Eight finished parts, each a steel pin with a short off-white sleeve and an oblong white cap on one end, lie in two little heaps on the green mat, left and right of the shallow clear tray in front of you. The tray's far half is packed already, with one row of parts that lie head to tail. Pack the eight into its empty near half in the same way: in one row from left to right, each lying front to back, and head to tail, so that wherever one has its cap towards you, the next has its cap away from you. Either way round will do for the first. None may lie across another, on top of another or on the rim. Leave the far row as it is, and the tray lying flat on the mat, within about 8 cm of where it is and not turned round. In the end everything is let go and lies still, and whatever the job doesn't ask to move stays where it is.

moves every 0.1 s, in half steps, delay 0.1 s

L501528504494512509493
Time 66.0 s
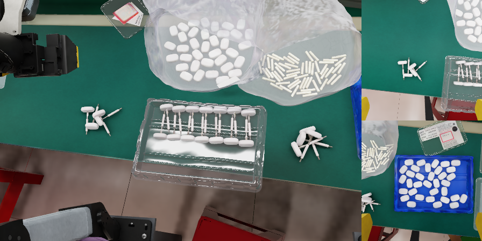C566 R596603313505590543599500490093 L421604330507589544600497491093

L501558506487524519493
L502584510482534524489
L501590514483538528492
L495566519490530524500
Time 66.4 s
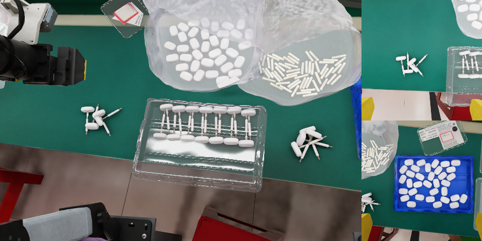C566 R596603313505590543599500490093 L423616329506594534598501479080

L496566521490532524493
L494570523490534524493
L495566519490530520500
L495572517488532521492
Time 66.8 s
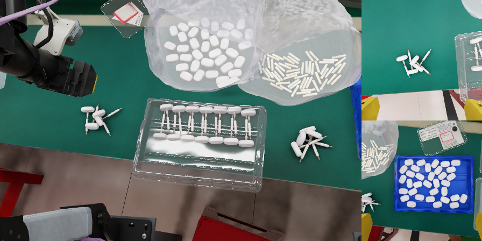C566 R596603313505590543599500490093 L423627331502596527593508464074

L495576519488536523492
L499566514490532520500
L499572514485534519492
L497576515485536519493
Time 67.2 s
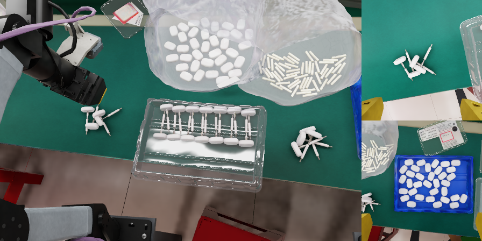C566 R596603313505590543599500490093 L423638332498598520586512451063

L496566511487532517500
L496572509485532517492
L496566509485532517492
L497568507484532515500
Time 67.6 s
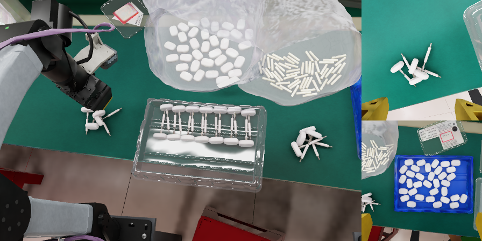C566 R596603313505590543599500490093 L423648334494599513577513438052

L496550503488524512500
L496540501490522510493
L496534501490520510493
L497540496488520510500
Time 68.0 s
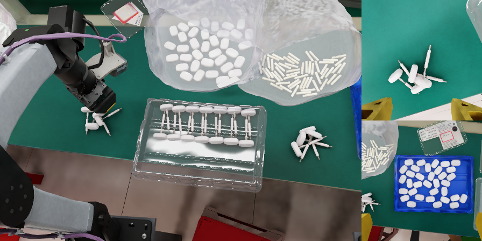C566 R596603313505590543599500490093 L423654335492599510570513430046

L499540492485518509500
L498534490487516508500
L497528492489514508500
L496528491489512508500
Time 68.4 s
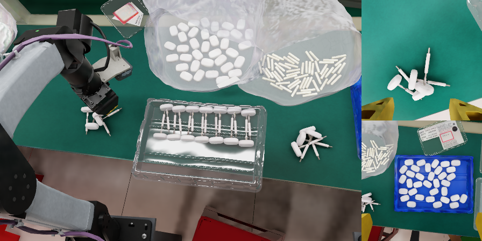C566 R596603313505590543599500490093 L423659335490599507565512425046

L498530488489512506500
L498528488489512506500
L498522488489510506500
L498516490491508506500
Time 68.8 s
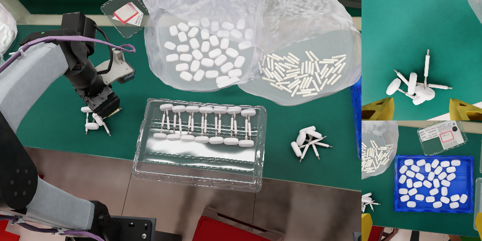C566 R596603313505590543599500490093 L423661335489599506563511423046

L498514488491506506500
L498512488493504505500
L498510488492504503500
L497510486492504503500
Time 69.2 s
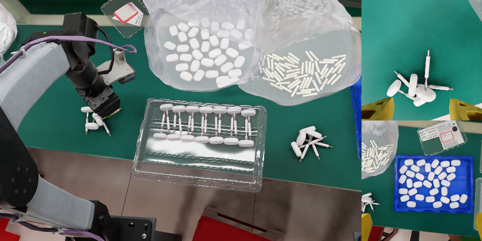C566 R596603313505590543599500490093 L423662335489599506562511422046

L498510488492504503500
L498508490494504503500
L501504494
L499500494
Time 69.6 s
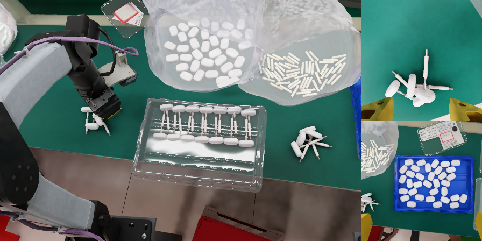C566 R596603313505590543599500490093 L423663335487599504560511421046

hold
hold
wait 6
L496522499494498499476
L490544502488496500476
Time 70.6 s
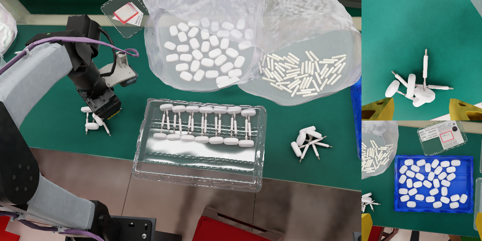C566 R596603313505590543599500490093 L423663335487599504560511421035

L490542502488496500488
L493528505494498499500
L494506511
L494500513506498499500
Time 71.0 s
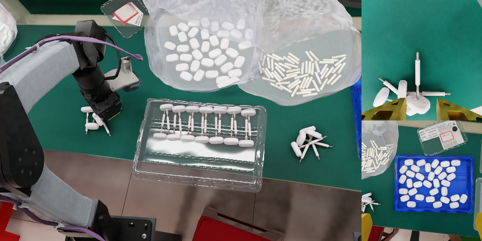C566 R596603313505590543599500490093 L422669333487599496560505420023

L496500513506498499500
L496500513506498499500
L496500513506498499500
L498518511500498498500
L499534508496500499500
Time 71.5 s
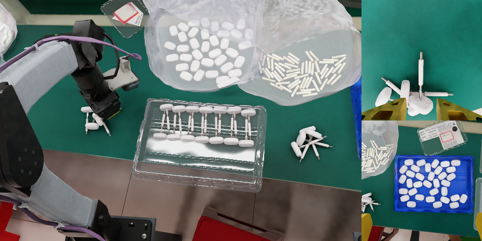C566 R596603313505590543599500490093 L422669334487599497561506421023

L501544506491500498500
L503534504494500499500
L502526502496500499500
L504522501496500499500
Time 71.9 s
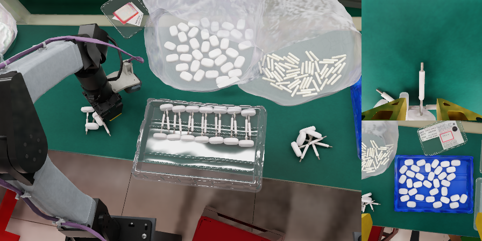C566 R596603313505590543599500490093 L421674335487599494561503421023

L504526499
L504528497493500497500
L504526497493500497500
L504524497493500497500
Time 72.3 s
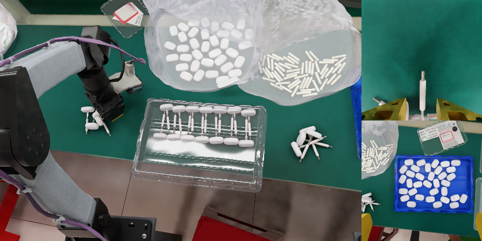C566 R596603313505590543599500490093 L421677335487599492561502420023

L504524497493500497500
L504516497
L504510499
L504506499
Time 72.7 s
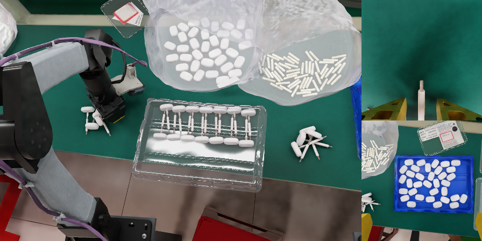C566 R596603313505590543599500490093 L421680335487599490561500420023

L504506499
L504506499
L504506497
L504504499
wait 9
R477516496493512505495 L502502500500500498477
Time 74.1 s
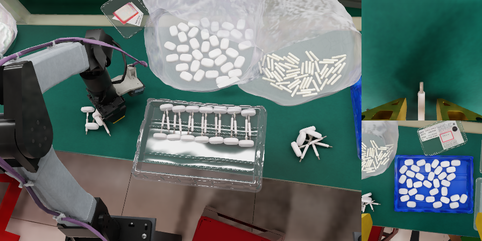C566 R596603313505590543599500490093 L421680335487599489560500420023

R456532492486524511495 L502502500500500498477
R437548487481534516492 L500484502504500501493
R434554482478542514495 L498466502509500502500
R454542480482540512500 L498460502511500502500
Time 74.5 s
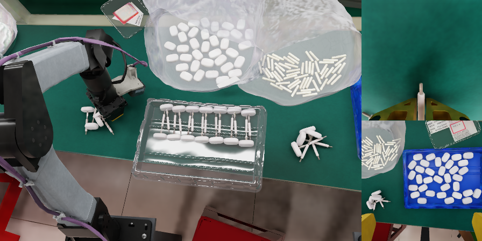C566 R586609313501594535598505483084 L422680334488599489561498420004

R455540478481544510495 L502438500510494500500
R451544479481546508495 L504416497512490500497
R453542478481540506500 L505412495512488500497
R453546478479542506494 L519414482512480498497
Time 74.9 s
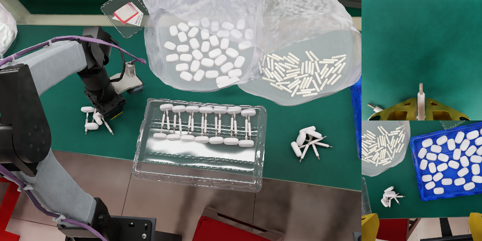C566 R575615311500596527594509468080 L422675335489599492562501421004

R454550480478546504494 L532424466511474496497
R458548481480542502500 L532436462508474497497
R454550480478544502495 L542448452507470495497
R452550482480546500495 L548462438505466495497
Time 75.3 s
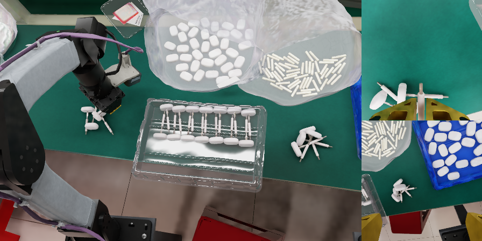C566 R567622309500598518588509453072 L426667334491600498569504428004

R458544483482540499500 L541472437503468495497
R454548484481542497494 L546472439505468495497
R450548485481544497494 L546474441509464492497
R454544484481540497500 L541478446507468495497
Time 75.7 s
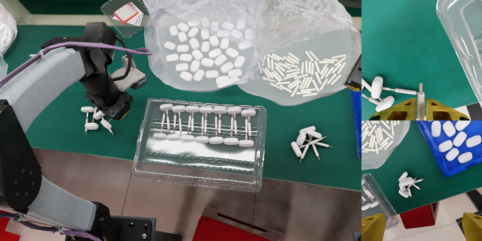C566 R557629308500600509579506439065 L433666327495600498578503437004

R452548482479542498495 L543478447509466492497
R448550481479544498495 L545480449509464492497
R451546479479538498500 L540484452509466492497
R449552475477538498495 L542486454511464492497
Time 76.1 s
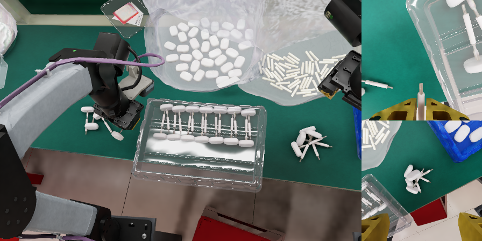C566 R548636307501600501568500427060 L440665320498600499585501447004

R449556475477542496495 L545488455513462492497
R455552476479538496500 L542488462513466492497
R457560475477538494494 L542492466514464489497
R465560476477538494495 L542496472514464489497
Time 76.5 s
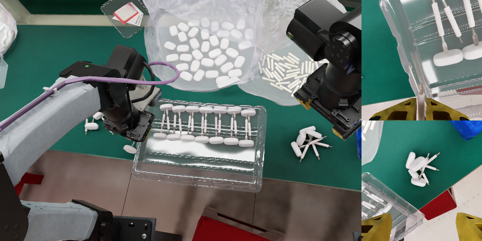C566 R540643306500600493555494417053 L447665313500600500591500459004

R467560476477536494500 L540498472514466489497
R479544475480526493500 L530494484515474491497
R488538478482522493494 L521498492515474491497
R496534478484520493494 L516502497515476491497
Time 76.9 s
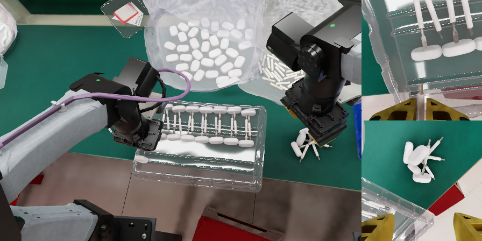C566 R535651306499599487544489411049 L451667308502600502595498469004

R500538476482518493500 L514506497513480492497
R502536475482516491500 L514504499513482492497
R502530475484514493500 L513500502513486492497
R502526477484512493500 L513498502515488491497
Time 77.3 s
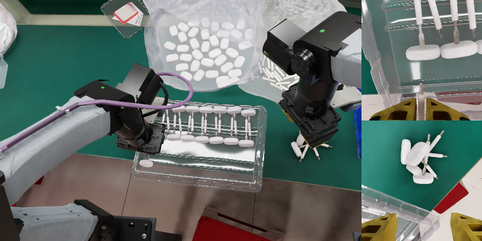C566 R534655306498599484538486408045 L452670307503600502597497476004

R503526475484512493500 L513498502513488494497
R503528475484512491500 L513498502513488494497
R505526473484510491500 L513496504513490494497
R505520475484508491500 L509494502513492494497
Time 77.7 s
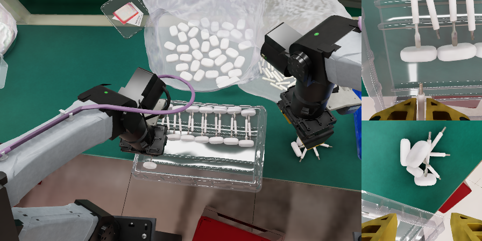C566 R533658306498598483534484407045 L453671306505600504598496479004

R507514474486506492500 L507492503511494494497
R507510474486504492500 L505490505511494496497
R509508474488504492500 L505488505511494496497
R511508473486502492500 L505486505511496496497
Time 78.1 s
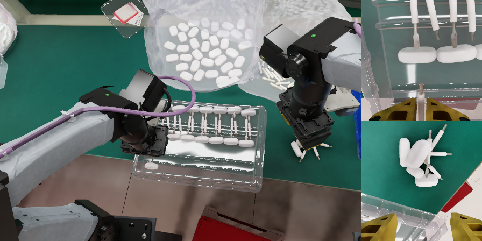C566 R533659306497598482532484407045 L453672306505600504598496481004

R511508473486502492500 L505488503511496496497
R509506474488502492500 L503488504509498496497
R510504476488502492500 L501494504506498499497
R510500480491500494500
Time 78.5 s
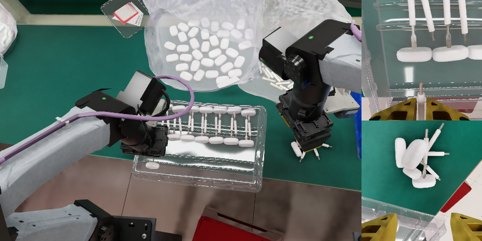C566 R533660304499598479531481407045 L454670306507599508598494482004

R508498488495500495500
R507498495
R504498497
hold
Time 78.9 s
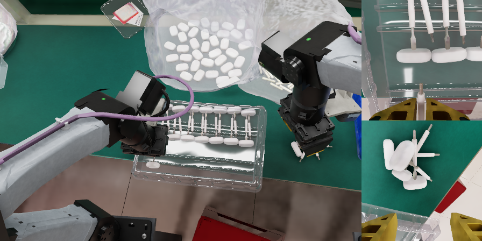C566 R534660302501597476531477408045 L454670307508599508598494482004

hold
hold
R505502505509488504500
R510502510518478509500
R513502518527466513500
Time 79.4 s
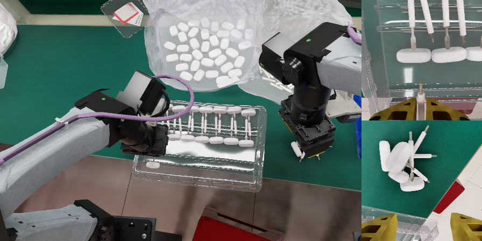C566 R536662300503596474532474409045 L454670307508599508598494482004

R509492535540460519500
R507484550546456520500
R506486556550454519500
R507488558550454515500
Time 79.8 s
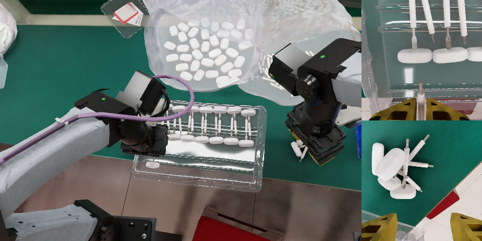C566 R538663299500599484550486414045 L454670307507599509598494482004

R509490557551454513500
R509486561553454512500
R510484563555454512500
R508482566555454510505
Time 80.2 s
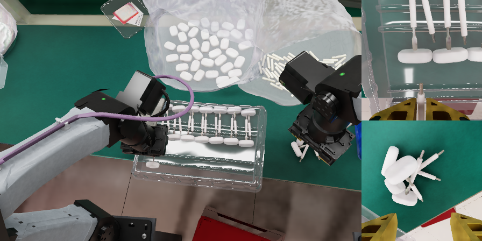C566 R541665300497600498567500426045 L454670307507599509598495482004

R507480568556456508505
R507480570558456506500
R509478570558456506500
R502472567550468505500
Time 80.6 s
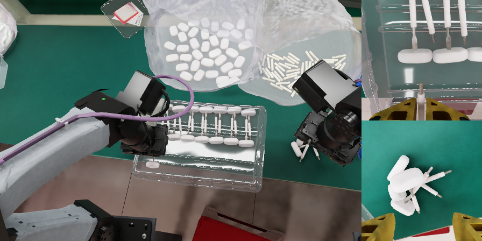C566 R544666301494599511581511442050 L454670307507599509598495482004

R496468564542480504500
R489466561534488506500
R492470554529494505500
R493470548527496505500 L500504502
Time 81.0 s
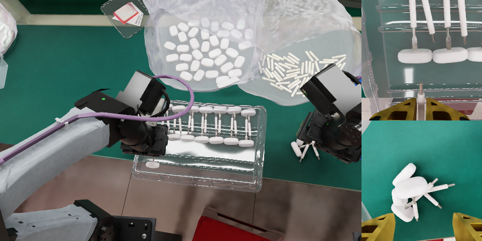C566 R544666303493598517585515449050 L454670307507599509598495482004

R495470548525498505500 L503506506500498500497
R494490542519498503500 L501518504496498501497
R494508532510500500500 L500526502492498503497
R494524521502500498500 L498528500491498504497
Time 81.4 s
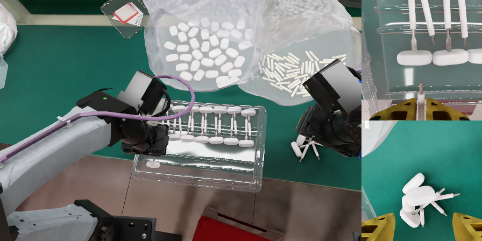C566 R544664307492597525585520451050 L454672307506600507598495482004

R496534513 L498524500492498503497
R498536509493500497500 L500518500494498503497
R497532507493500497500 L500516500
R497530507493500497500 L498516500494498503497
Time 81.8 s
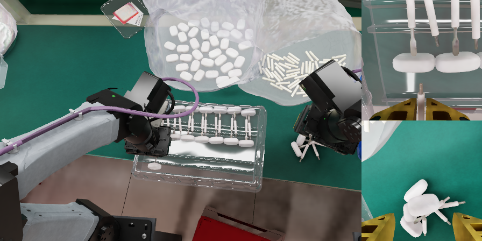C566 R544668308493597523586517451050 L454675307504600504598497482004

R497530505493500497500 L498516498494498503497
R495528505495500497500 L498516498494498503497
R495524505 L498510500
R497518505 L498506500
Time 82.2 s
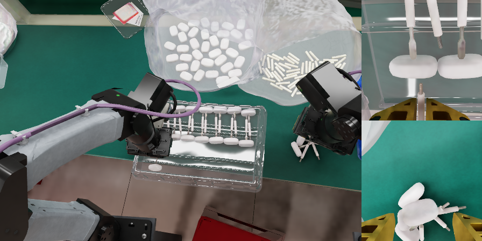C566 R544671309495598520586515451050 L454677306503600502598498483004

R497514505 L498504500
R496514503 L498504498
R498514502 L498504498
R498514502 L498504498
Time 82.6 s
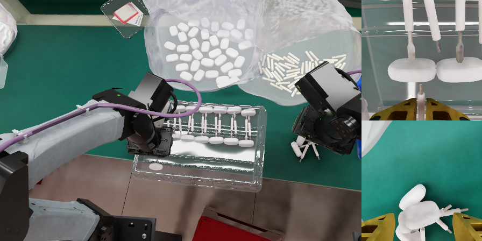C566 R544671309495598521586515451050 L454677307503600502598497483004

R498512500 L498504498
R498506500
hold
hold
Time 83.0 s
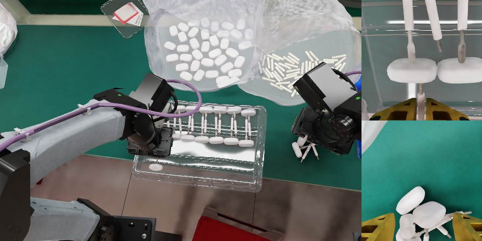C566 R543672309495598520586514451050 L454678307503600502598498483004

hold
hold
hold
hold
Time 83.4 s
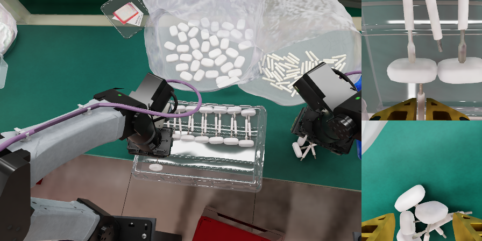C566 R543672309495598520586514451050 L454678307503600501598498483004

hold
R500482500503502504500 L500500500500500500514
R500464500507502505500 L500500500500500500514
R500434500507500507500 L500478500506500497511
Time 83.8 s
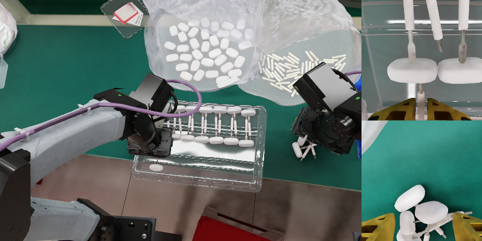C566 R543672309495598520586514451050 L454678307503600501599498483016

R498404500509500506500 L500456500511500492500
R498384500507500505500 L498434500511496496500
R498378502 L495418497506492499500
R503412495504456489500 L486418499497484507506
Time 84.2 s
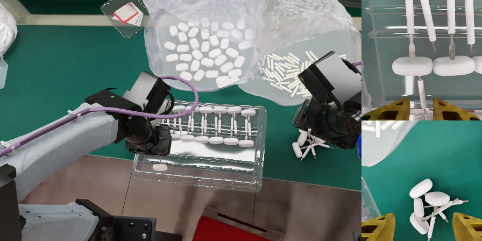C566 R542659311492596525585520452050 L454672307506600507599495484016

R510448486505410473500 L479414506496478511506
R509474482507374460500 L463420511494476513507
R506478489510354457500 L447428512493474516500
R503476495512344457500 L434442516493474518506
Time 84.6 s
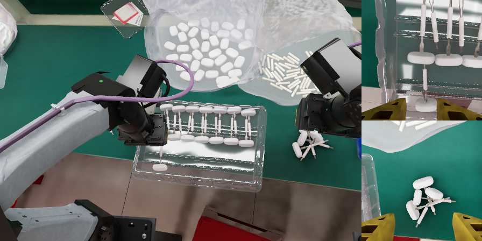C566 R543656310495597523600506496050 L452662311502600507600499495025

R502474500514338457500 L430452519493476518500
R498474500514334457500 L431466521493476518506
R498474500515332459500 L429474523493478518500
R496474503515332459500 L432478527493480518506
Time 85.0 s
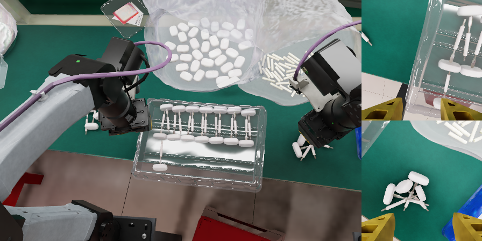C566 R543656309497597524574486566050 L442658316494600505599505510032

R496474503515332459500 L431480531495480517500
R494474501515332459500 L433480533497482517506
R494474501515332459500 L431482533497482517500
R494474501515332459500 L433482533497482517505
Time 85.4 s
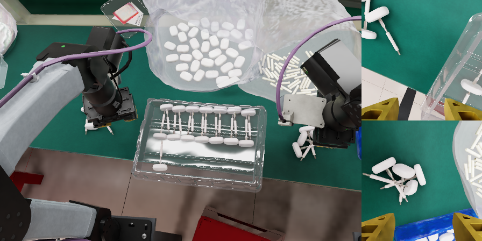C566 R544656309497596526501474596050 L432657322487599502596512524039

R494474501515332459500 L431484533497482517500
R485476483519370480500 L431486533497484519506
R473476466519408505500 L433488533499484518500
R475480464515446514500 L451486523499490514500
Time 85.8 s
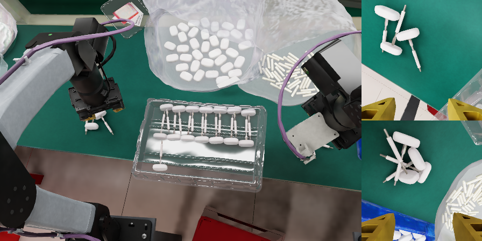C566 R544656307494596529439474575050 L422658328480598500592519535045

R465486466512462522500 L455490523500490512500
R458496471511470526500 L460490524502490512500
R459502467509474529500 L458494526502488512500
R463494474509480527500 L466492525504490509500
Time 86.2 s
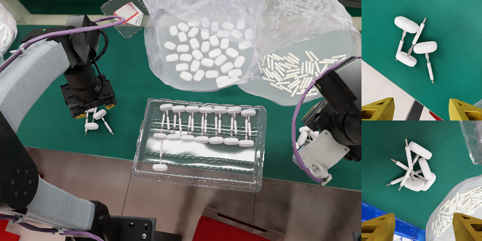C566 R543657302485594531431467564050 L417659329476597496589524539045

R463490487509482527495 L474494525506492509507
R466492492509484527495 L480498524508492509507
R470498491507484525500 L482500524508492509500
R472498493508486523500 L482502522508492509500
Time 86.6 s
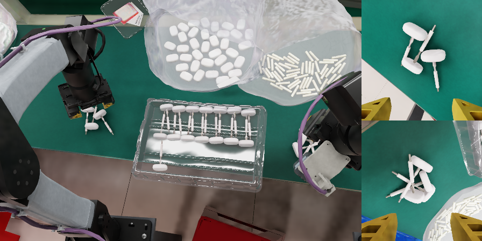C566 R542660300477592533430461560045 L414661331474596496587526542052

R471494495509486525500 L481504520508490509500
R473494497509486525500 L481506518506490509500
R475492498508488523500 L482506513503492508500
R478486502508490519500 L485504509503494508500
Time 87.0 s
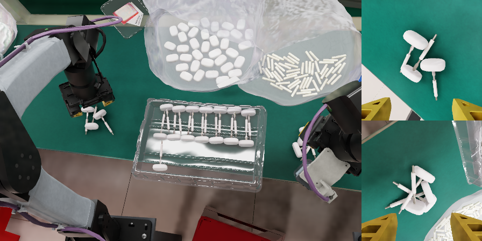C566 R541662299472590533430457557045 L413663333472596496585527546052

R478480502507492517500 L487498506503496506500
R480478502505492515500 L489496504503496506500
R482480499505494515500 L490496502
R484482499503494514500 L490496502
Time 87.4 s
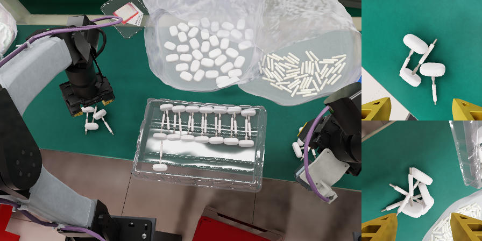C566 R539662299469589534430454555045 L413663333471596497584527547052

R486484499502496512500 L490496500
R492490499501496508500 L492496499
R494496499 L494496501
L496498501
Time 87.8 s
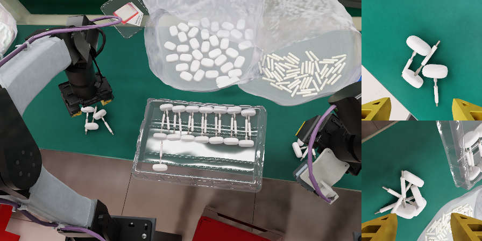C566 R538660299464586535431450553045 L412663333469595497583528548052

hold
hold
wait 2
L508508490506498487491
L518520478512496475491
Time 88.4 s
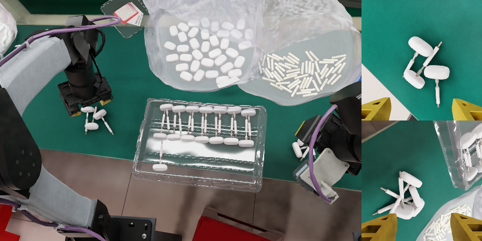C566 R538660299463586535431450552045 L411663333469595497583528548049

L527528469515494463484
L539524470522494455489
L546518483530494452484
L548520487531496449489
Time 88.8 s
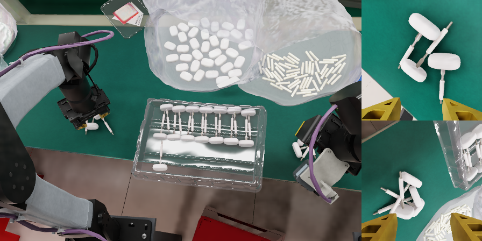C566 R538660299463586535431450552045 L413669325483599499582514556029

L542512498525500461494
L533500512519504472500
L528492521517508483500
L522490518514508487500
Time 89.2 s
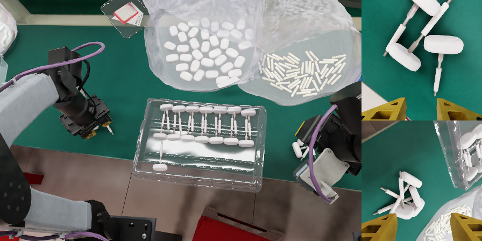C566 R538660299463586535431450552045 L415672323495600505581501559023

R505522503495500495470 L519490513510508490500
R505540507490500492470 L518490509510508490500
R505540507490500492484 L514492508509508492500
R507544505488502490500 L509510504501506494500
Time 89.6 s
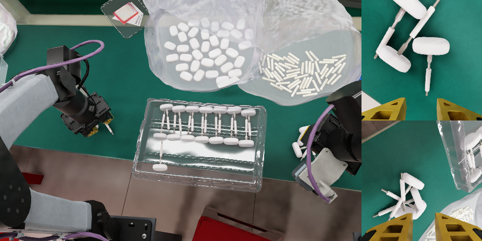C566 R538664299466588532430453554016 L417671324499600509582496557023

R505538505490502492500 L504528501493504497500
R503540506490502492500 L502538500489502498500
R505538505490502492500 L501544496487500498500
R505532503493502493500 L501542494487500498500
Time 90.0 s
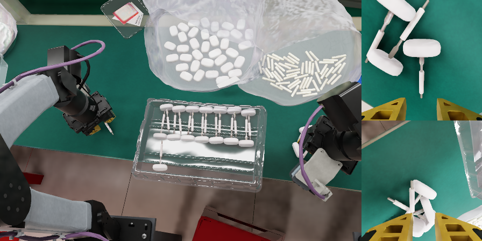C566 R538669300468591527428458556016 L418673325501600508583495556023

R505528503493502493500 L499536494488500500500
R507526503493502493500 L499534496488500500500
R506528501493502493500 L499534494488500500500
R506526501493502493500 L499532496490500500500
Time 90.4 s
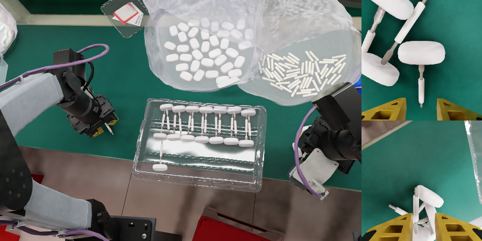C566 R538672300470592525428461557016 L418677325501600504583497556023

R506522501495502493500 L499528496490498500500
R506518501495502495500 L499522496492498501500
R506512501497502494500 L499516494492498501500
R506510501497502494500 L499514494494498501500
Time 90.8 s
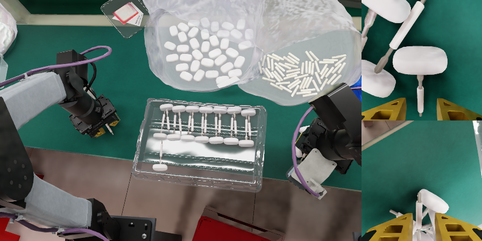C566 R537674300471592524427462557016 L418679326501600504583497556023

R508510499497502494500 L499514494494498501500
R508510499497502494500 L499514494492498501500
R506508499 L499512492494498501500
R504506499 L499506496
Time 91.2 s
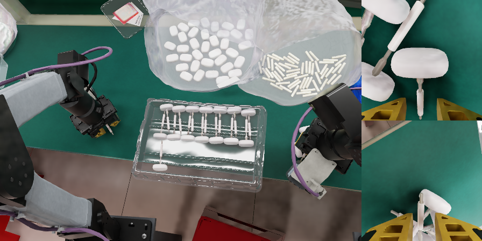C566 R538675300472593524427463558016 L418680325502600502583498556023

hold
hold
hold
hold
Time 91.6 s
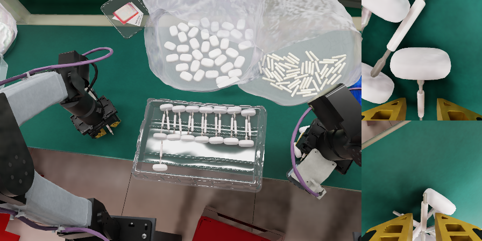C566 R538675300473593523427464558016 L418680325502600502583498556023

R500498500498500500484
R500498500498500500484
hold
hold
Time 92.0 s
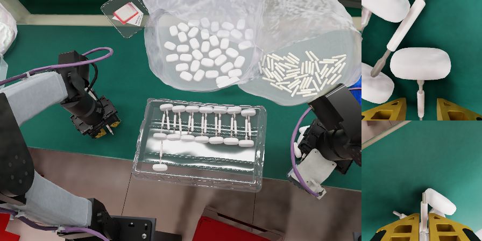C566 R539675300473593523427465558004 L418680325502600502583498556023

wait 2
R498484502503500504497
R498468502507500507497
R498446500509498506497
R496424501512498508497
R494412503509498506497
R496410501505498505497
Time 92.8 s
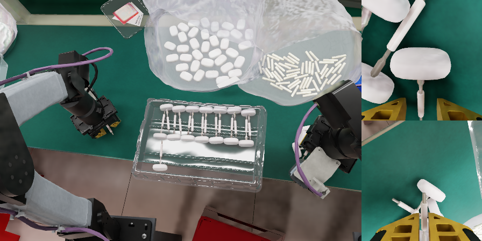C566 R538667301471592527428460557004 L418680325502600502583498556023

R499440494486542515497
R504468489470584526497
R505488485456620535497
R502490491453640541497
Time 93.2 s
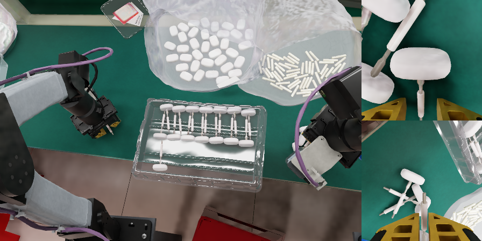C566 R539661301472592526449463578004 L418680325502600502583498556023

R497486496452652546497
R496484501454656547497
R494484503452660548497
R494484503452660550497
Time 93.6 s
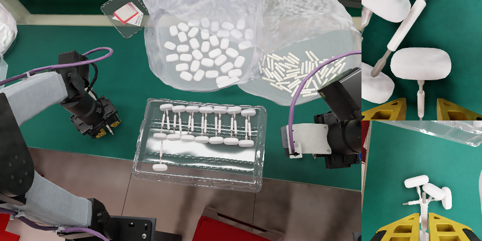C566 R539661300474594524521481596004 L418680325502600502582498557023

R492484503454662549497
R491482504454660549497
R464482503457628541497
R437482500461594534497
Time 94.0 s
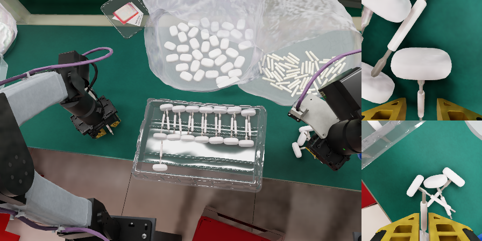C566 R539661300475594522582509556004 L418680325501600502582498557023

R411484500469566528497
R397490495472548524497
R401492494475540521497
R400488498479536518497
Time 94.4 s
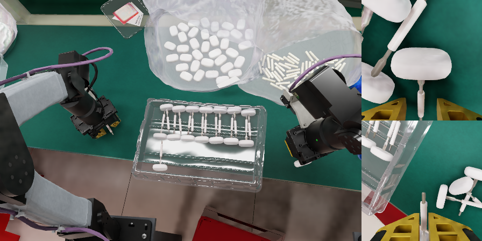C566 R527661300472595514593523530004 L418680325501600502582498557023

R396486499481534518497
R392486498481532518497
R420488499487524517497
R422492498484524515497
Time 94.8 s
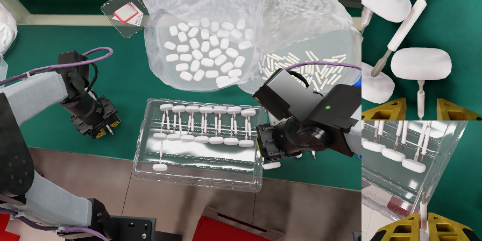C566 R513661300469595508594530515004 L418680325501600502582498557023

R418496497484524515497
R406498497484522515497
R417498493486518513497
R434504496488518512497
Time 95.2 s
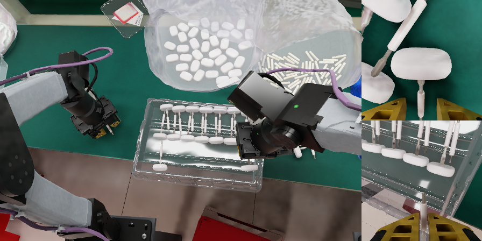C566 R503662299467594503594533503004 L418680325501600502582498557023

R447510500490516512497
R453514499490514512497
R457512498492512512497
R457506498496510513497
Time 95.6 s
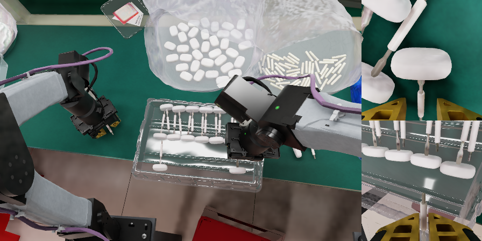C566 R500666299467594500594533493004 L418680325501600502582498557023

R457500500498508513497
R457502500498506513497
R461504499496506511497
R461506499496504511497
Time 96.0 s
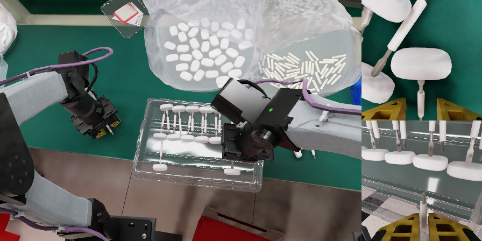C566 R498668299465594499593534488004 L418680325501600502582498557023

R465500498498502511497
R467494498502500510497
R471490497502500510497
R471490499504500509497
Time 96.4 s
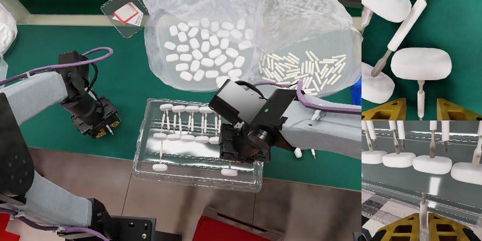C566 R496669299464593498593535486004 L418680325501600502582498557023

R473490499504500509497
R475490498504498509497
R480492500501498508497
R486494501
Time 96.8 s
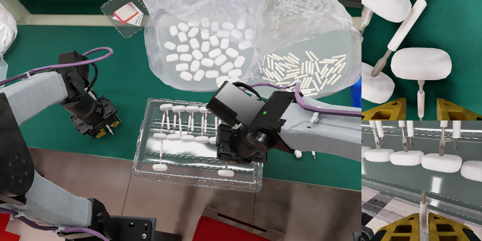C566 R494669299462592498592538486004 L418680325501600502582498557023

R492496501
R496498501
hold
hold
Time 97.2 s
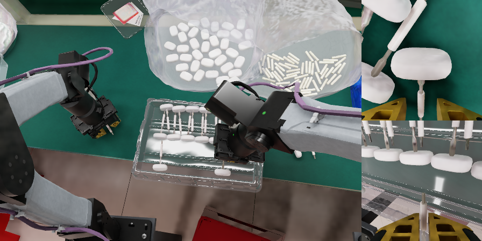C566 R493668299460592499591539486004 L418680325501600502582498557023

hold
R498504502500504500497
R495504505498508502497
R496514503498506498497
R498522502497504496497
R502526500497502494497
R504524499497502494497
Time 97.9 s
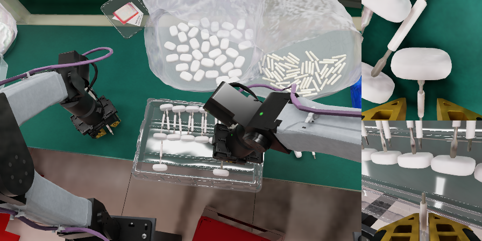C566 R492671299461592498591538483004 L418680325501600502582498557023

R504520501
R502518502499502496497
R504520501
R506518499499502494497
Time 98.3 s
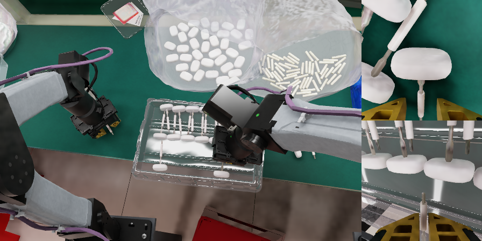C566 R492673299462593497591537483004 L418680325501600502582498557023

R506512501
R506510499
R506506501
R506504501
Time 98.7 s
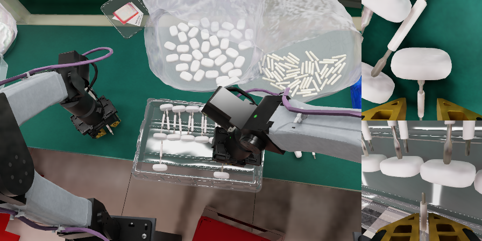C566 R492675299463593496592536482004 L418680325501600502582498557023

R507504503
R506504501
R506504501
R504504501
R504504501
R504502501
R504500501
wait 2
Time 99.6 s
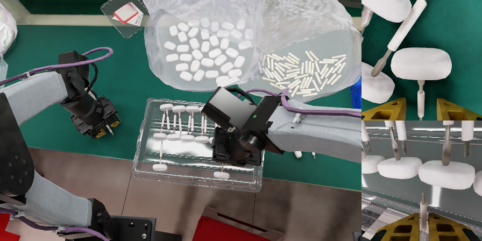C566 R492675299463593497592535482004 L418680325501600502582498557023

hold
R502500500500500500514 L500502498498502500477
R502500500500500500514 L500502498498502500477
R502498500500500500511 L500502500500502500492
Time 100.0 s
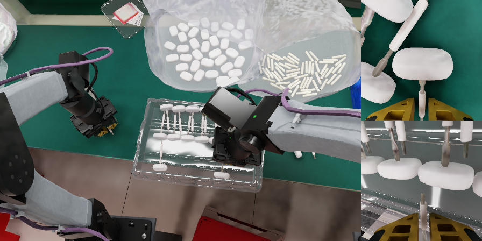C566 R493675299464593497592535482016 L418680325501600501582498557004

hold
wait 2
R500480500501500504500 L502480498504500499497
R500462500503500508500 L502458500510500500497
R502448500509490504500 L504440497510504500497
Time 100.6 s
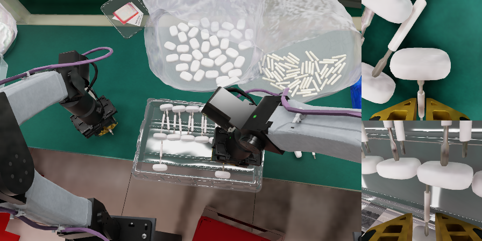C566 R493675299464593496592535482016 L418680325501600501582498557004

R500434502515482503500 L506422497510508500497
R503428504522468500500 L517418491508514499497
R505428503528458497500 L527422491506518499497
R514434499531450492507 L540430486506522499497
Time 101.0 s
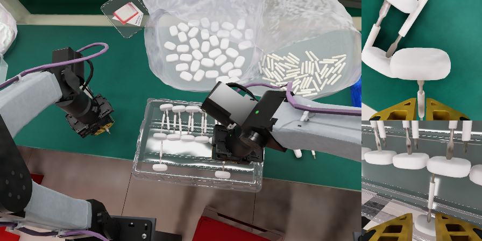C566 R493668300465594499593535492016 L419673324501600503584498554004

R522440498530448488507 L550438483506524499497
R529444501532446486506 L553446480508522497497
R533446502532444486500 L553452478508522497497
R539452501530444486500 L554460476508520497497
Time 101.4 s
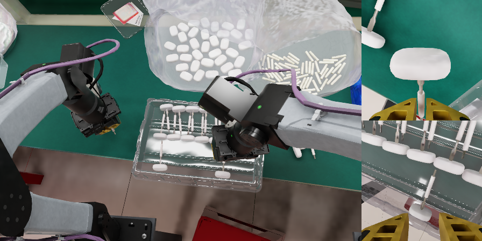C566 R496663300471596503594528518025 L427668321501600504590497543004

R541454501530442486500 L556468471506520497497
R543460504530442486506 L557476465503518495497
R548464505528442485506 L556482461501516496497
R552472507527444483506 L554482462503514495497
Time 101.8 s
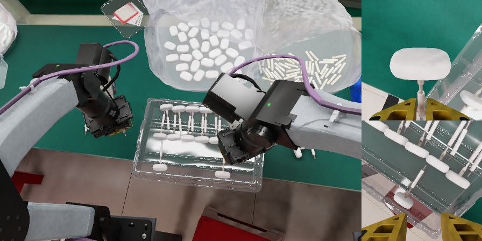C566 R501658299476597508588518545030 L435666318502600504595497531004

R555478502525444481500 L554482463503512495497
R560486503525444479500 L555480465505512495497
R565492502522446478500 L555482465505512495497
R568496504520446476505 L555482465503512495497
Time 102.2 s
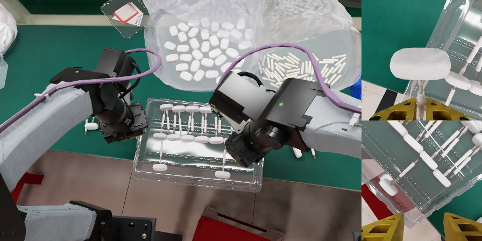C566 R507656300482597514574505567033 L445666313503600504598497520004

R566496504520446476505 L553482466503512495497
R564496504520444476505 L551482468503510493497
R564498504518444476500 L551482468505510493497
R564498504518444476500 L551482468505512493497
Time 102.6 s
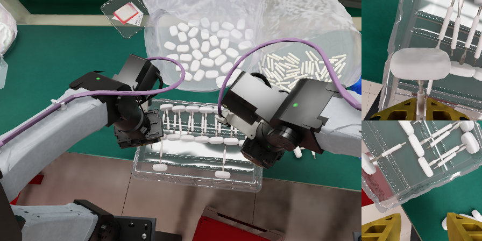C566 R514656300488598518555491583039 L453666309503600504599496510004

R564500504518446474500 L553482468505512493497
R564500502516446475506 L553484470505512493497
R562502503515446473506 L554486472505512493497
R562506505515446473506 L554488476505512493497
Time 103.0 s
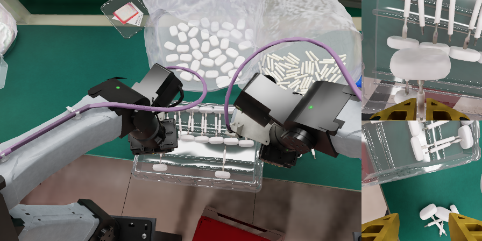C566 R521656301494597523531480593045 L461666304504600503600496500004

R562508503513446473500 L557492479505512493497
R547506501510458480500 L543492490505506493497
R540506505509462482500 L544492496508504490497
R533508504509464484500 L545492502510504488497
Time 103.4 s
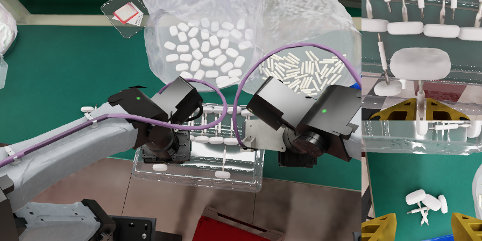C566 R527658301500597526508474596047 L466668299502600501600498492004

R535512504509466484500 L547494501510506488497
R527506505508476488500 L538494505508504490497
R518504509509478492505 L530496509508502490497
R512506510509480494505 L526498509508502488497
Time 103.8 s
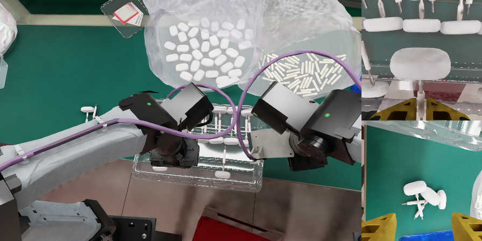C566 R531660300504596527493473596049 L470669298503600502599497488004

R511510506509480494500 L524502510508502488497
R511512506507482493500 L521506506506504491497
R509512506507482493500 L519510503505506493497
R507512505507482493500 L520508500505506493497
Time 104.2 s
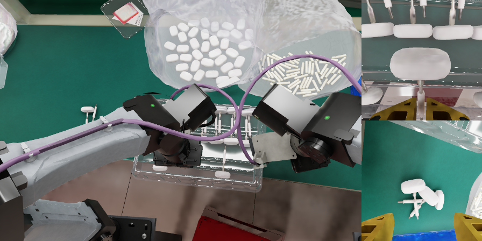C566 R532661301505595529485472595052 L472671298504600502599496487004

R509512502505486495500 L519502503506506491497
R508512501504490497500 L515496503506504491497
R506510501504494499500 L513494504506504491497
R506508501504496499500 L513492504505502493497
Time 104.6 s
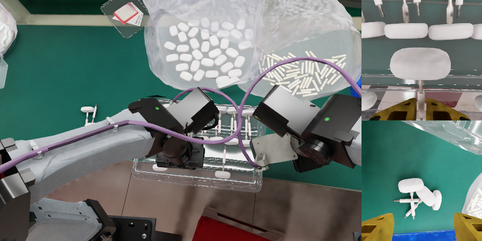C566 R532662301506595531480471594052 L472672298505600503599496486004

R506506501 L513490504505502493497
R506506501 L511490504505502493497
R506504501 L511490504505502493497
L509490504505502493497
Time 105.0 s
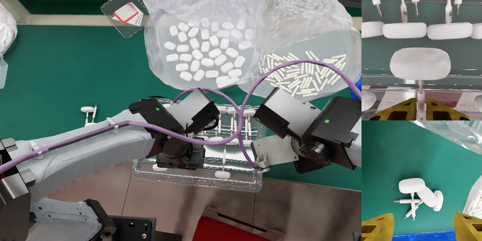C566 R533663301507595531479471593052 L473672298505600503599495486004

R500496502 L507492503503502495497
R498494500 L504492501
R498494500 L502494500
hold
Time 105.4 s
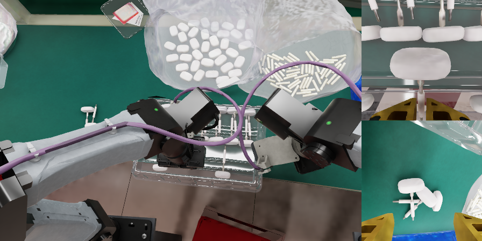C566 R533663301505594532478469593052 L474672298507600505599494485004

hold
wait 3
R500520500495502497500
R500540500491504494500
R500540500491504494500
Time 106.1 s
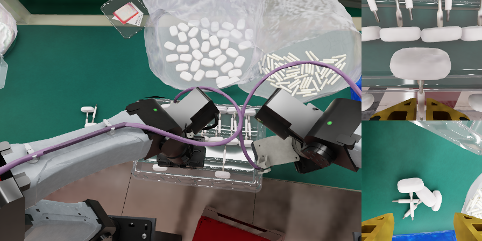C566 R533663301506594532478470593052 L474671298507600505599493485004

R500536498491504494500
R498522498493504497500
R498516500
R498516500 L502504498498502500497
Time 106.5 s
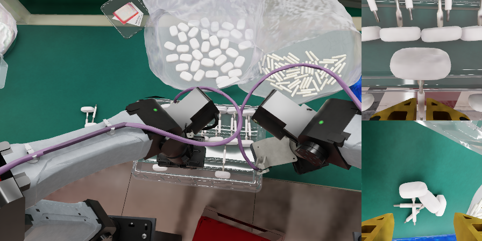C566 R533666301508595530478472593052 L474671298507600505599493485004

R498516500 L501508496498504502497
R498528500493504497500 L499516496497504505497
R498534500493502497500 L497524494495502507497
R496536501491502498500 L493530495492500510497
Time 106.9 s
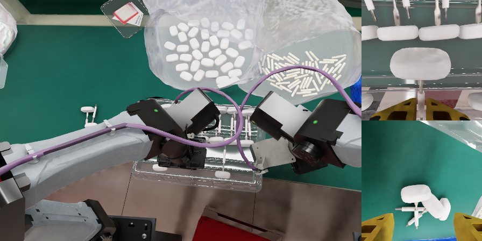C566 R533669301511595528478475594052 L474672298507600505598494483004

R498534500491502498500 L493532495492500510497
R500530498493502497500 L493530495492500510497
R498524498494502499500 L495524497493500507497
R497522496494500499500 L495524497495500507497
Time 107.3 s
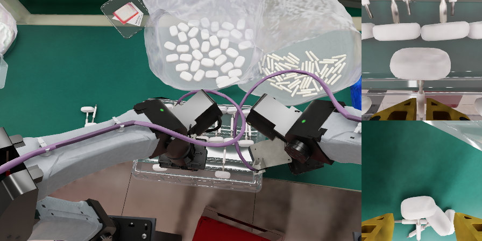C566 R533674302513596526478477595052 L473674297504600502598496483004

R499522496494500499500 L495524497495500507497
R499522494492500499500 L495524497495500507497
R499518494492500499500 L493522497493500507497
R501514494494500499500 L493520495495500507497
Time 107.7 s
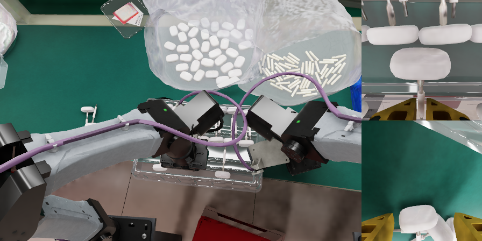C566 R533676302514596525477479595052 L474676298503600501598497483004

R501508496 L495516497495500505497
R499504496 L495514497
R499504496 L495514497497500505497
R501504494 L493514497497498505497
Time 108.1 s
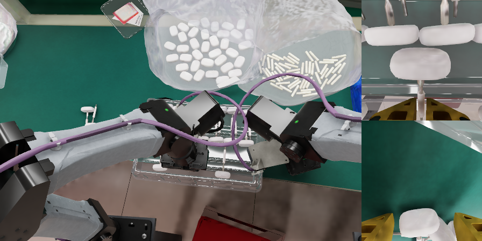C566 R533677302514596525477479595052 L474676298503600501598497483004

R501504496 L495512497
R502502498 L495508497
L496504499
L498502498
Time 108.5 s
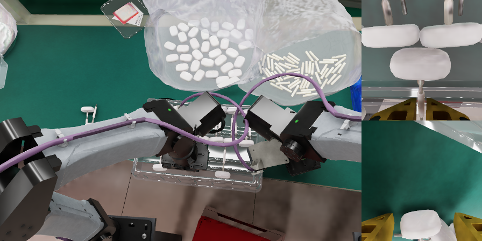C566 R533677302514596523478480595052 L473678297502600500598498483004

L496502499
L496502499
hold
R500502498498500500460 L498500498498500500514
R502502498498500500460 L500500498498500500514
R500500498500500500466 L500500498500500500511
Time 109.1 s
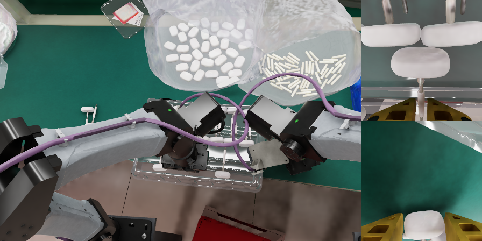C566 R533677302514596523478481596034 L473678297501600500598499483016

R500500500500500498467
R502500500500500498467
hold
R500476500505500503490 L498478500503500495500
R500452500507500507490 L500458500506500491500
R500418498505492505490 L494422501509498494500
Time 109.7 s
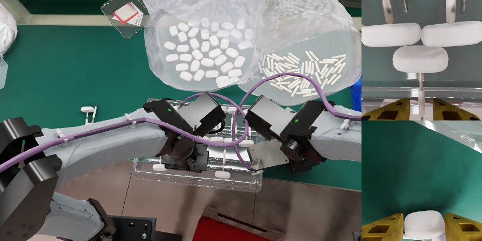C566 R533677301514596522478481596034 L473677297502600501598498483016

R496386501503484506490 L488394502512498498500
R480372500499468504490 L460388514511494506508
R471374495494456503490 L436390528512492510508
R462402483492452499490 L409420533513492516508
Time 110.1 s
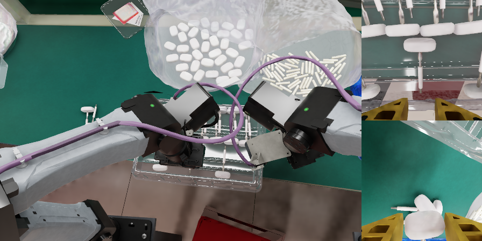C566 R529661303508597525469479593034 L472663299507600506599494485023

R456422474489452498490 L395442536512494518505
R456440470491456498490 L406460530511500516500
R443458468491456498490 L410470531511502516505
R435476469489456496490 L409478533513504516500
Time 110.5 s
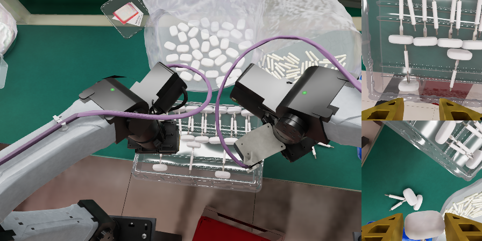C566 R522651302503597523451481585034 L459657305502599510600499492029

R436486473489460496490 L412484529511504516500
R432488474492458499490 L410488529511506516500
R428488475494458501490 L410488531513506514500
R431488476494460501490 L416488532513506514500
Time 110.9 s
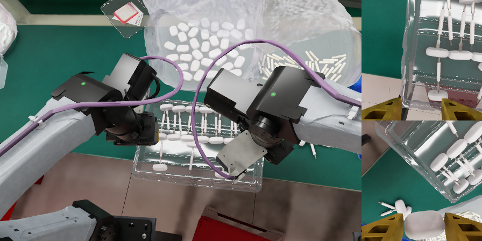C566 R512650299501598519435486575034 L446657310496599513600504495031

R427490477494458501490 L417486538517506513508
R424492475494458501490 L419486544517506513508
R430490474494460503490 L423486543519506513505
R428492473494458503490 L421486547521506512505
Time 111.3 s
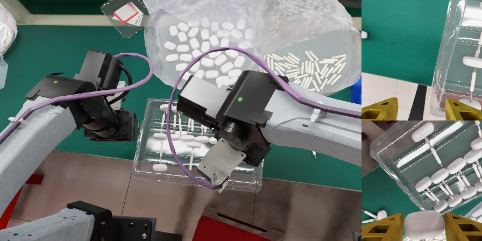C566 R500651298497599516423487562034 L433657314492599515600508498039

R426492473494456503490 L420484550521508512505
R430492474496458503490 L422484551521506512500
R428498473496458503490 L422486553523506512505
R434500472496458503490 L426492552521506512505
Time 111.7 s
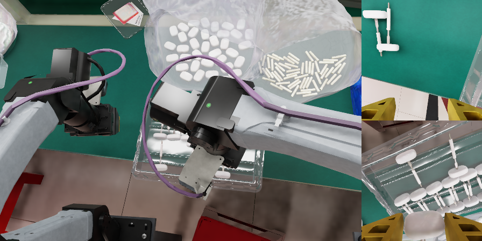C566 R489651296492599514413487547034 L421657319489597520599511500045

R436502473496462503490 L430496550519506513500
R453500476496468503490 L449496542514506512500
R465506478496472503490 L462504536514506510500
R474510478496474503490 L469508532514506510500
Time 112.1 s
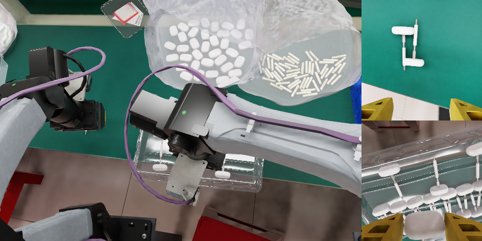C566 R481653295489599511407486534034 L413658323486596524599514501047

R474512480498476502490 L471512528512504510500
R470512483499478504490 L473510527512502508500
R468510483499480506490 L475506529514502508500
R465506488501482508490 L475502527514500508500
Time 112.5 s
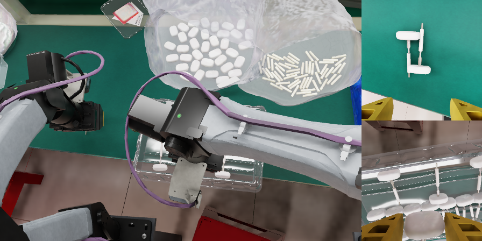C566 R481656293491599508404489527034 L410662324485595526599515501047

R465504488502484510490 L476502527512502508500
R465504488502484510490 L478502526512502508500
R465504488502484510490 L478502524512500508500
R472502489501488508490 L483498519509500506500
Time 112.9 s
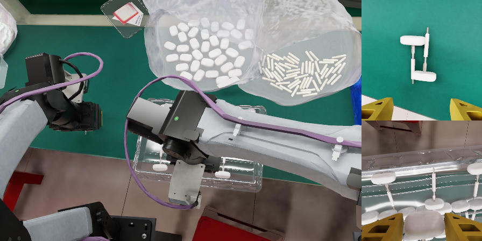C566 R479657293489599508403488522034 L408664326484595528599516501047

R475500488501490506490 L485492519509500506500
R477498488501492506490 L487490519509500506500
R477496488501492508490 L487490517509500506500
R477494488501494508490 L487490517507500507500
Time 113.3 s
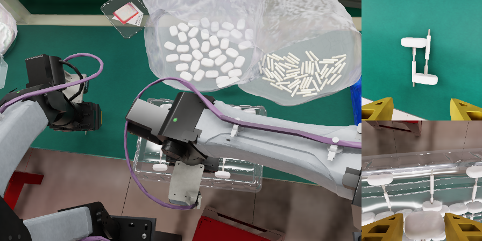C566 R478658293489599508403488520034 L408664327484594529599517502047

R478494490501494508490 L488492512507500505500
R484494489501494506490 L491494508505500505500
R489496494 L493494505
R494496499 L496496503
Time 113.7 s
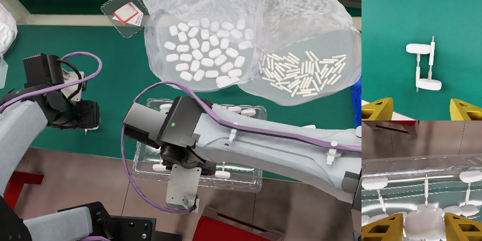C566 R476658291486599508403485517034 L407663328482593531598518502047

R498496502
hold
hold
hold
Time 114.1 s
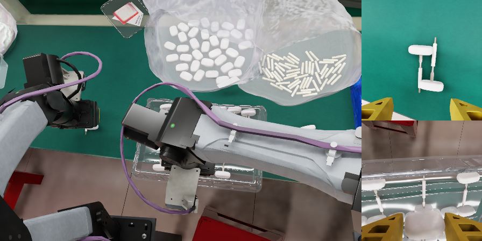C566 R476658291486599508403485517034 L406663328481593531598519502048

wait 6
R506524501500500490490
R512548500503500481490
R518572499503500473490
R528592497506500464490
R526572497505500471490
R522542500506502479490
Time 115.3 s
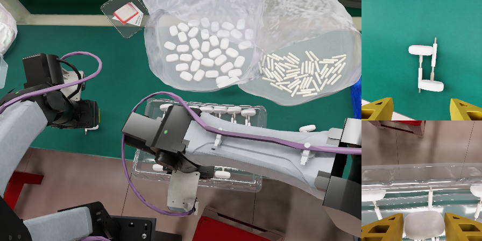C566 R477668291495600507401494516034 L406663328481593532598519502048

R517516503506502487490
R516508501504502489490
R516508501504502489490 L500520502493500497500
R516508499504502489490 L501540504489498496500
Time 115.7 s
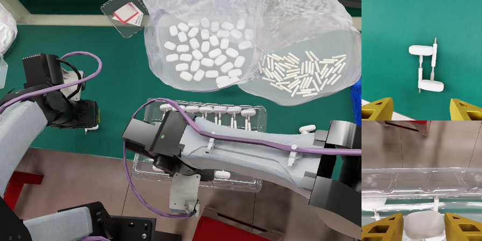C566 R477669291497600509401496515034 L406663328481593532598519502048

R514508499502502491490 L501540504489498496500
R512516498501502492490 L501548504487498494500
R509522496499502492490 L501544504489498496500
R509524496497502492490 L501546504489498496500
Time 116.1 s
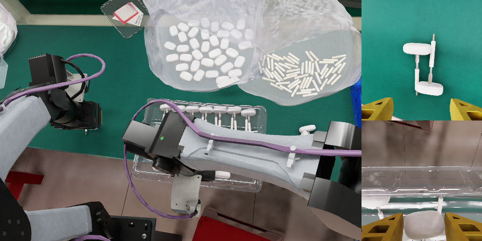C566 R478670291500600510401499516034 L406668328482595526598518501048

R508522497497502494490 L501544504489498496500
R506516497 L500538502491498496500
R506512497497502496490 L500534502493498495500
R504514497 L500532502493498495500
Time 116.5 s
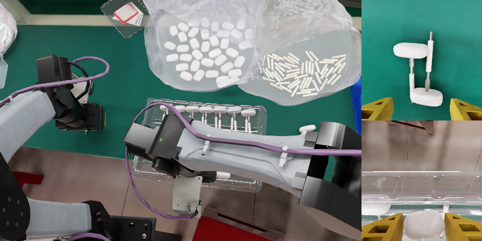C566 R479672291502600509401501516034 L406673329483596522598518500048

R506516497 L502532500493498495500
R504516497497500496490 L502534498491498496500
R504512497 L502530498493498495500
R504512497 L502524498493498495500
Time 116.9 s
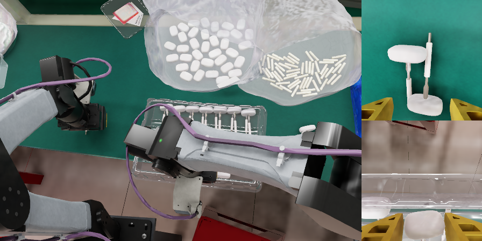C566 R479674291503600509401502516034 L406676329483596520598517500048

R504508497 L502518498495498495500
R502506498 L502516498495498495500
R502506498 L502516498495498495500
R502506498 L504516497495498495500
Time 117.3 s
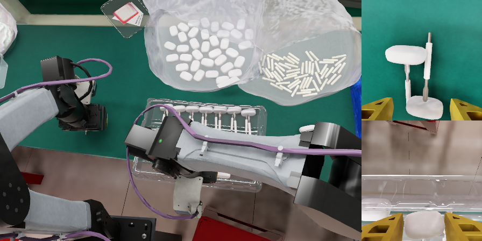C566 R479674291504600509401502516034 L406676329483597519599517500048

R502506498 L504512499
R502506498 L502506502
R502504498
hold
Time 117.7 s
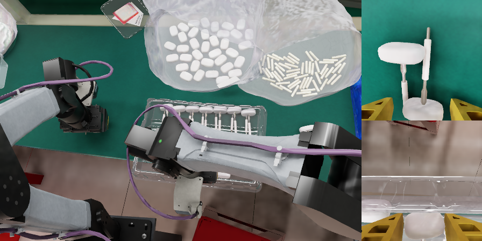C566 R479674291504600508401503516034 L406678328484597517599516500048

hold
hold
hold
hold
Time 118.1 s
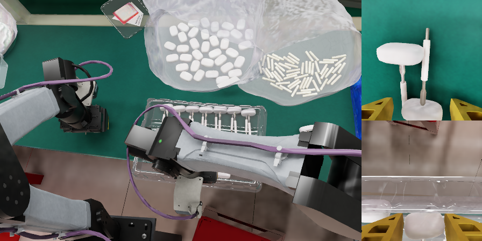C566 R479674291504600508401503516034 L406678328485597517599515500048

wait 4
R502502500500500498514 L500498502500500502460
R502502500500500498510 L500498502500500502460
R502502500500500498509 L500498502500500502468
L500498502500502500468
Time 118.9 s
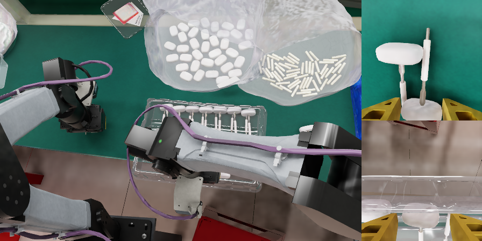C566 R479674291504600509401503516044 L406678328485597517599515501033

L500498502500502500468
hold
R502480500502502502500 L500478500507502503490
R502458500503502506500 L500456500511502504490
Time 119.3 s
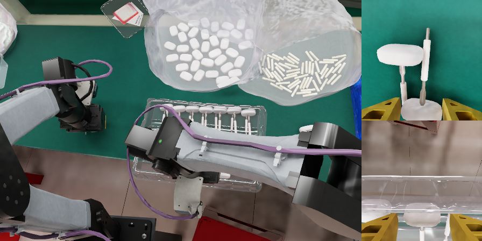C566 R479674291504600509401503516044 L406678328485597518599515501033

R506436501504518509500 L505436495511502502490
R513414502505532513500 L510420490508502499490
R527398505507544517500 L530430474501504496490
R541390511508552521500 L547446459495504493490
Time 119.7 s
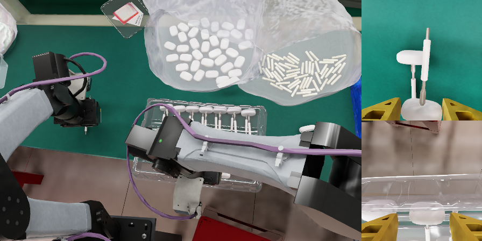C566 R481671290505600509403502526044 L406668331483595527599517502033

R558402516508556523500 L563466446492506491490
R567422522506558521500 L568476441492504491490
R571442530506560523500 L568484439492502491490
R563452533509558527500 L569494434492500491490
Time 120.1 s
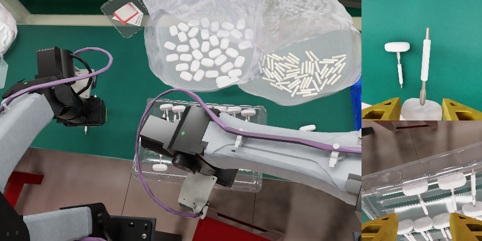C566 R493662290504599509413499549044 L416662327487595528599514497033

R555456533510558531500 L566506427490500490490
R549456532510558533500 L563514423488498490490
R545458534511558535500 L561514426488498492490
R547462534511558535500 L562512427488498492490
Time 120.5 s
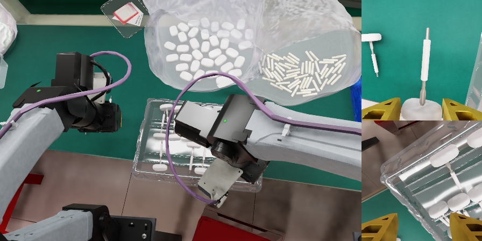C566 R505661293502599510430494571044 L428661321492596528599510494033

R547464532509556535500 L558512430491496494490
R547464532509556535500 L554512431491496494490
R545464532509556535500 L552514429491496494490
R547466532509556535500 L548514430491494496490
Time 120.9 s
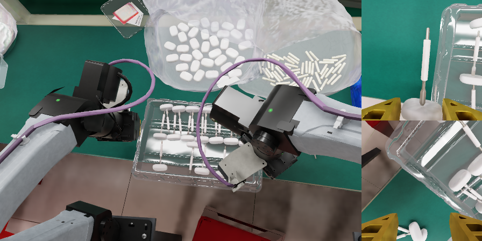C566 R517660296499599511452489587044 L440661316498596529599505490033

R546468530509554535500 L546512432491494496490
R548468530509554535500 L545512435491494498490
R547470532509554535500 L541514435492494499490
R547470532509554535500 L539514438494494499490
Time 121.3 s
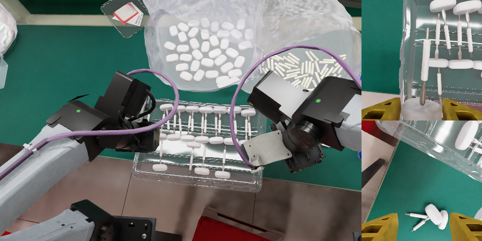C566 R529660298495599512478487597044 L452661309504596527599499487033

R547474534508554533500 L536516440494492501490
R547476532508552533500 L531518446496492503490
R526476528509536529500 L509518460497490505490
R521480525511532526500 L504522467497490507490
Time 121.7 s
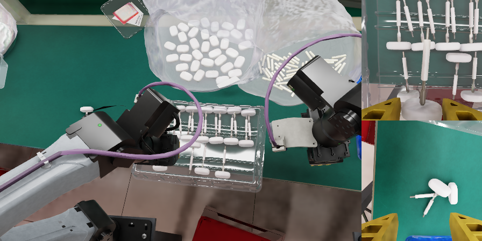C566 R540660300491599512506489599044 L462661301510596526599494485033

R515482526511530526500 L501526471498492509490
R521486527511532526500 L504530469498496509490
R511480528513524524500 L498526478499496508490
R501484526514520522500 L492528487503494506490
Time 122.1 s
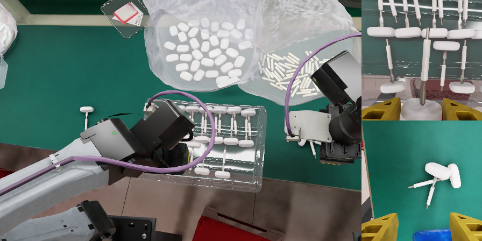C566 R545662301488599511520491598044 L466663297509597523599494486033

R495488525514518522500 L490530492503494506490
R495492525514518522500 L489532494503496506490
R495490527516518519500 L491530496505498505490
R493488530516518519500 L491528496505500505490
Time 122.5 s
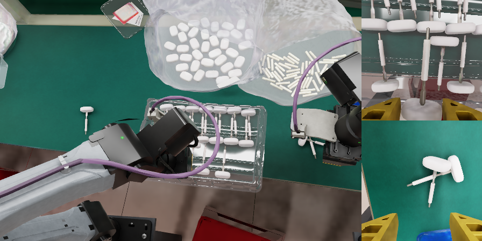C566 R547665301486598511527493596044 L467666296509597523599493488033

R493486530516518519500 L491528496505500505490
R495488529516518519500 L491528496505500505490
R491484528515512517500 L487522496505498505490
R489480527517508515500 L485518497505498505490
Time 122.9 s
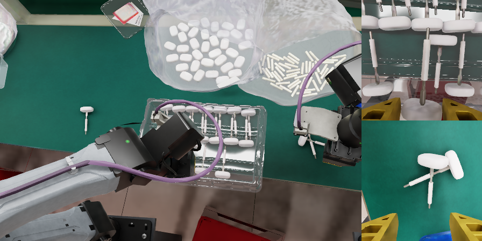C566 R548667301485598511534494594044 L468668295510597523599492487033

R487474527517506515500 L484514499503498508490
R488476525517506515500 L482514499503500508490
R488476525517504513500 L481514497503500508490
R488476525517504513500 L481512497503500508490
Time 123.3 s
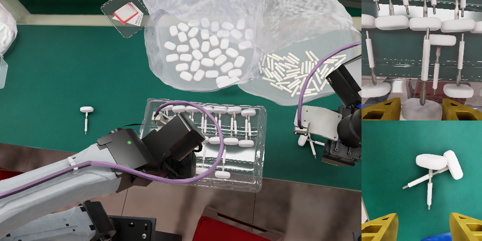C566 R548666301484598513535494594044 L468669296510597524599492488033

R490476522514504512500 L483508497503500508490
R493484516510502508500 L490504500
R495494507505500505500 L494500501
L496500501
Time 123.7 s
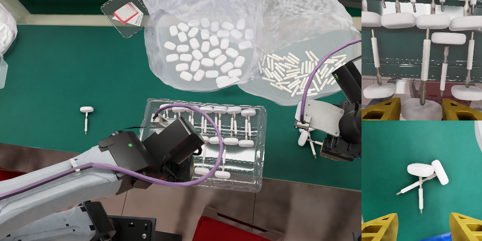C566 R546663304479596519537489592044 L466670295507596525599496488033

hold
hold
hold
R502516502495498497479 L500504498498498500490
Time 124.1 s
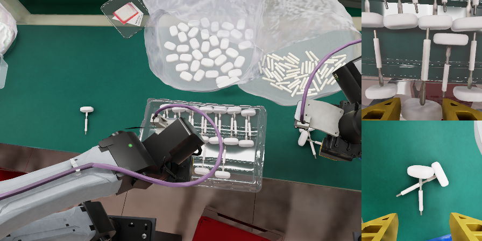C566 R546664304479596519537490593044 L466670296507596526599496488033

R504532501491494494479 L500506498
R504548499486494490488 L498514498494498503490
R502558498484494489500 L497518496495498505490
R502554498486494490500 L500520498493498505490
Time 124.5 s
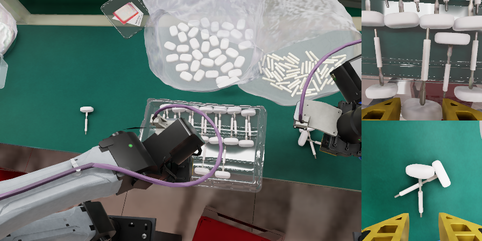C566 R547668304481597514537493593023 L466671295506597525599497488033

R500546500490494492500 L500518498492498503490
R500540500491494494500 L502516500494500503490
R502538498490494492500 L502514500
R503536495490494492500 L502514498494500501490
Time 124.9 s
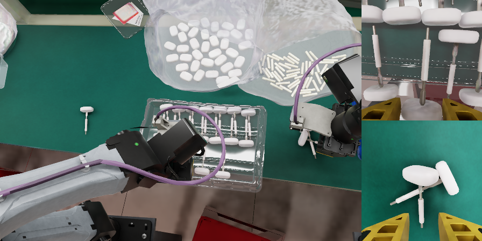C566 R546673305482598511537496593023 L465673295504597523599499489033

R503532493491494494500 L502514498494500503490
R503532495493494493500 L501514496494500503490
R503530493493494493500 L501512496494500503490
R503526493493494493500 L502508498
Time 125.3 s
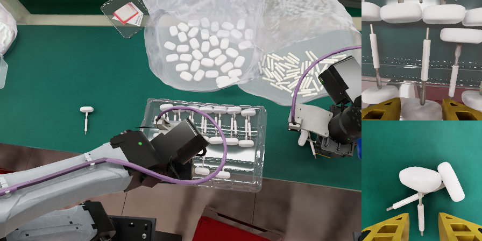C566 R546676305483598509537497593023 L465674295502597522599500489033

R504522491493494493500 L502508500
R504520491493494493500 L502506500
R504518491493494493500 L502506500
R504518491493494493500 L504504499
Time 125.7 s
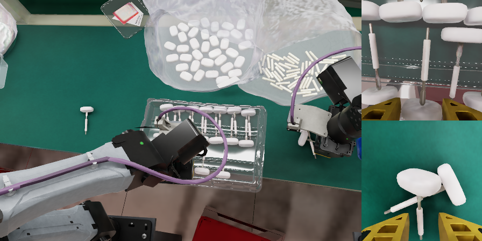C566 R546677305484598508536498593023 L465674295501598522599501489033

R503512493495496495500 L504502499
R503504495 L504500499
R504502499 L504500499
R504502499 L504498499
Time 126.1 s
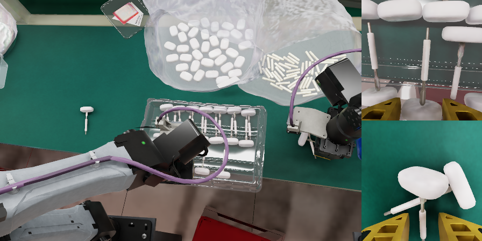C566 R546678305484599506535500594023 L465675295501598521599501489033

hold
hold
hold
hold
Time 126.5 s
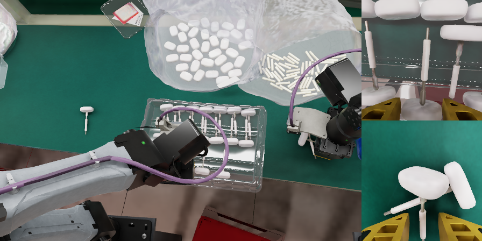C566 R546678305484599506535499594023 L465675295502598521599501489033

R502502500500500498478 L500498502500500498514
R502502500500500498478 L500498502500500500510
R501502496498500498492 L502498502500500500509
R499502496
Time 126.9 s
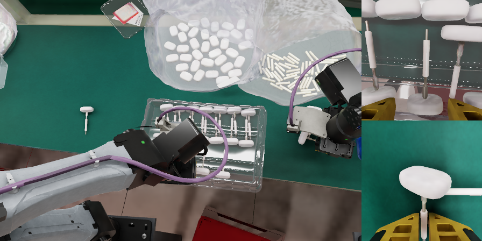C566 R547678305485599507535498594004 L465675295502598520599500489043

R499502496
R499500496
R499480496503500504497 L502476500507500493500
R499458496509500504497 L502456500512500488500
R499436496507508507497 L493428505510500488500
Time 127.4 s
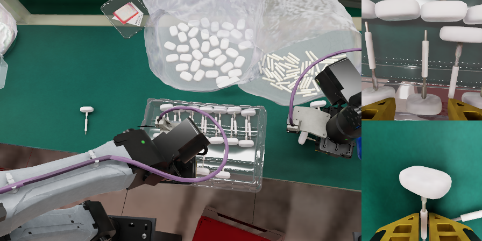C566 R547678305486599506535499594004 L466673295505597522599497489043

R496414499505516507497 L479412510503498495500
R480410500502530510497 L453420519
R464412501498542513497 L427436524492500510500
R450428493496548513497 L408462521488504512500
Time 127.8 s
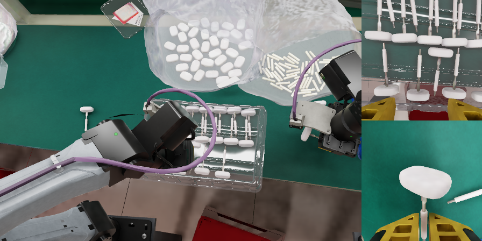C566 R545669305485599508543500590004 L464659302510596527599491494043

R443440486494552513497 L408474521488508512500
R453452490496544513497 L436486508490512510500
R452456495499546514497 L441490513491514508500
R445458498499550514497 L441492521492514503500
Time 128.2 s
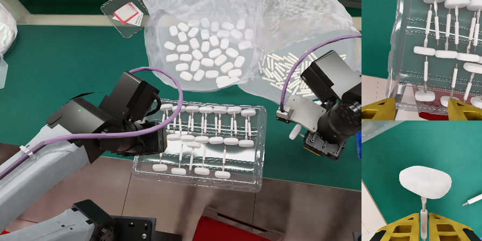C566 R539665302484599505559505580004 L452657307505597523600496496043

R449460501501542514497 L449494520494512503500
R444462504499544514497 L447496522492514503500
R443468502497550515497 L448500526491516504500
R450474503498540513497 L453500521492512503500
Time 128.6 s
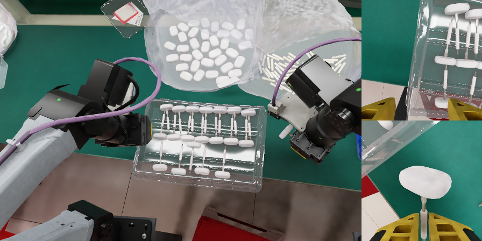C566 R531663300482598506573510568004 L442656313504598522600497498043

R443478500496544513497 L449500524492512503505
R438478503497548515497 L448498528494514501505
R442476507499540514497 L458498526494510501500
R438476507499542516497 L453500529494510501500
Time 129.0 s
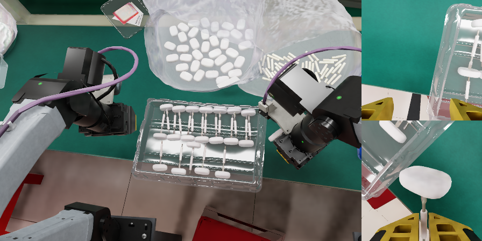C566 R525663297482598503583514554004 L431656318501598519600499500047

R433476510499548516497 L451498533496512501500
R437476512501540516497 L456498528496510501500
R431476513501544518497 L451498531496510501500
R429476513499548518497 L450498536496510501500
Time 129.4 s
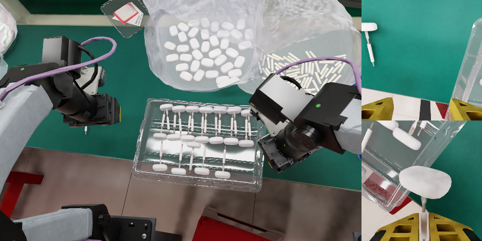C566 R519663295481598501591517538004 L424656323500599517600501498047

R435476514501540516497 L459500530498508498500
R432478515501542518497 L453502531496508499500
R429478513499546518497 L450502536496508499500
R437478514501540516497 L457500532498508498500
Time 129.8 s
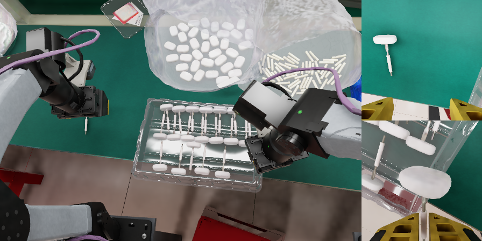C566 R512664294479598501596520520004 L415656330499599515600501499047

R435482514501540516497 L459506530496508501500
R440484515501540516497 L464508525496508501500
R439486513501538516497 L461510530496506501500
R448484516503530516497 L471510520
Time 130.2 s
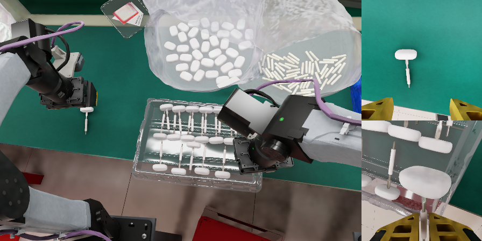C566 R506666292478598500597522504004 L407657335498599513600502499047

R455486519505528517497 L480514512498506498505
R461488519505526517497 L486518511500506500505
R463490519505522515497 L486520511
R468494514505520513497 L488520514
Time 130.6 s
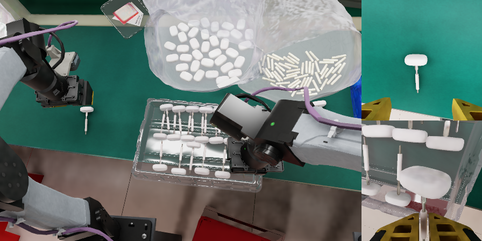C566 R502667293475597501597525493004 L405660336498599511600502498051

R472496513504518511497 L488520512500504500500
R474496511504516511497 L490520510
R476498511504516511497 L488520510
R477500510504514509497 L488516512
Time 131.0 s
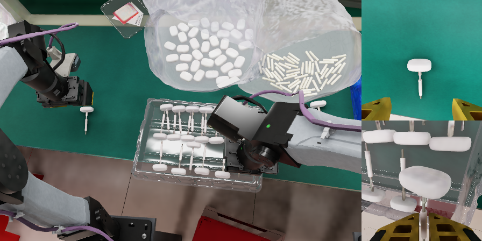C566 R501668293474597502596526486004 L403663337499600510600502498051

R481496510504512509497 L490510512
R485496509505508507497 L494506509
R487492506505506507497 L497504507
R489492506505506507497 L497502507
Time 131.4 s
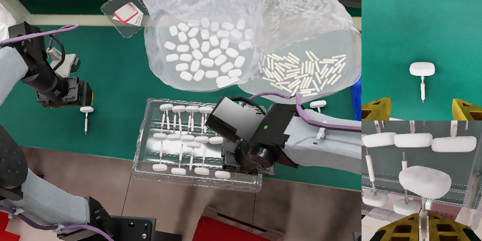C566 R500669293473596502595527483004 L402664338498599510600502498051

R489492506505504507497 L497502507
R489492508505504507497 L497502505
R491492506505502507497 L499504504
R495492505505502505497 L499502504
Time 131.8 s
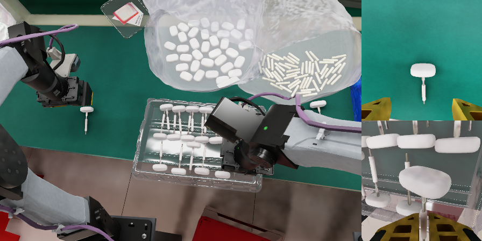C566 R499669294472596503594528482004 L402664338498599511600502497051

R496492503
R496490503
R496488503
R498490502
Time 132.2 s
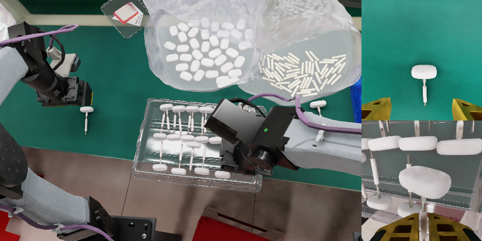C566 R498669294471596504594529482004 L402664338498599511600502496051

R500490500
R500490500
R500492500
hold
hold
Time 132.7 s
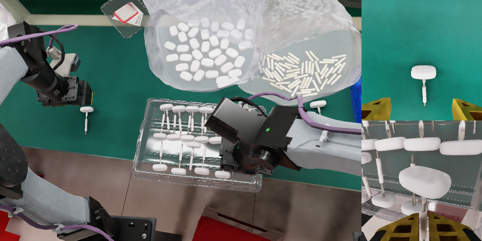C566 R498668294470595505594530482004 L402664339499599511600502496051

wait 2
R500506502500500512497
R497512505500500524497
R495508505500500522497
R483496509502500520497
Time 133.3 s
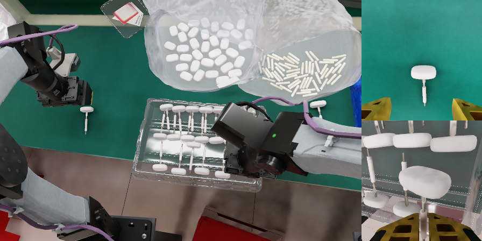C566 R501671292468594505593533482004 L402664339499599511600502496051

R476486515503500516497
R482486512500500512497
R489490508498500509497 L500520500496494499500
R491492506498500509497 L498540500489490498500
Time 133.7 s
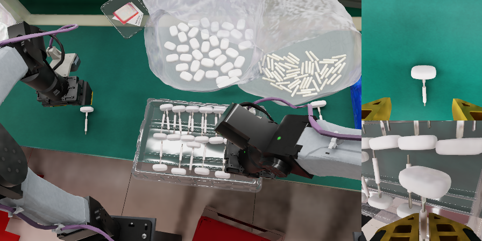C566 R499670294464593507591537483004 L402664339499599511600502496051

R493492505499500506497 L498538500491492498500
R494504503498500502497 L498538500491492498500
R498514500498500498497 L498532500496494499500
R502520500 L498534500494494499500
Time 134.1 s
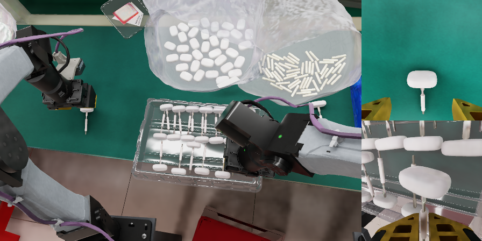C566 R498670294461592506590539483004 L402671339500600505600500497051

R504526499495500495497 L500534498494494499500
R506530499495500493497 L502530498494494499500
R509534496494500491497 L500524498496494499500
R509538496494500489497 L501522496496496499500
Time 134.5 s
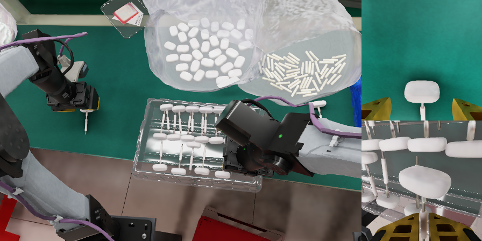C566 R497669294460591507590540483004 L402675339501600502600499498051

R509542494494500489497 L501522496496496499500
R509544496494500489497 L501522496494496499500
R509540496494500489497 L501520494494496499500
R509536496494500491497 L501514494496496499500
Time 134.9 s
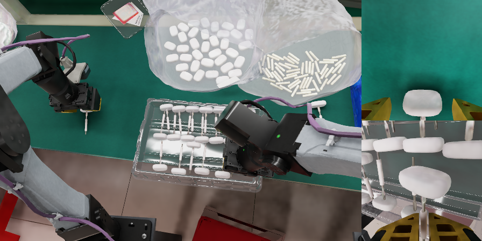C566 R497671294461592506590539482004 L402678339502600501600498498051

R509532496494500491497 L501506496
R508530497494500491497
R509532496494500491497 L501502496
R509530496494500491497 L501502496
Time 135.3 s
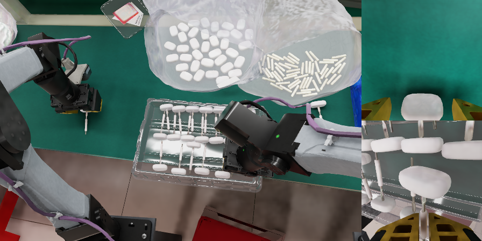C566 R498672294462592505591538482004 L402679339502600501600498498051

R508524497497500492497 L501502496
R504512497 L501502496
R502504500 L501502496
L501502496
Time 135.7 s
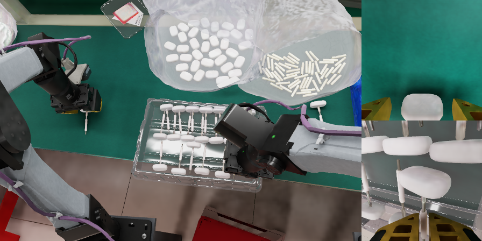C566 R498675294464593504592536481004 L402679339502600501600498499051

L501502496
L501502496
L501502496
L501502496
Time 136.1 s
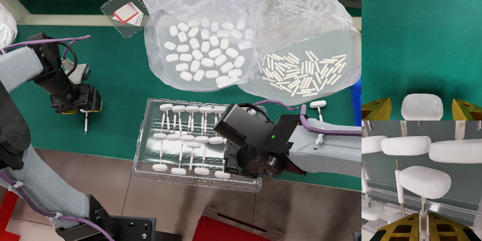C566 R499675294465593504592535481004 L402679339502600501600498500051

R500500498500500500514 L501502496498500500460
R500500498500500500514 L501502496498500500460
R500500498500500500511 L501502496498500500467
L501502496498500500468
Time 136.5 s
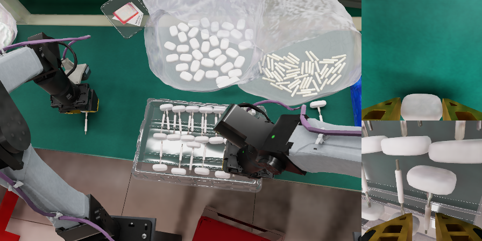C566 R499675294465593504592535481017 L402679339502600501600498500033

L501502496498500500468
L501502496498500500468
R500480500501500504500 L501480496502500502490
R500458500503500508500 L501458496507500503490
R506428501506496501505 L516426489507502503490
R511398504508492497505 L531392482506506501490
R523392514509488494508 L554398472504508499490
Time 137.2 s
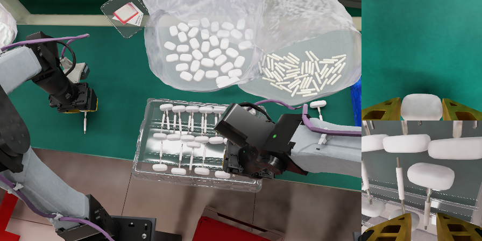C566 R499671293466594503592534482021 L402674338501600502600499500033

R537402522511488492505 L575416466502508500490
R559426522510488486500 L586440460500508498490
R553452512507492484500 L562462462
R554458514508490486506 L561476454
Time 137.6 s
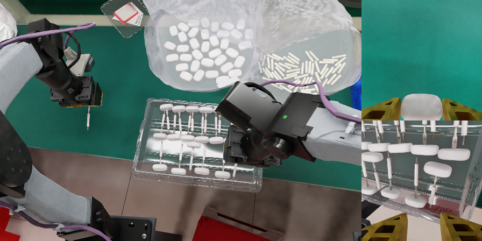C566 R503661297469595504594532487026 L414664336501600505600499494033

R557458520510490486506 L569484453495502497490
R567454530510488488500 L584484448
R550454527511490492500 L564482462
R551460525511488492506 L560482462502500498490
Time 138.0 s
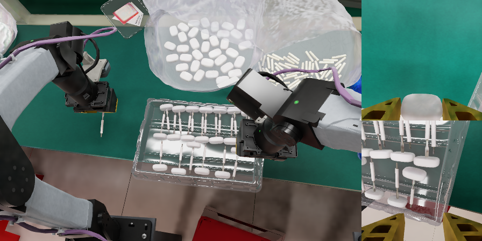C566 R511659300475597504596526491031 L425664330502600502600498491033

R555464524512488490506 L566484461502500498490
R567466530512488488500 L579484453502502498490
R553466525513490492500 L562484464
R553470525511488492505 L557484465502500498490
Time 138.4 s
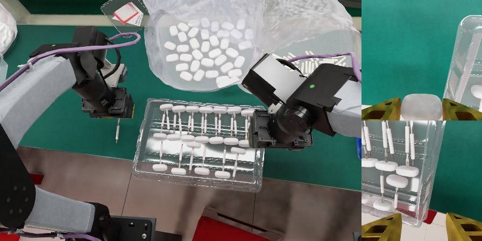C566 R519658303479598504598521495037 L435663325503600502599498488033

R557472524510486490505 L562486462500500498490
R568474528510486488500 L577488453500502498490
R555472520510488490500 L558486461
R554476518510488488506 L554488460501498496490
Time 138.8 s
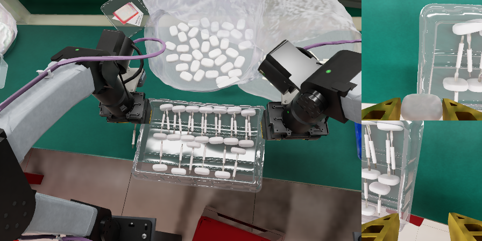C566 R526658307483598505599517499041 L446664321503600502599497485033

R556480518510486488506 L556492461501498496490
R561482523508488488500 L563494458
R557484520508490488500 L559492465501502496490
R547492512508488488505 L542500476
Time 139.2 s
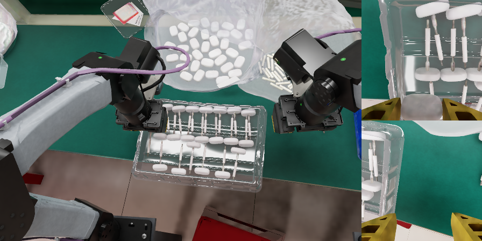C566 R533658311487599507599513504047 L455664316503600500599497484033

R538500505506488489505 L531508482
R533504502504490489500 L528514487504500497490
R531508500504492489500 L527514493505502495490
R529510501504494491500 L524512498505502495490
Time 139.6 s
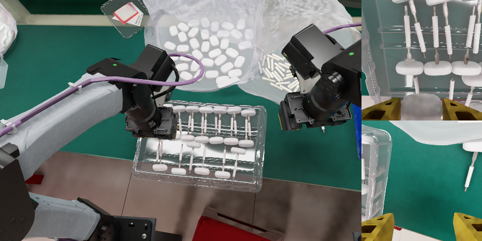C566 R536659312490599507599509509051 L459666313504600500599496485033

R527510503504496491500 L522514498505502495490
R525510505504496491500 L522514496
R522508508505496493500 L522514496
R521512506505496493500 L522514496
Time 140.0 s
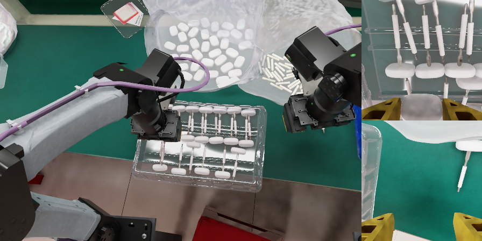C566 R538661312492599508599507511051 L461668312504600501599496484033

R519510505503498493500 L516510499
R517508503503500493500 L512506500
R513504504 L510502500
R513504504 L508502501
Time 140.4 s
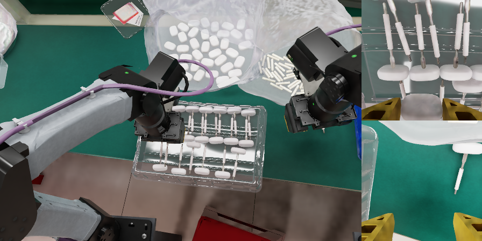C566 R539661313493599508599506512051 L462669312505600501599496485033

R513504502 L508502499
R513504502 L506500499
R511504502 L504500499
R508504501
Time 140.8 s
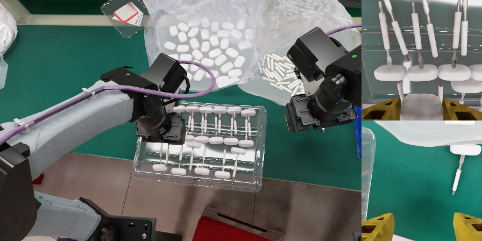C566 R540662313495599509599504511051 L462669311505600501599495484033

R504502499
hold
hold
hold
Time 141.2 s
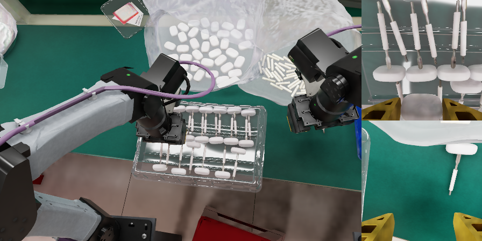C566 R540662313496600509599503511051 L462670311505600501599495484033

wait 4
R512506510511502502491
R524516520523506502491
R534518530533510502484 L500500500488496502490
R531506545545510502489 L497504496474492503490
R525496560552510505485 L497506496464488505490
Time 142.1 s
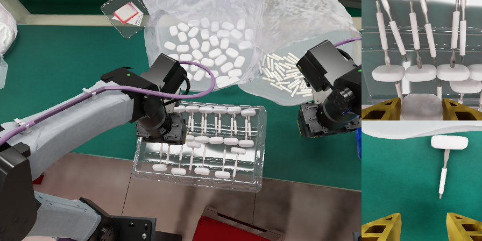C566 R546669312498599516600501508033 L463670311506600499599494484033

R524496565554510506490 L493508493457486508490
R515488556542506506494 L488504488465490509490
R501480547532504506500 L487500484473494507490
R489470541523500506500 L487496482481496508490
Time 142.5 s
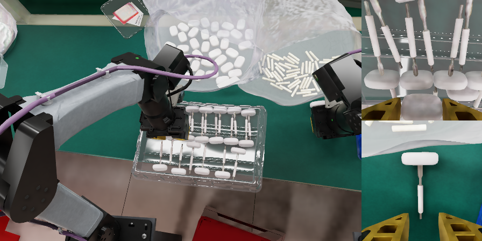C566 R551672317499595531600500504023 L464671312505599486599494489033

R489472530519500505500 L490496488485496507490
R494476521515500503500 L488498492487496506490
R493476518513500504500 L491498494489496506490
R494496513507500503500 L488508492489496506490
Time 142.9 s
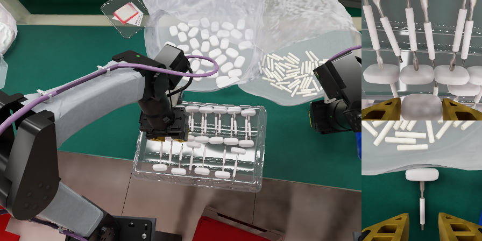C566 R550670319497593536600501504023 L463671311504598483599494490033

R497518507498500500500 L490514492489498506490
R498532502493500497500 L493518493491498506490
R500542498489500496500 L495516495493500505490
R501544496489500496500 L497512496494500503490
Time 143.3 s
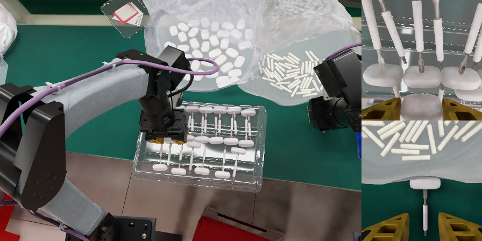C566 R549671321497593537600502504023 L462674310501598478600497491033

R501540496489500496500 L498510498
R501536496491500498500 L498510500496500503490
R501538496489500496500 L500510500
R501538494489500496500 L500512500496500503490
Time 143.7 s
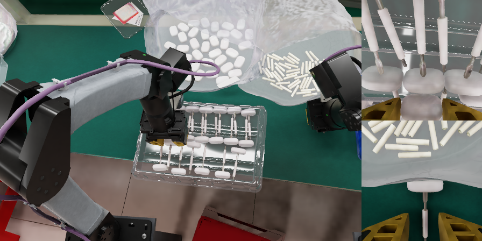C566 R549674321498593536600501504023 L462675309500597476600498491033

R503536493489500496500 L500510502
R501526496491500498500 L500506502
R501520496494500499500 L501502504
R501518496494500499500 L501502504
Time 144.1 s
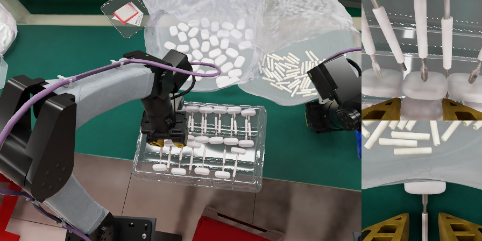C566 R549676321499594534600500504023 L462676309499597475600499491033

R501518496494500499500 L501502504
R501518494493500497500 L501502504
R501516494494500499500 L501502504
R501510496 L501502504
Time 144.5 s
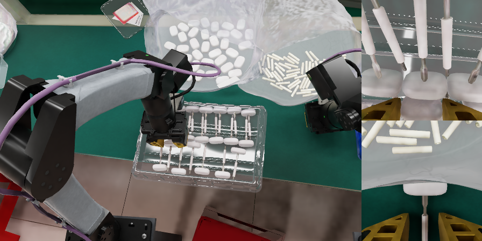C566 R549678321499595532600499504023 L462676309499597475600499491033

hold
hold
hold
R500502498
hold
R500502498
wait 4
R500502498498500500477 L500500502502500500514
R500502498498500500477 L500500502502500500510
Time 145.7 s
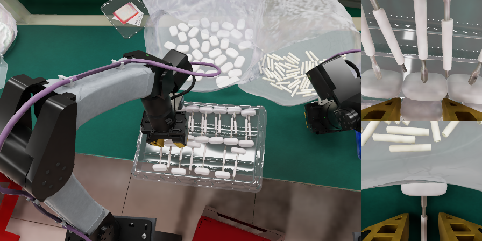C566 R550678321500595533600499503008 L462676309499597475600499491033

R497502496498500500492 L500500502500500500509
R495502495
R495502495
R495502497
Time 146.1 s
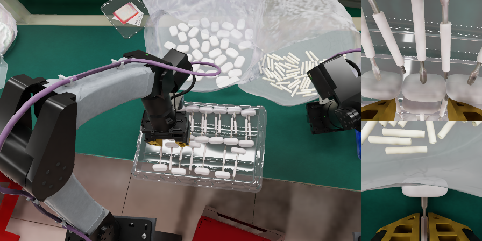C566 R550678321500595533600499503003 L462676310499597475600498491043

R497500486 L500480498506500497500
R498496478 L500458498509500494500
R500474480502500502497 L486434503511500494504
R500452480507500505498 L472412505511500496500
R486426478505502505498 L450418505510500498510
R472406481505506505498 L433434502506504501508
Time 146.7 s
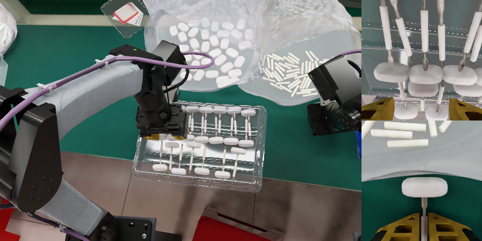C566 R550675319499595532600500504003 L460667313505598483600494494049

R467408488503508504498 L431454492501508506500
R451420489503512504497 L431466492501510506507
R440434483501514504497 L434470494503512506507
R428444475500516502497 L431468499505512505500
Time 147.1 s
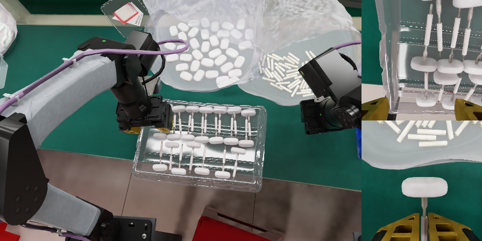C566 R541666316496595530600503504003 L451663316505599485600494496059

R454456484502516500498 L448472493503512506500
R457472486502518498497 L450476491503512506507
R452482484501520496498 L446478494503512506507
R434482482501518496498 L435474500505510505500
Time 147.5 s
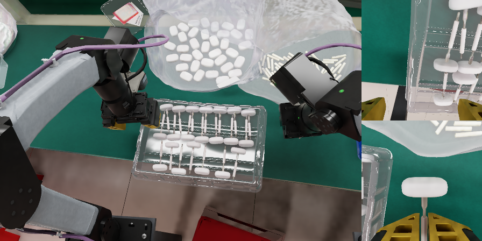C566 R531663312496596526600504500003 L443661318505599487600495496065

R450478491504516497498 L448476495505510505500
R450476495506518499497 L452476495505512503507
R450478491504518497498 L449476497505514503507
R430480485504516497498 L437474501507512503500
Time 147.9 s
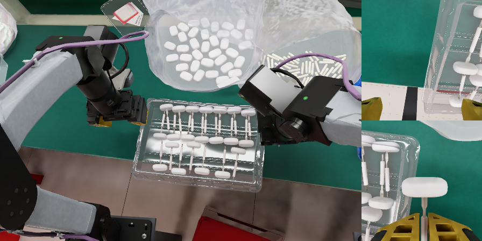C566 R520663309496597524600505497003 L436660320505599490600495496071

R449480489504514497498 L453476499505512505500
R451480489506516497498 L455472500507512505508
R449480489504518497498 L452472503507512505508
R430480485504516497498 L440470505509510502505
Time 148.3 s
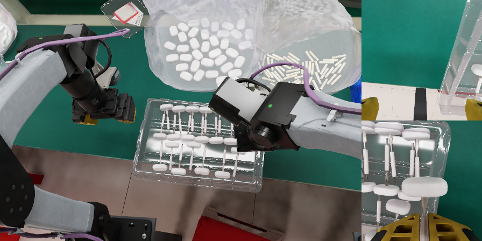C566 R509663306496598522600506493003 L428659322504600492600495495079

R449480487504514497498 L453472501507510503500
R453484486503516495498 L457472500505512505507
R452486484503516495498 L458474502505514505507
R442488484503514495498 L452472503507512505500
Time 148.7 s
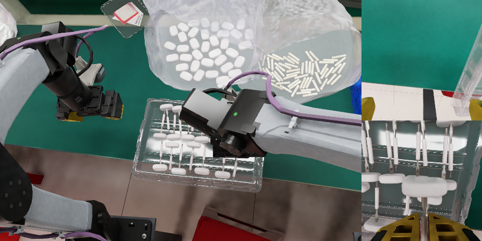C566 R497663303496598520599506489003 L420657324504600495600496495085

R452490484503512495498 L453476501505510503500
R470496489503512495498 L461480499503510504507
R482502493503512495498 L467482500503510504507
R487504494503512495498 L471486497501510504500
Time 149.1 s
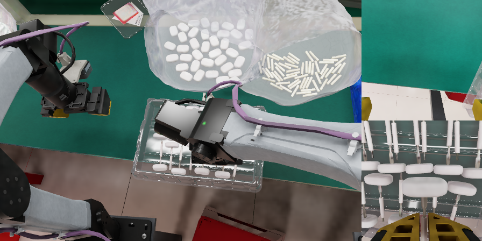C566 R489665301497598518599505486003 L413655326503600499600497495092

R487504494504510497498 L477488496498510502500
R487498496504508499498 L481490495498510502500
R487496498506506499498 L483492495498508502500
R484494499506506501498 L484494493496508503500
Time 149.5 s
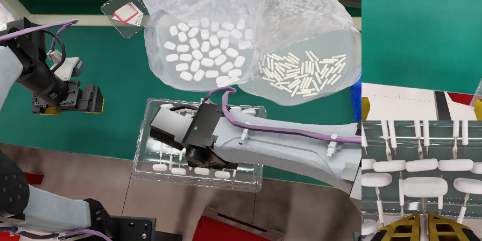C566 R488669300499599517598504483003 L410654327503600501600497494092

R482494499506506501498 L485494495496508503500
R480494500504506501498 L483494495498508502500
R484490501506504501498 L488496492496508503500
R488488502506504501498 L492496491496506503500
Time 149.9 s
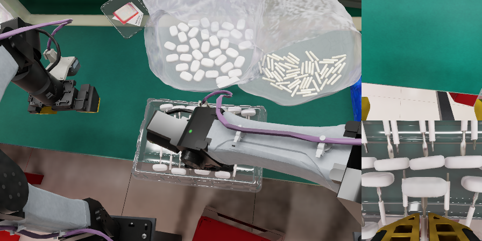C566 R486670299500599517598504482003 L407653327503600502600497494092

R494484499506502501498 L499496492496506503500
R494484501506502501498 L499496492496506503500
R494484501506502501498 L499496492496506503500
R494484501506502501498 L499496492496506503500
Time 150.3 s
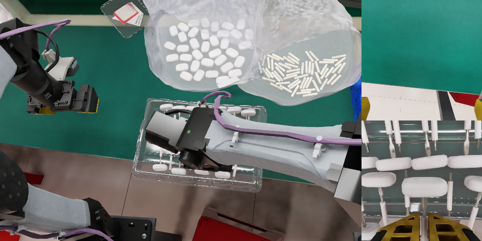C566 R486670299500599517598504481003 L407653327503600502600497493092

R494484503506502501497 L499496492496506501500
R499486504 L501496494
R503490506 L501498496
R505492505
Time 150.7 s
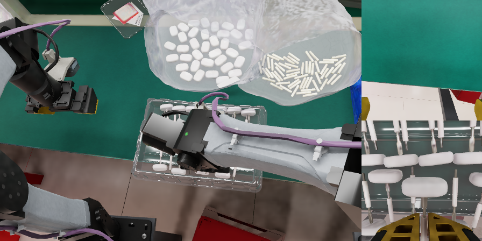C566 R484669299499598518598505481003 L407653327502600500600498491092

R505494503
R502494502
R502496500
R502496500
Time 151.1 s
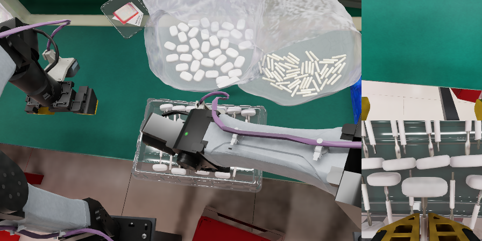C566 R485669299500598519598504480003 L407653326502600500600498490092

R500496500
R500496500
R500496500
R500496500
R500496500
R500496500
hold
hold
R502500500498500498498
R506502499
R504502499
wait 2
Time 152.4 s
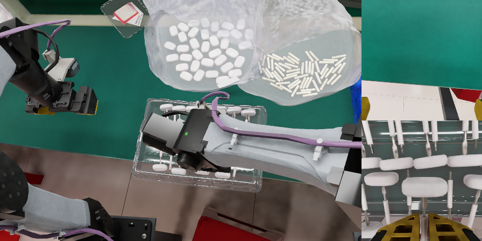C566 R486669299501598519598503480003 L407653326502600500600498490092

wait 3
R504512499497498496498
R504522497495498495498
R504528497495498495498
R504532497495498493498
R505538495495498493498
R505544495492498491498
R507550495492498489498
R507552495492498489498
R505546493492498491498
R503538495495498493498
R501534496495498495498
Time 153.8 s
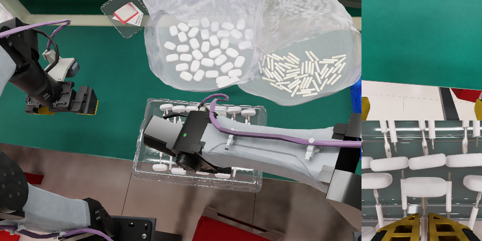C566 R486672299503598518598501480003 L407653326502600500600498490092

R503534495495498495498
R503534495495498495498
R503534495495498495498
R501530496495498495498
R500522498
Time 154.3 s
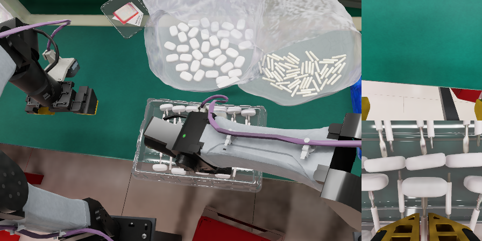C566 R487675298505599516598498481003 L407653326502600500600498490092

R498508498
R496500501
R496498501
R496498503
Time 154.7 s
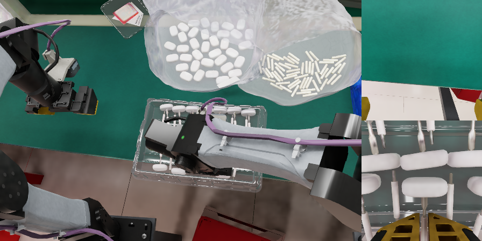C566 R487676298506599515598497481003 L407653326502600500600498490092

hold
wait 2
R500498500500500500514
R500498500500500500514
R500498500500500500511
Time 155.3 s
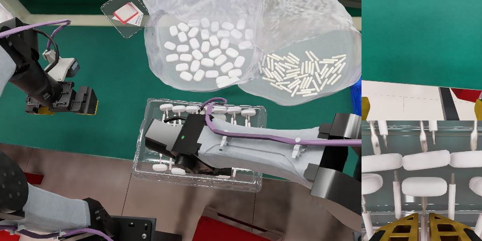C566 R486676298506599515598497482016 L407653326502600500600498490092

hold
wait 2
R500474500503500504500
R500452500503500508500
R520420498499502506517
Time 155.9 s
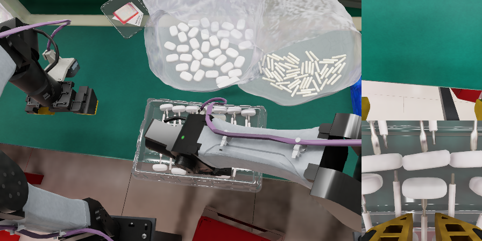C566 R486676298506599515598497482016 L407653326502600500600498490092

R540390497493502507517
R566386494491500506529
R586402494489502504520
R601430487486500499511
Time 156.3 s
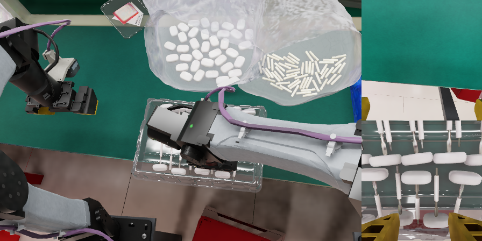C566 R491662299499599514598503481052 L407653326502600500600498490092

R586464480487498494500
R585476478485498495521
R587474478485498497521
R596468478485498497512
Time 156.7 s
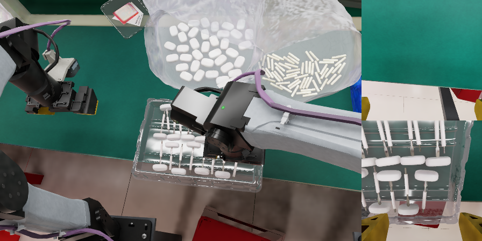C566 R503659298502600507598500481072 L407653326502600500600498490092

R580464483490498500500
R570468481490498500521
R561478478489498498520
R559482479489498498511
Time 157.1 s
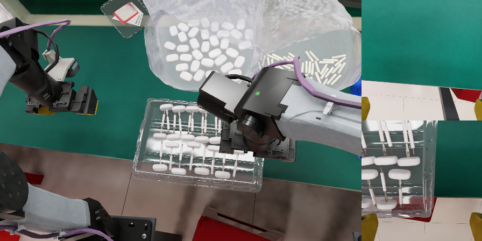C566 R512655298501600504598500480092 L407653326502600500600498490092

R553484480489498498500
R547482481491498498500
R541484482492498499500
R541486480494500499500
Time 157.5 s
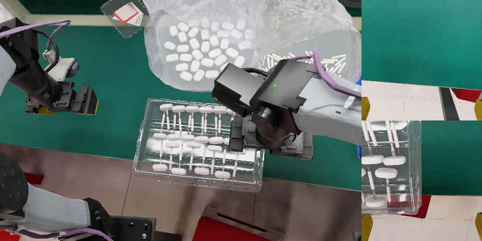C566 R517654298501600501598500481092 L407653326502600500600498490092

R541486480493500497500
R539484481493500497500
R535486481494500499500
R531488482
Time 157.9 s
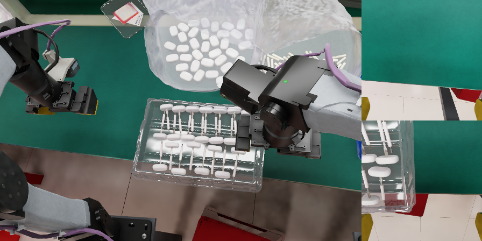C566 R520653297501600499598499481092 L407653326502600500600498490092

R527490483
R521490484
R521490484
R521492484
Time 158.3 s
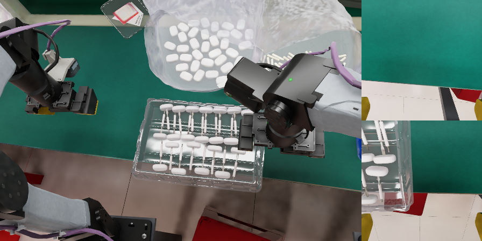C566 R520653297500600499598499482092 L407653326502600500600498490092

R521492484
R518492487
R510494490
R505498495
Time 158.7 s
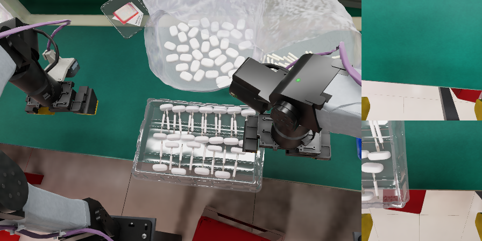C566 R523651296501600498598499481092 L407653326502600500600498490092

R504502497
hold
hold
hold
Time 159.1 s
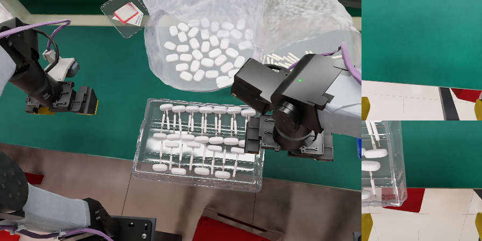C566 R523651295501600497598498481092 L407653326502600500600498490092

hold
hold
hold
hold
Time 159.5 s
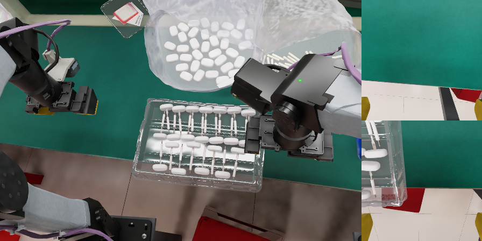C566 R523651295501600497598498481092 L407653326502600500600498490092

hold
hold
hold
hold
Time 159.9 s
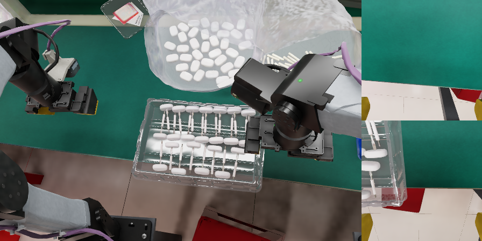C566 R523651295501600497598498481092 L407653326502600500600498490092

hold
hold
hold
hold
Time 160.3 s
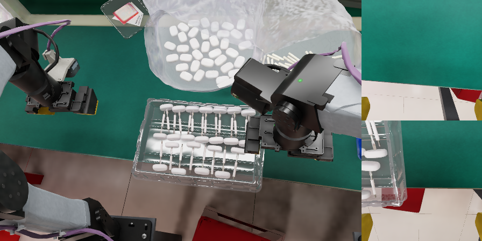C566 R523651295501600497598498481092 L407653326502600500600498490092

done
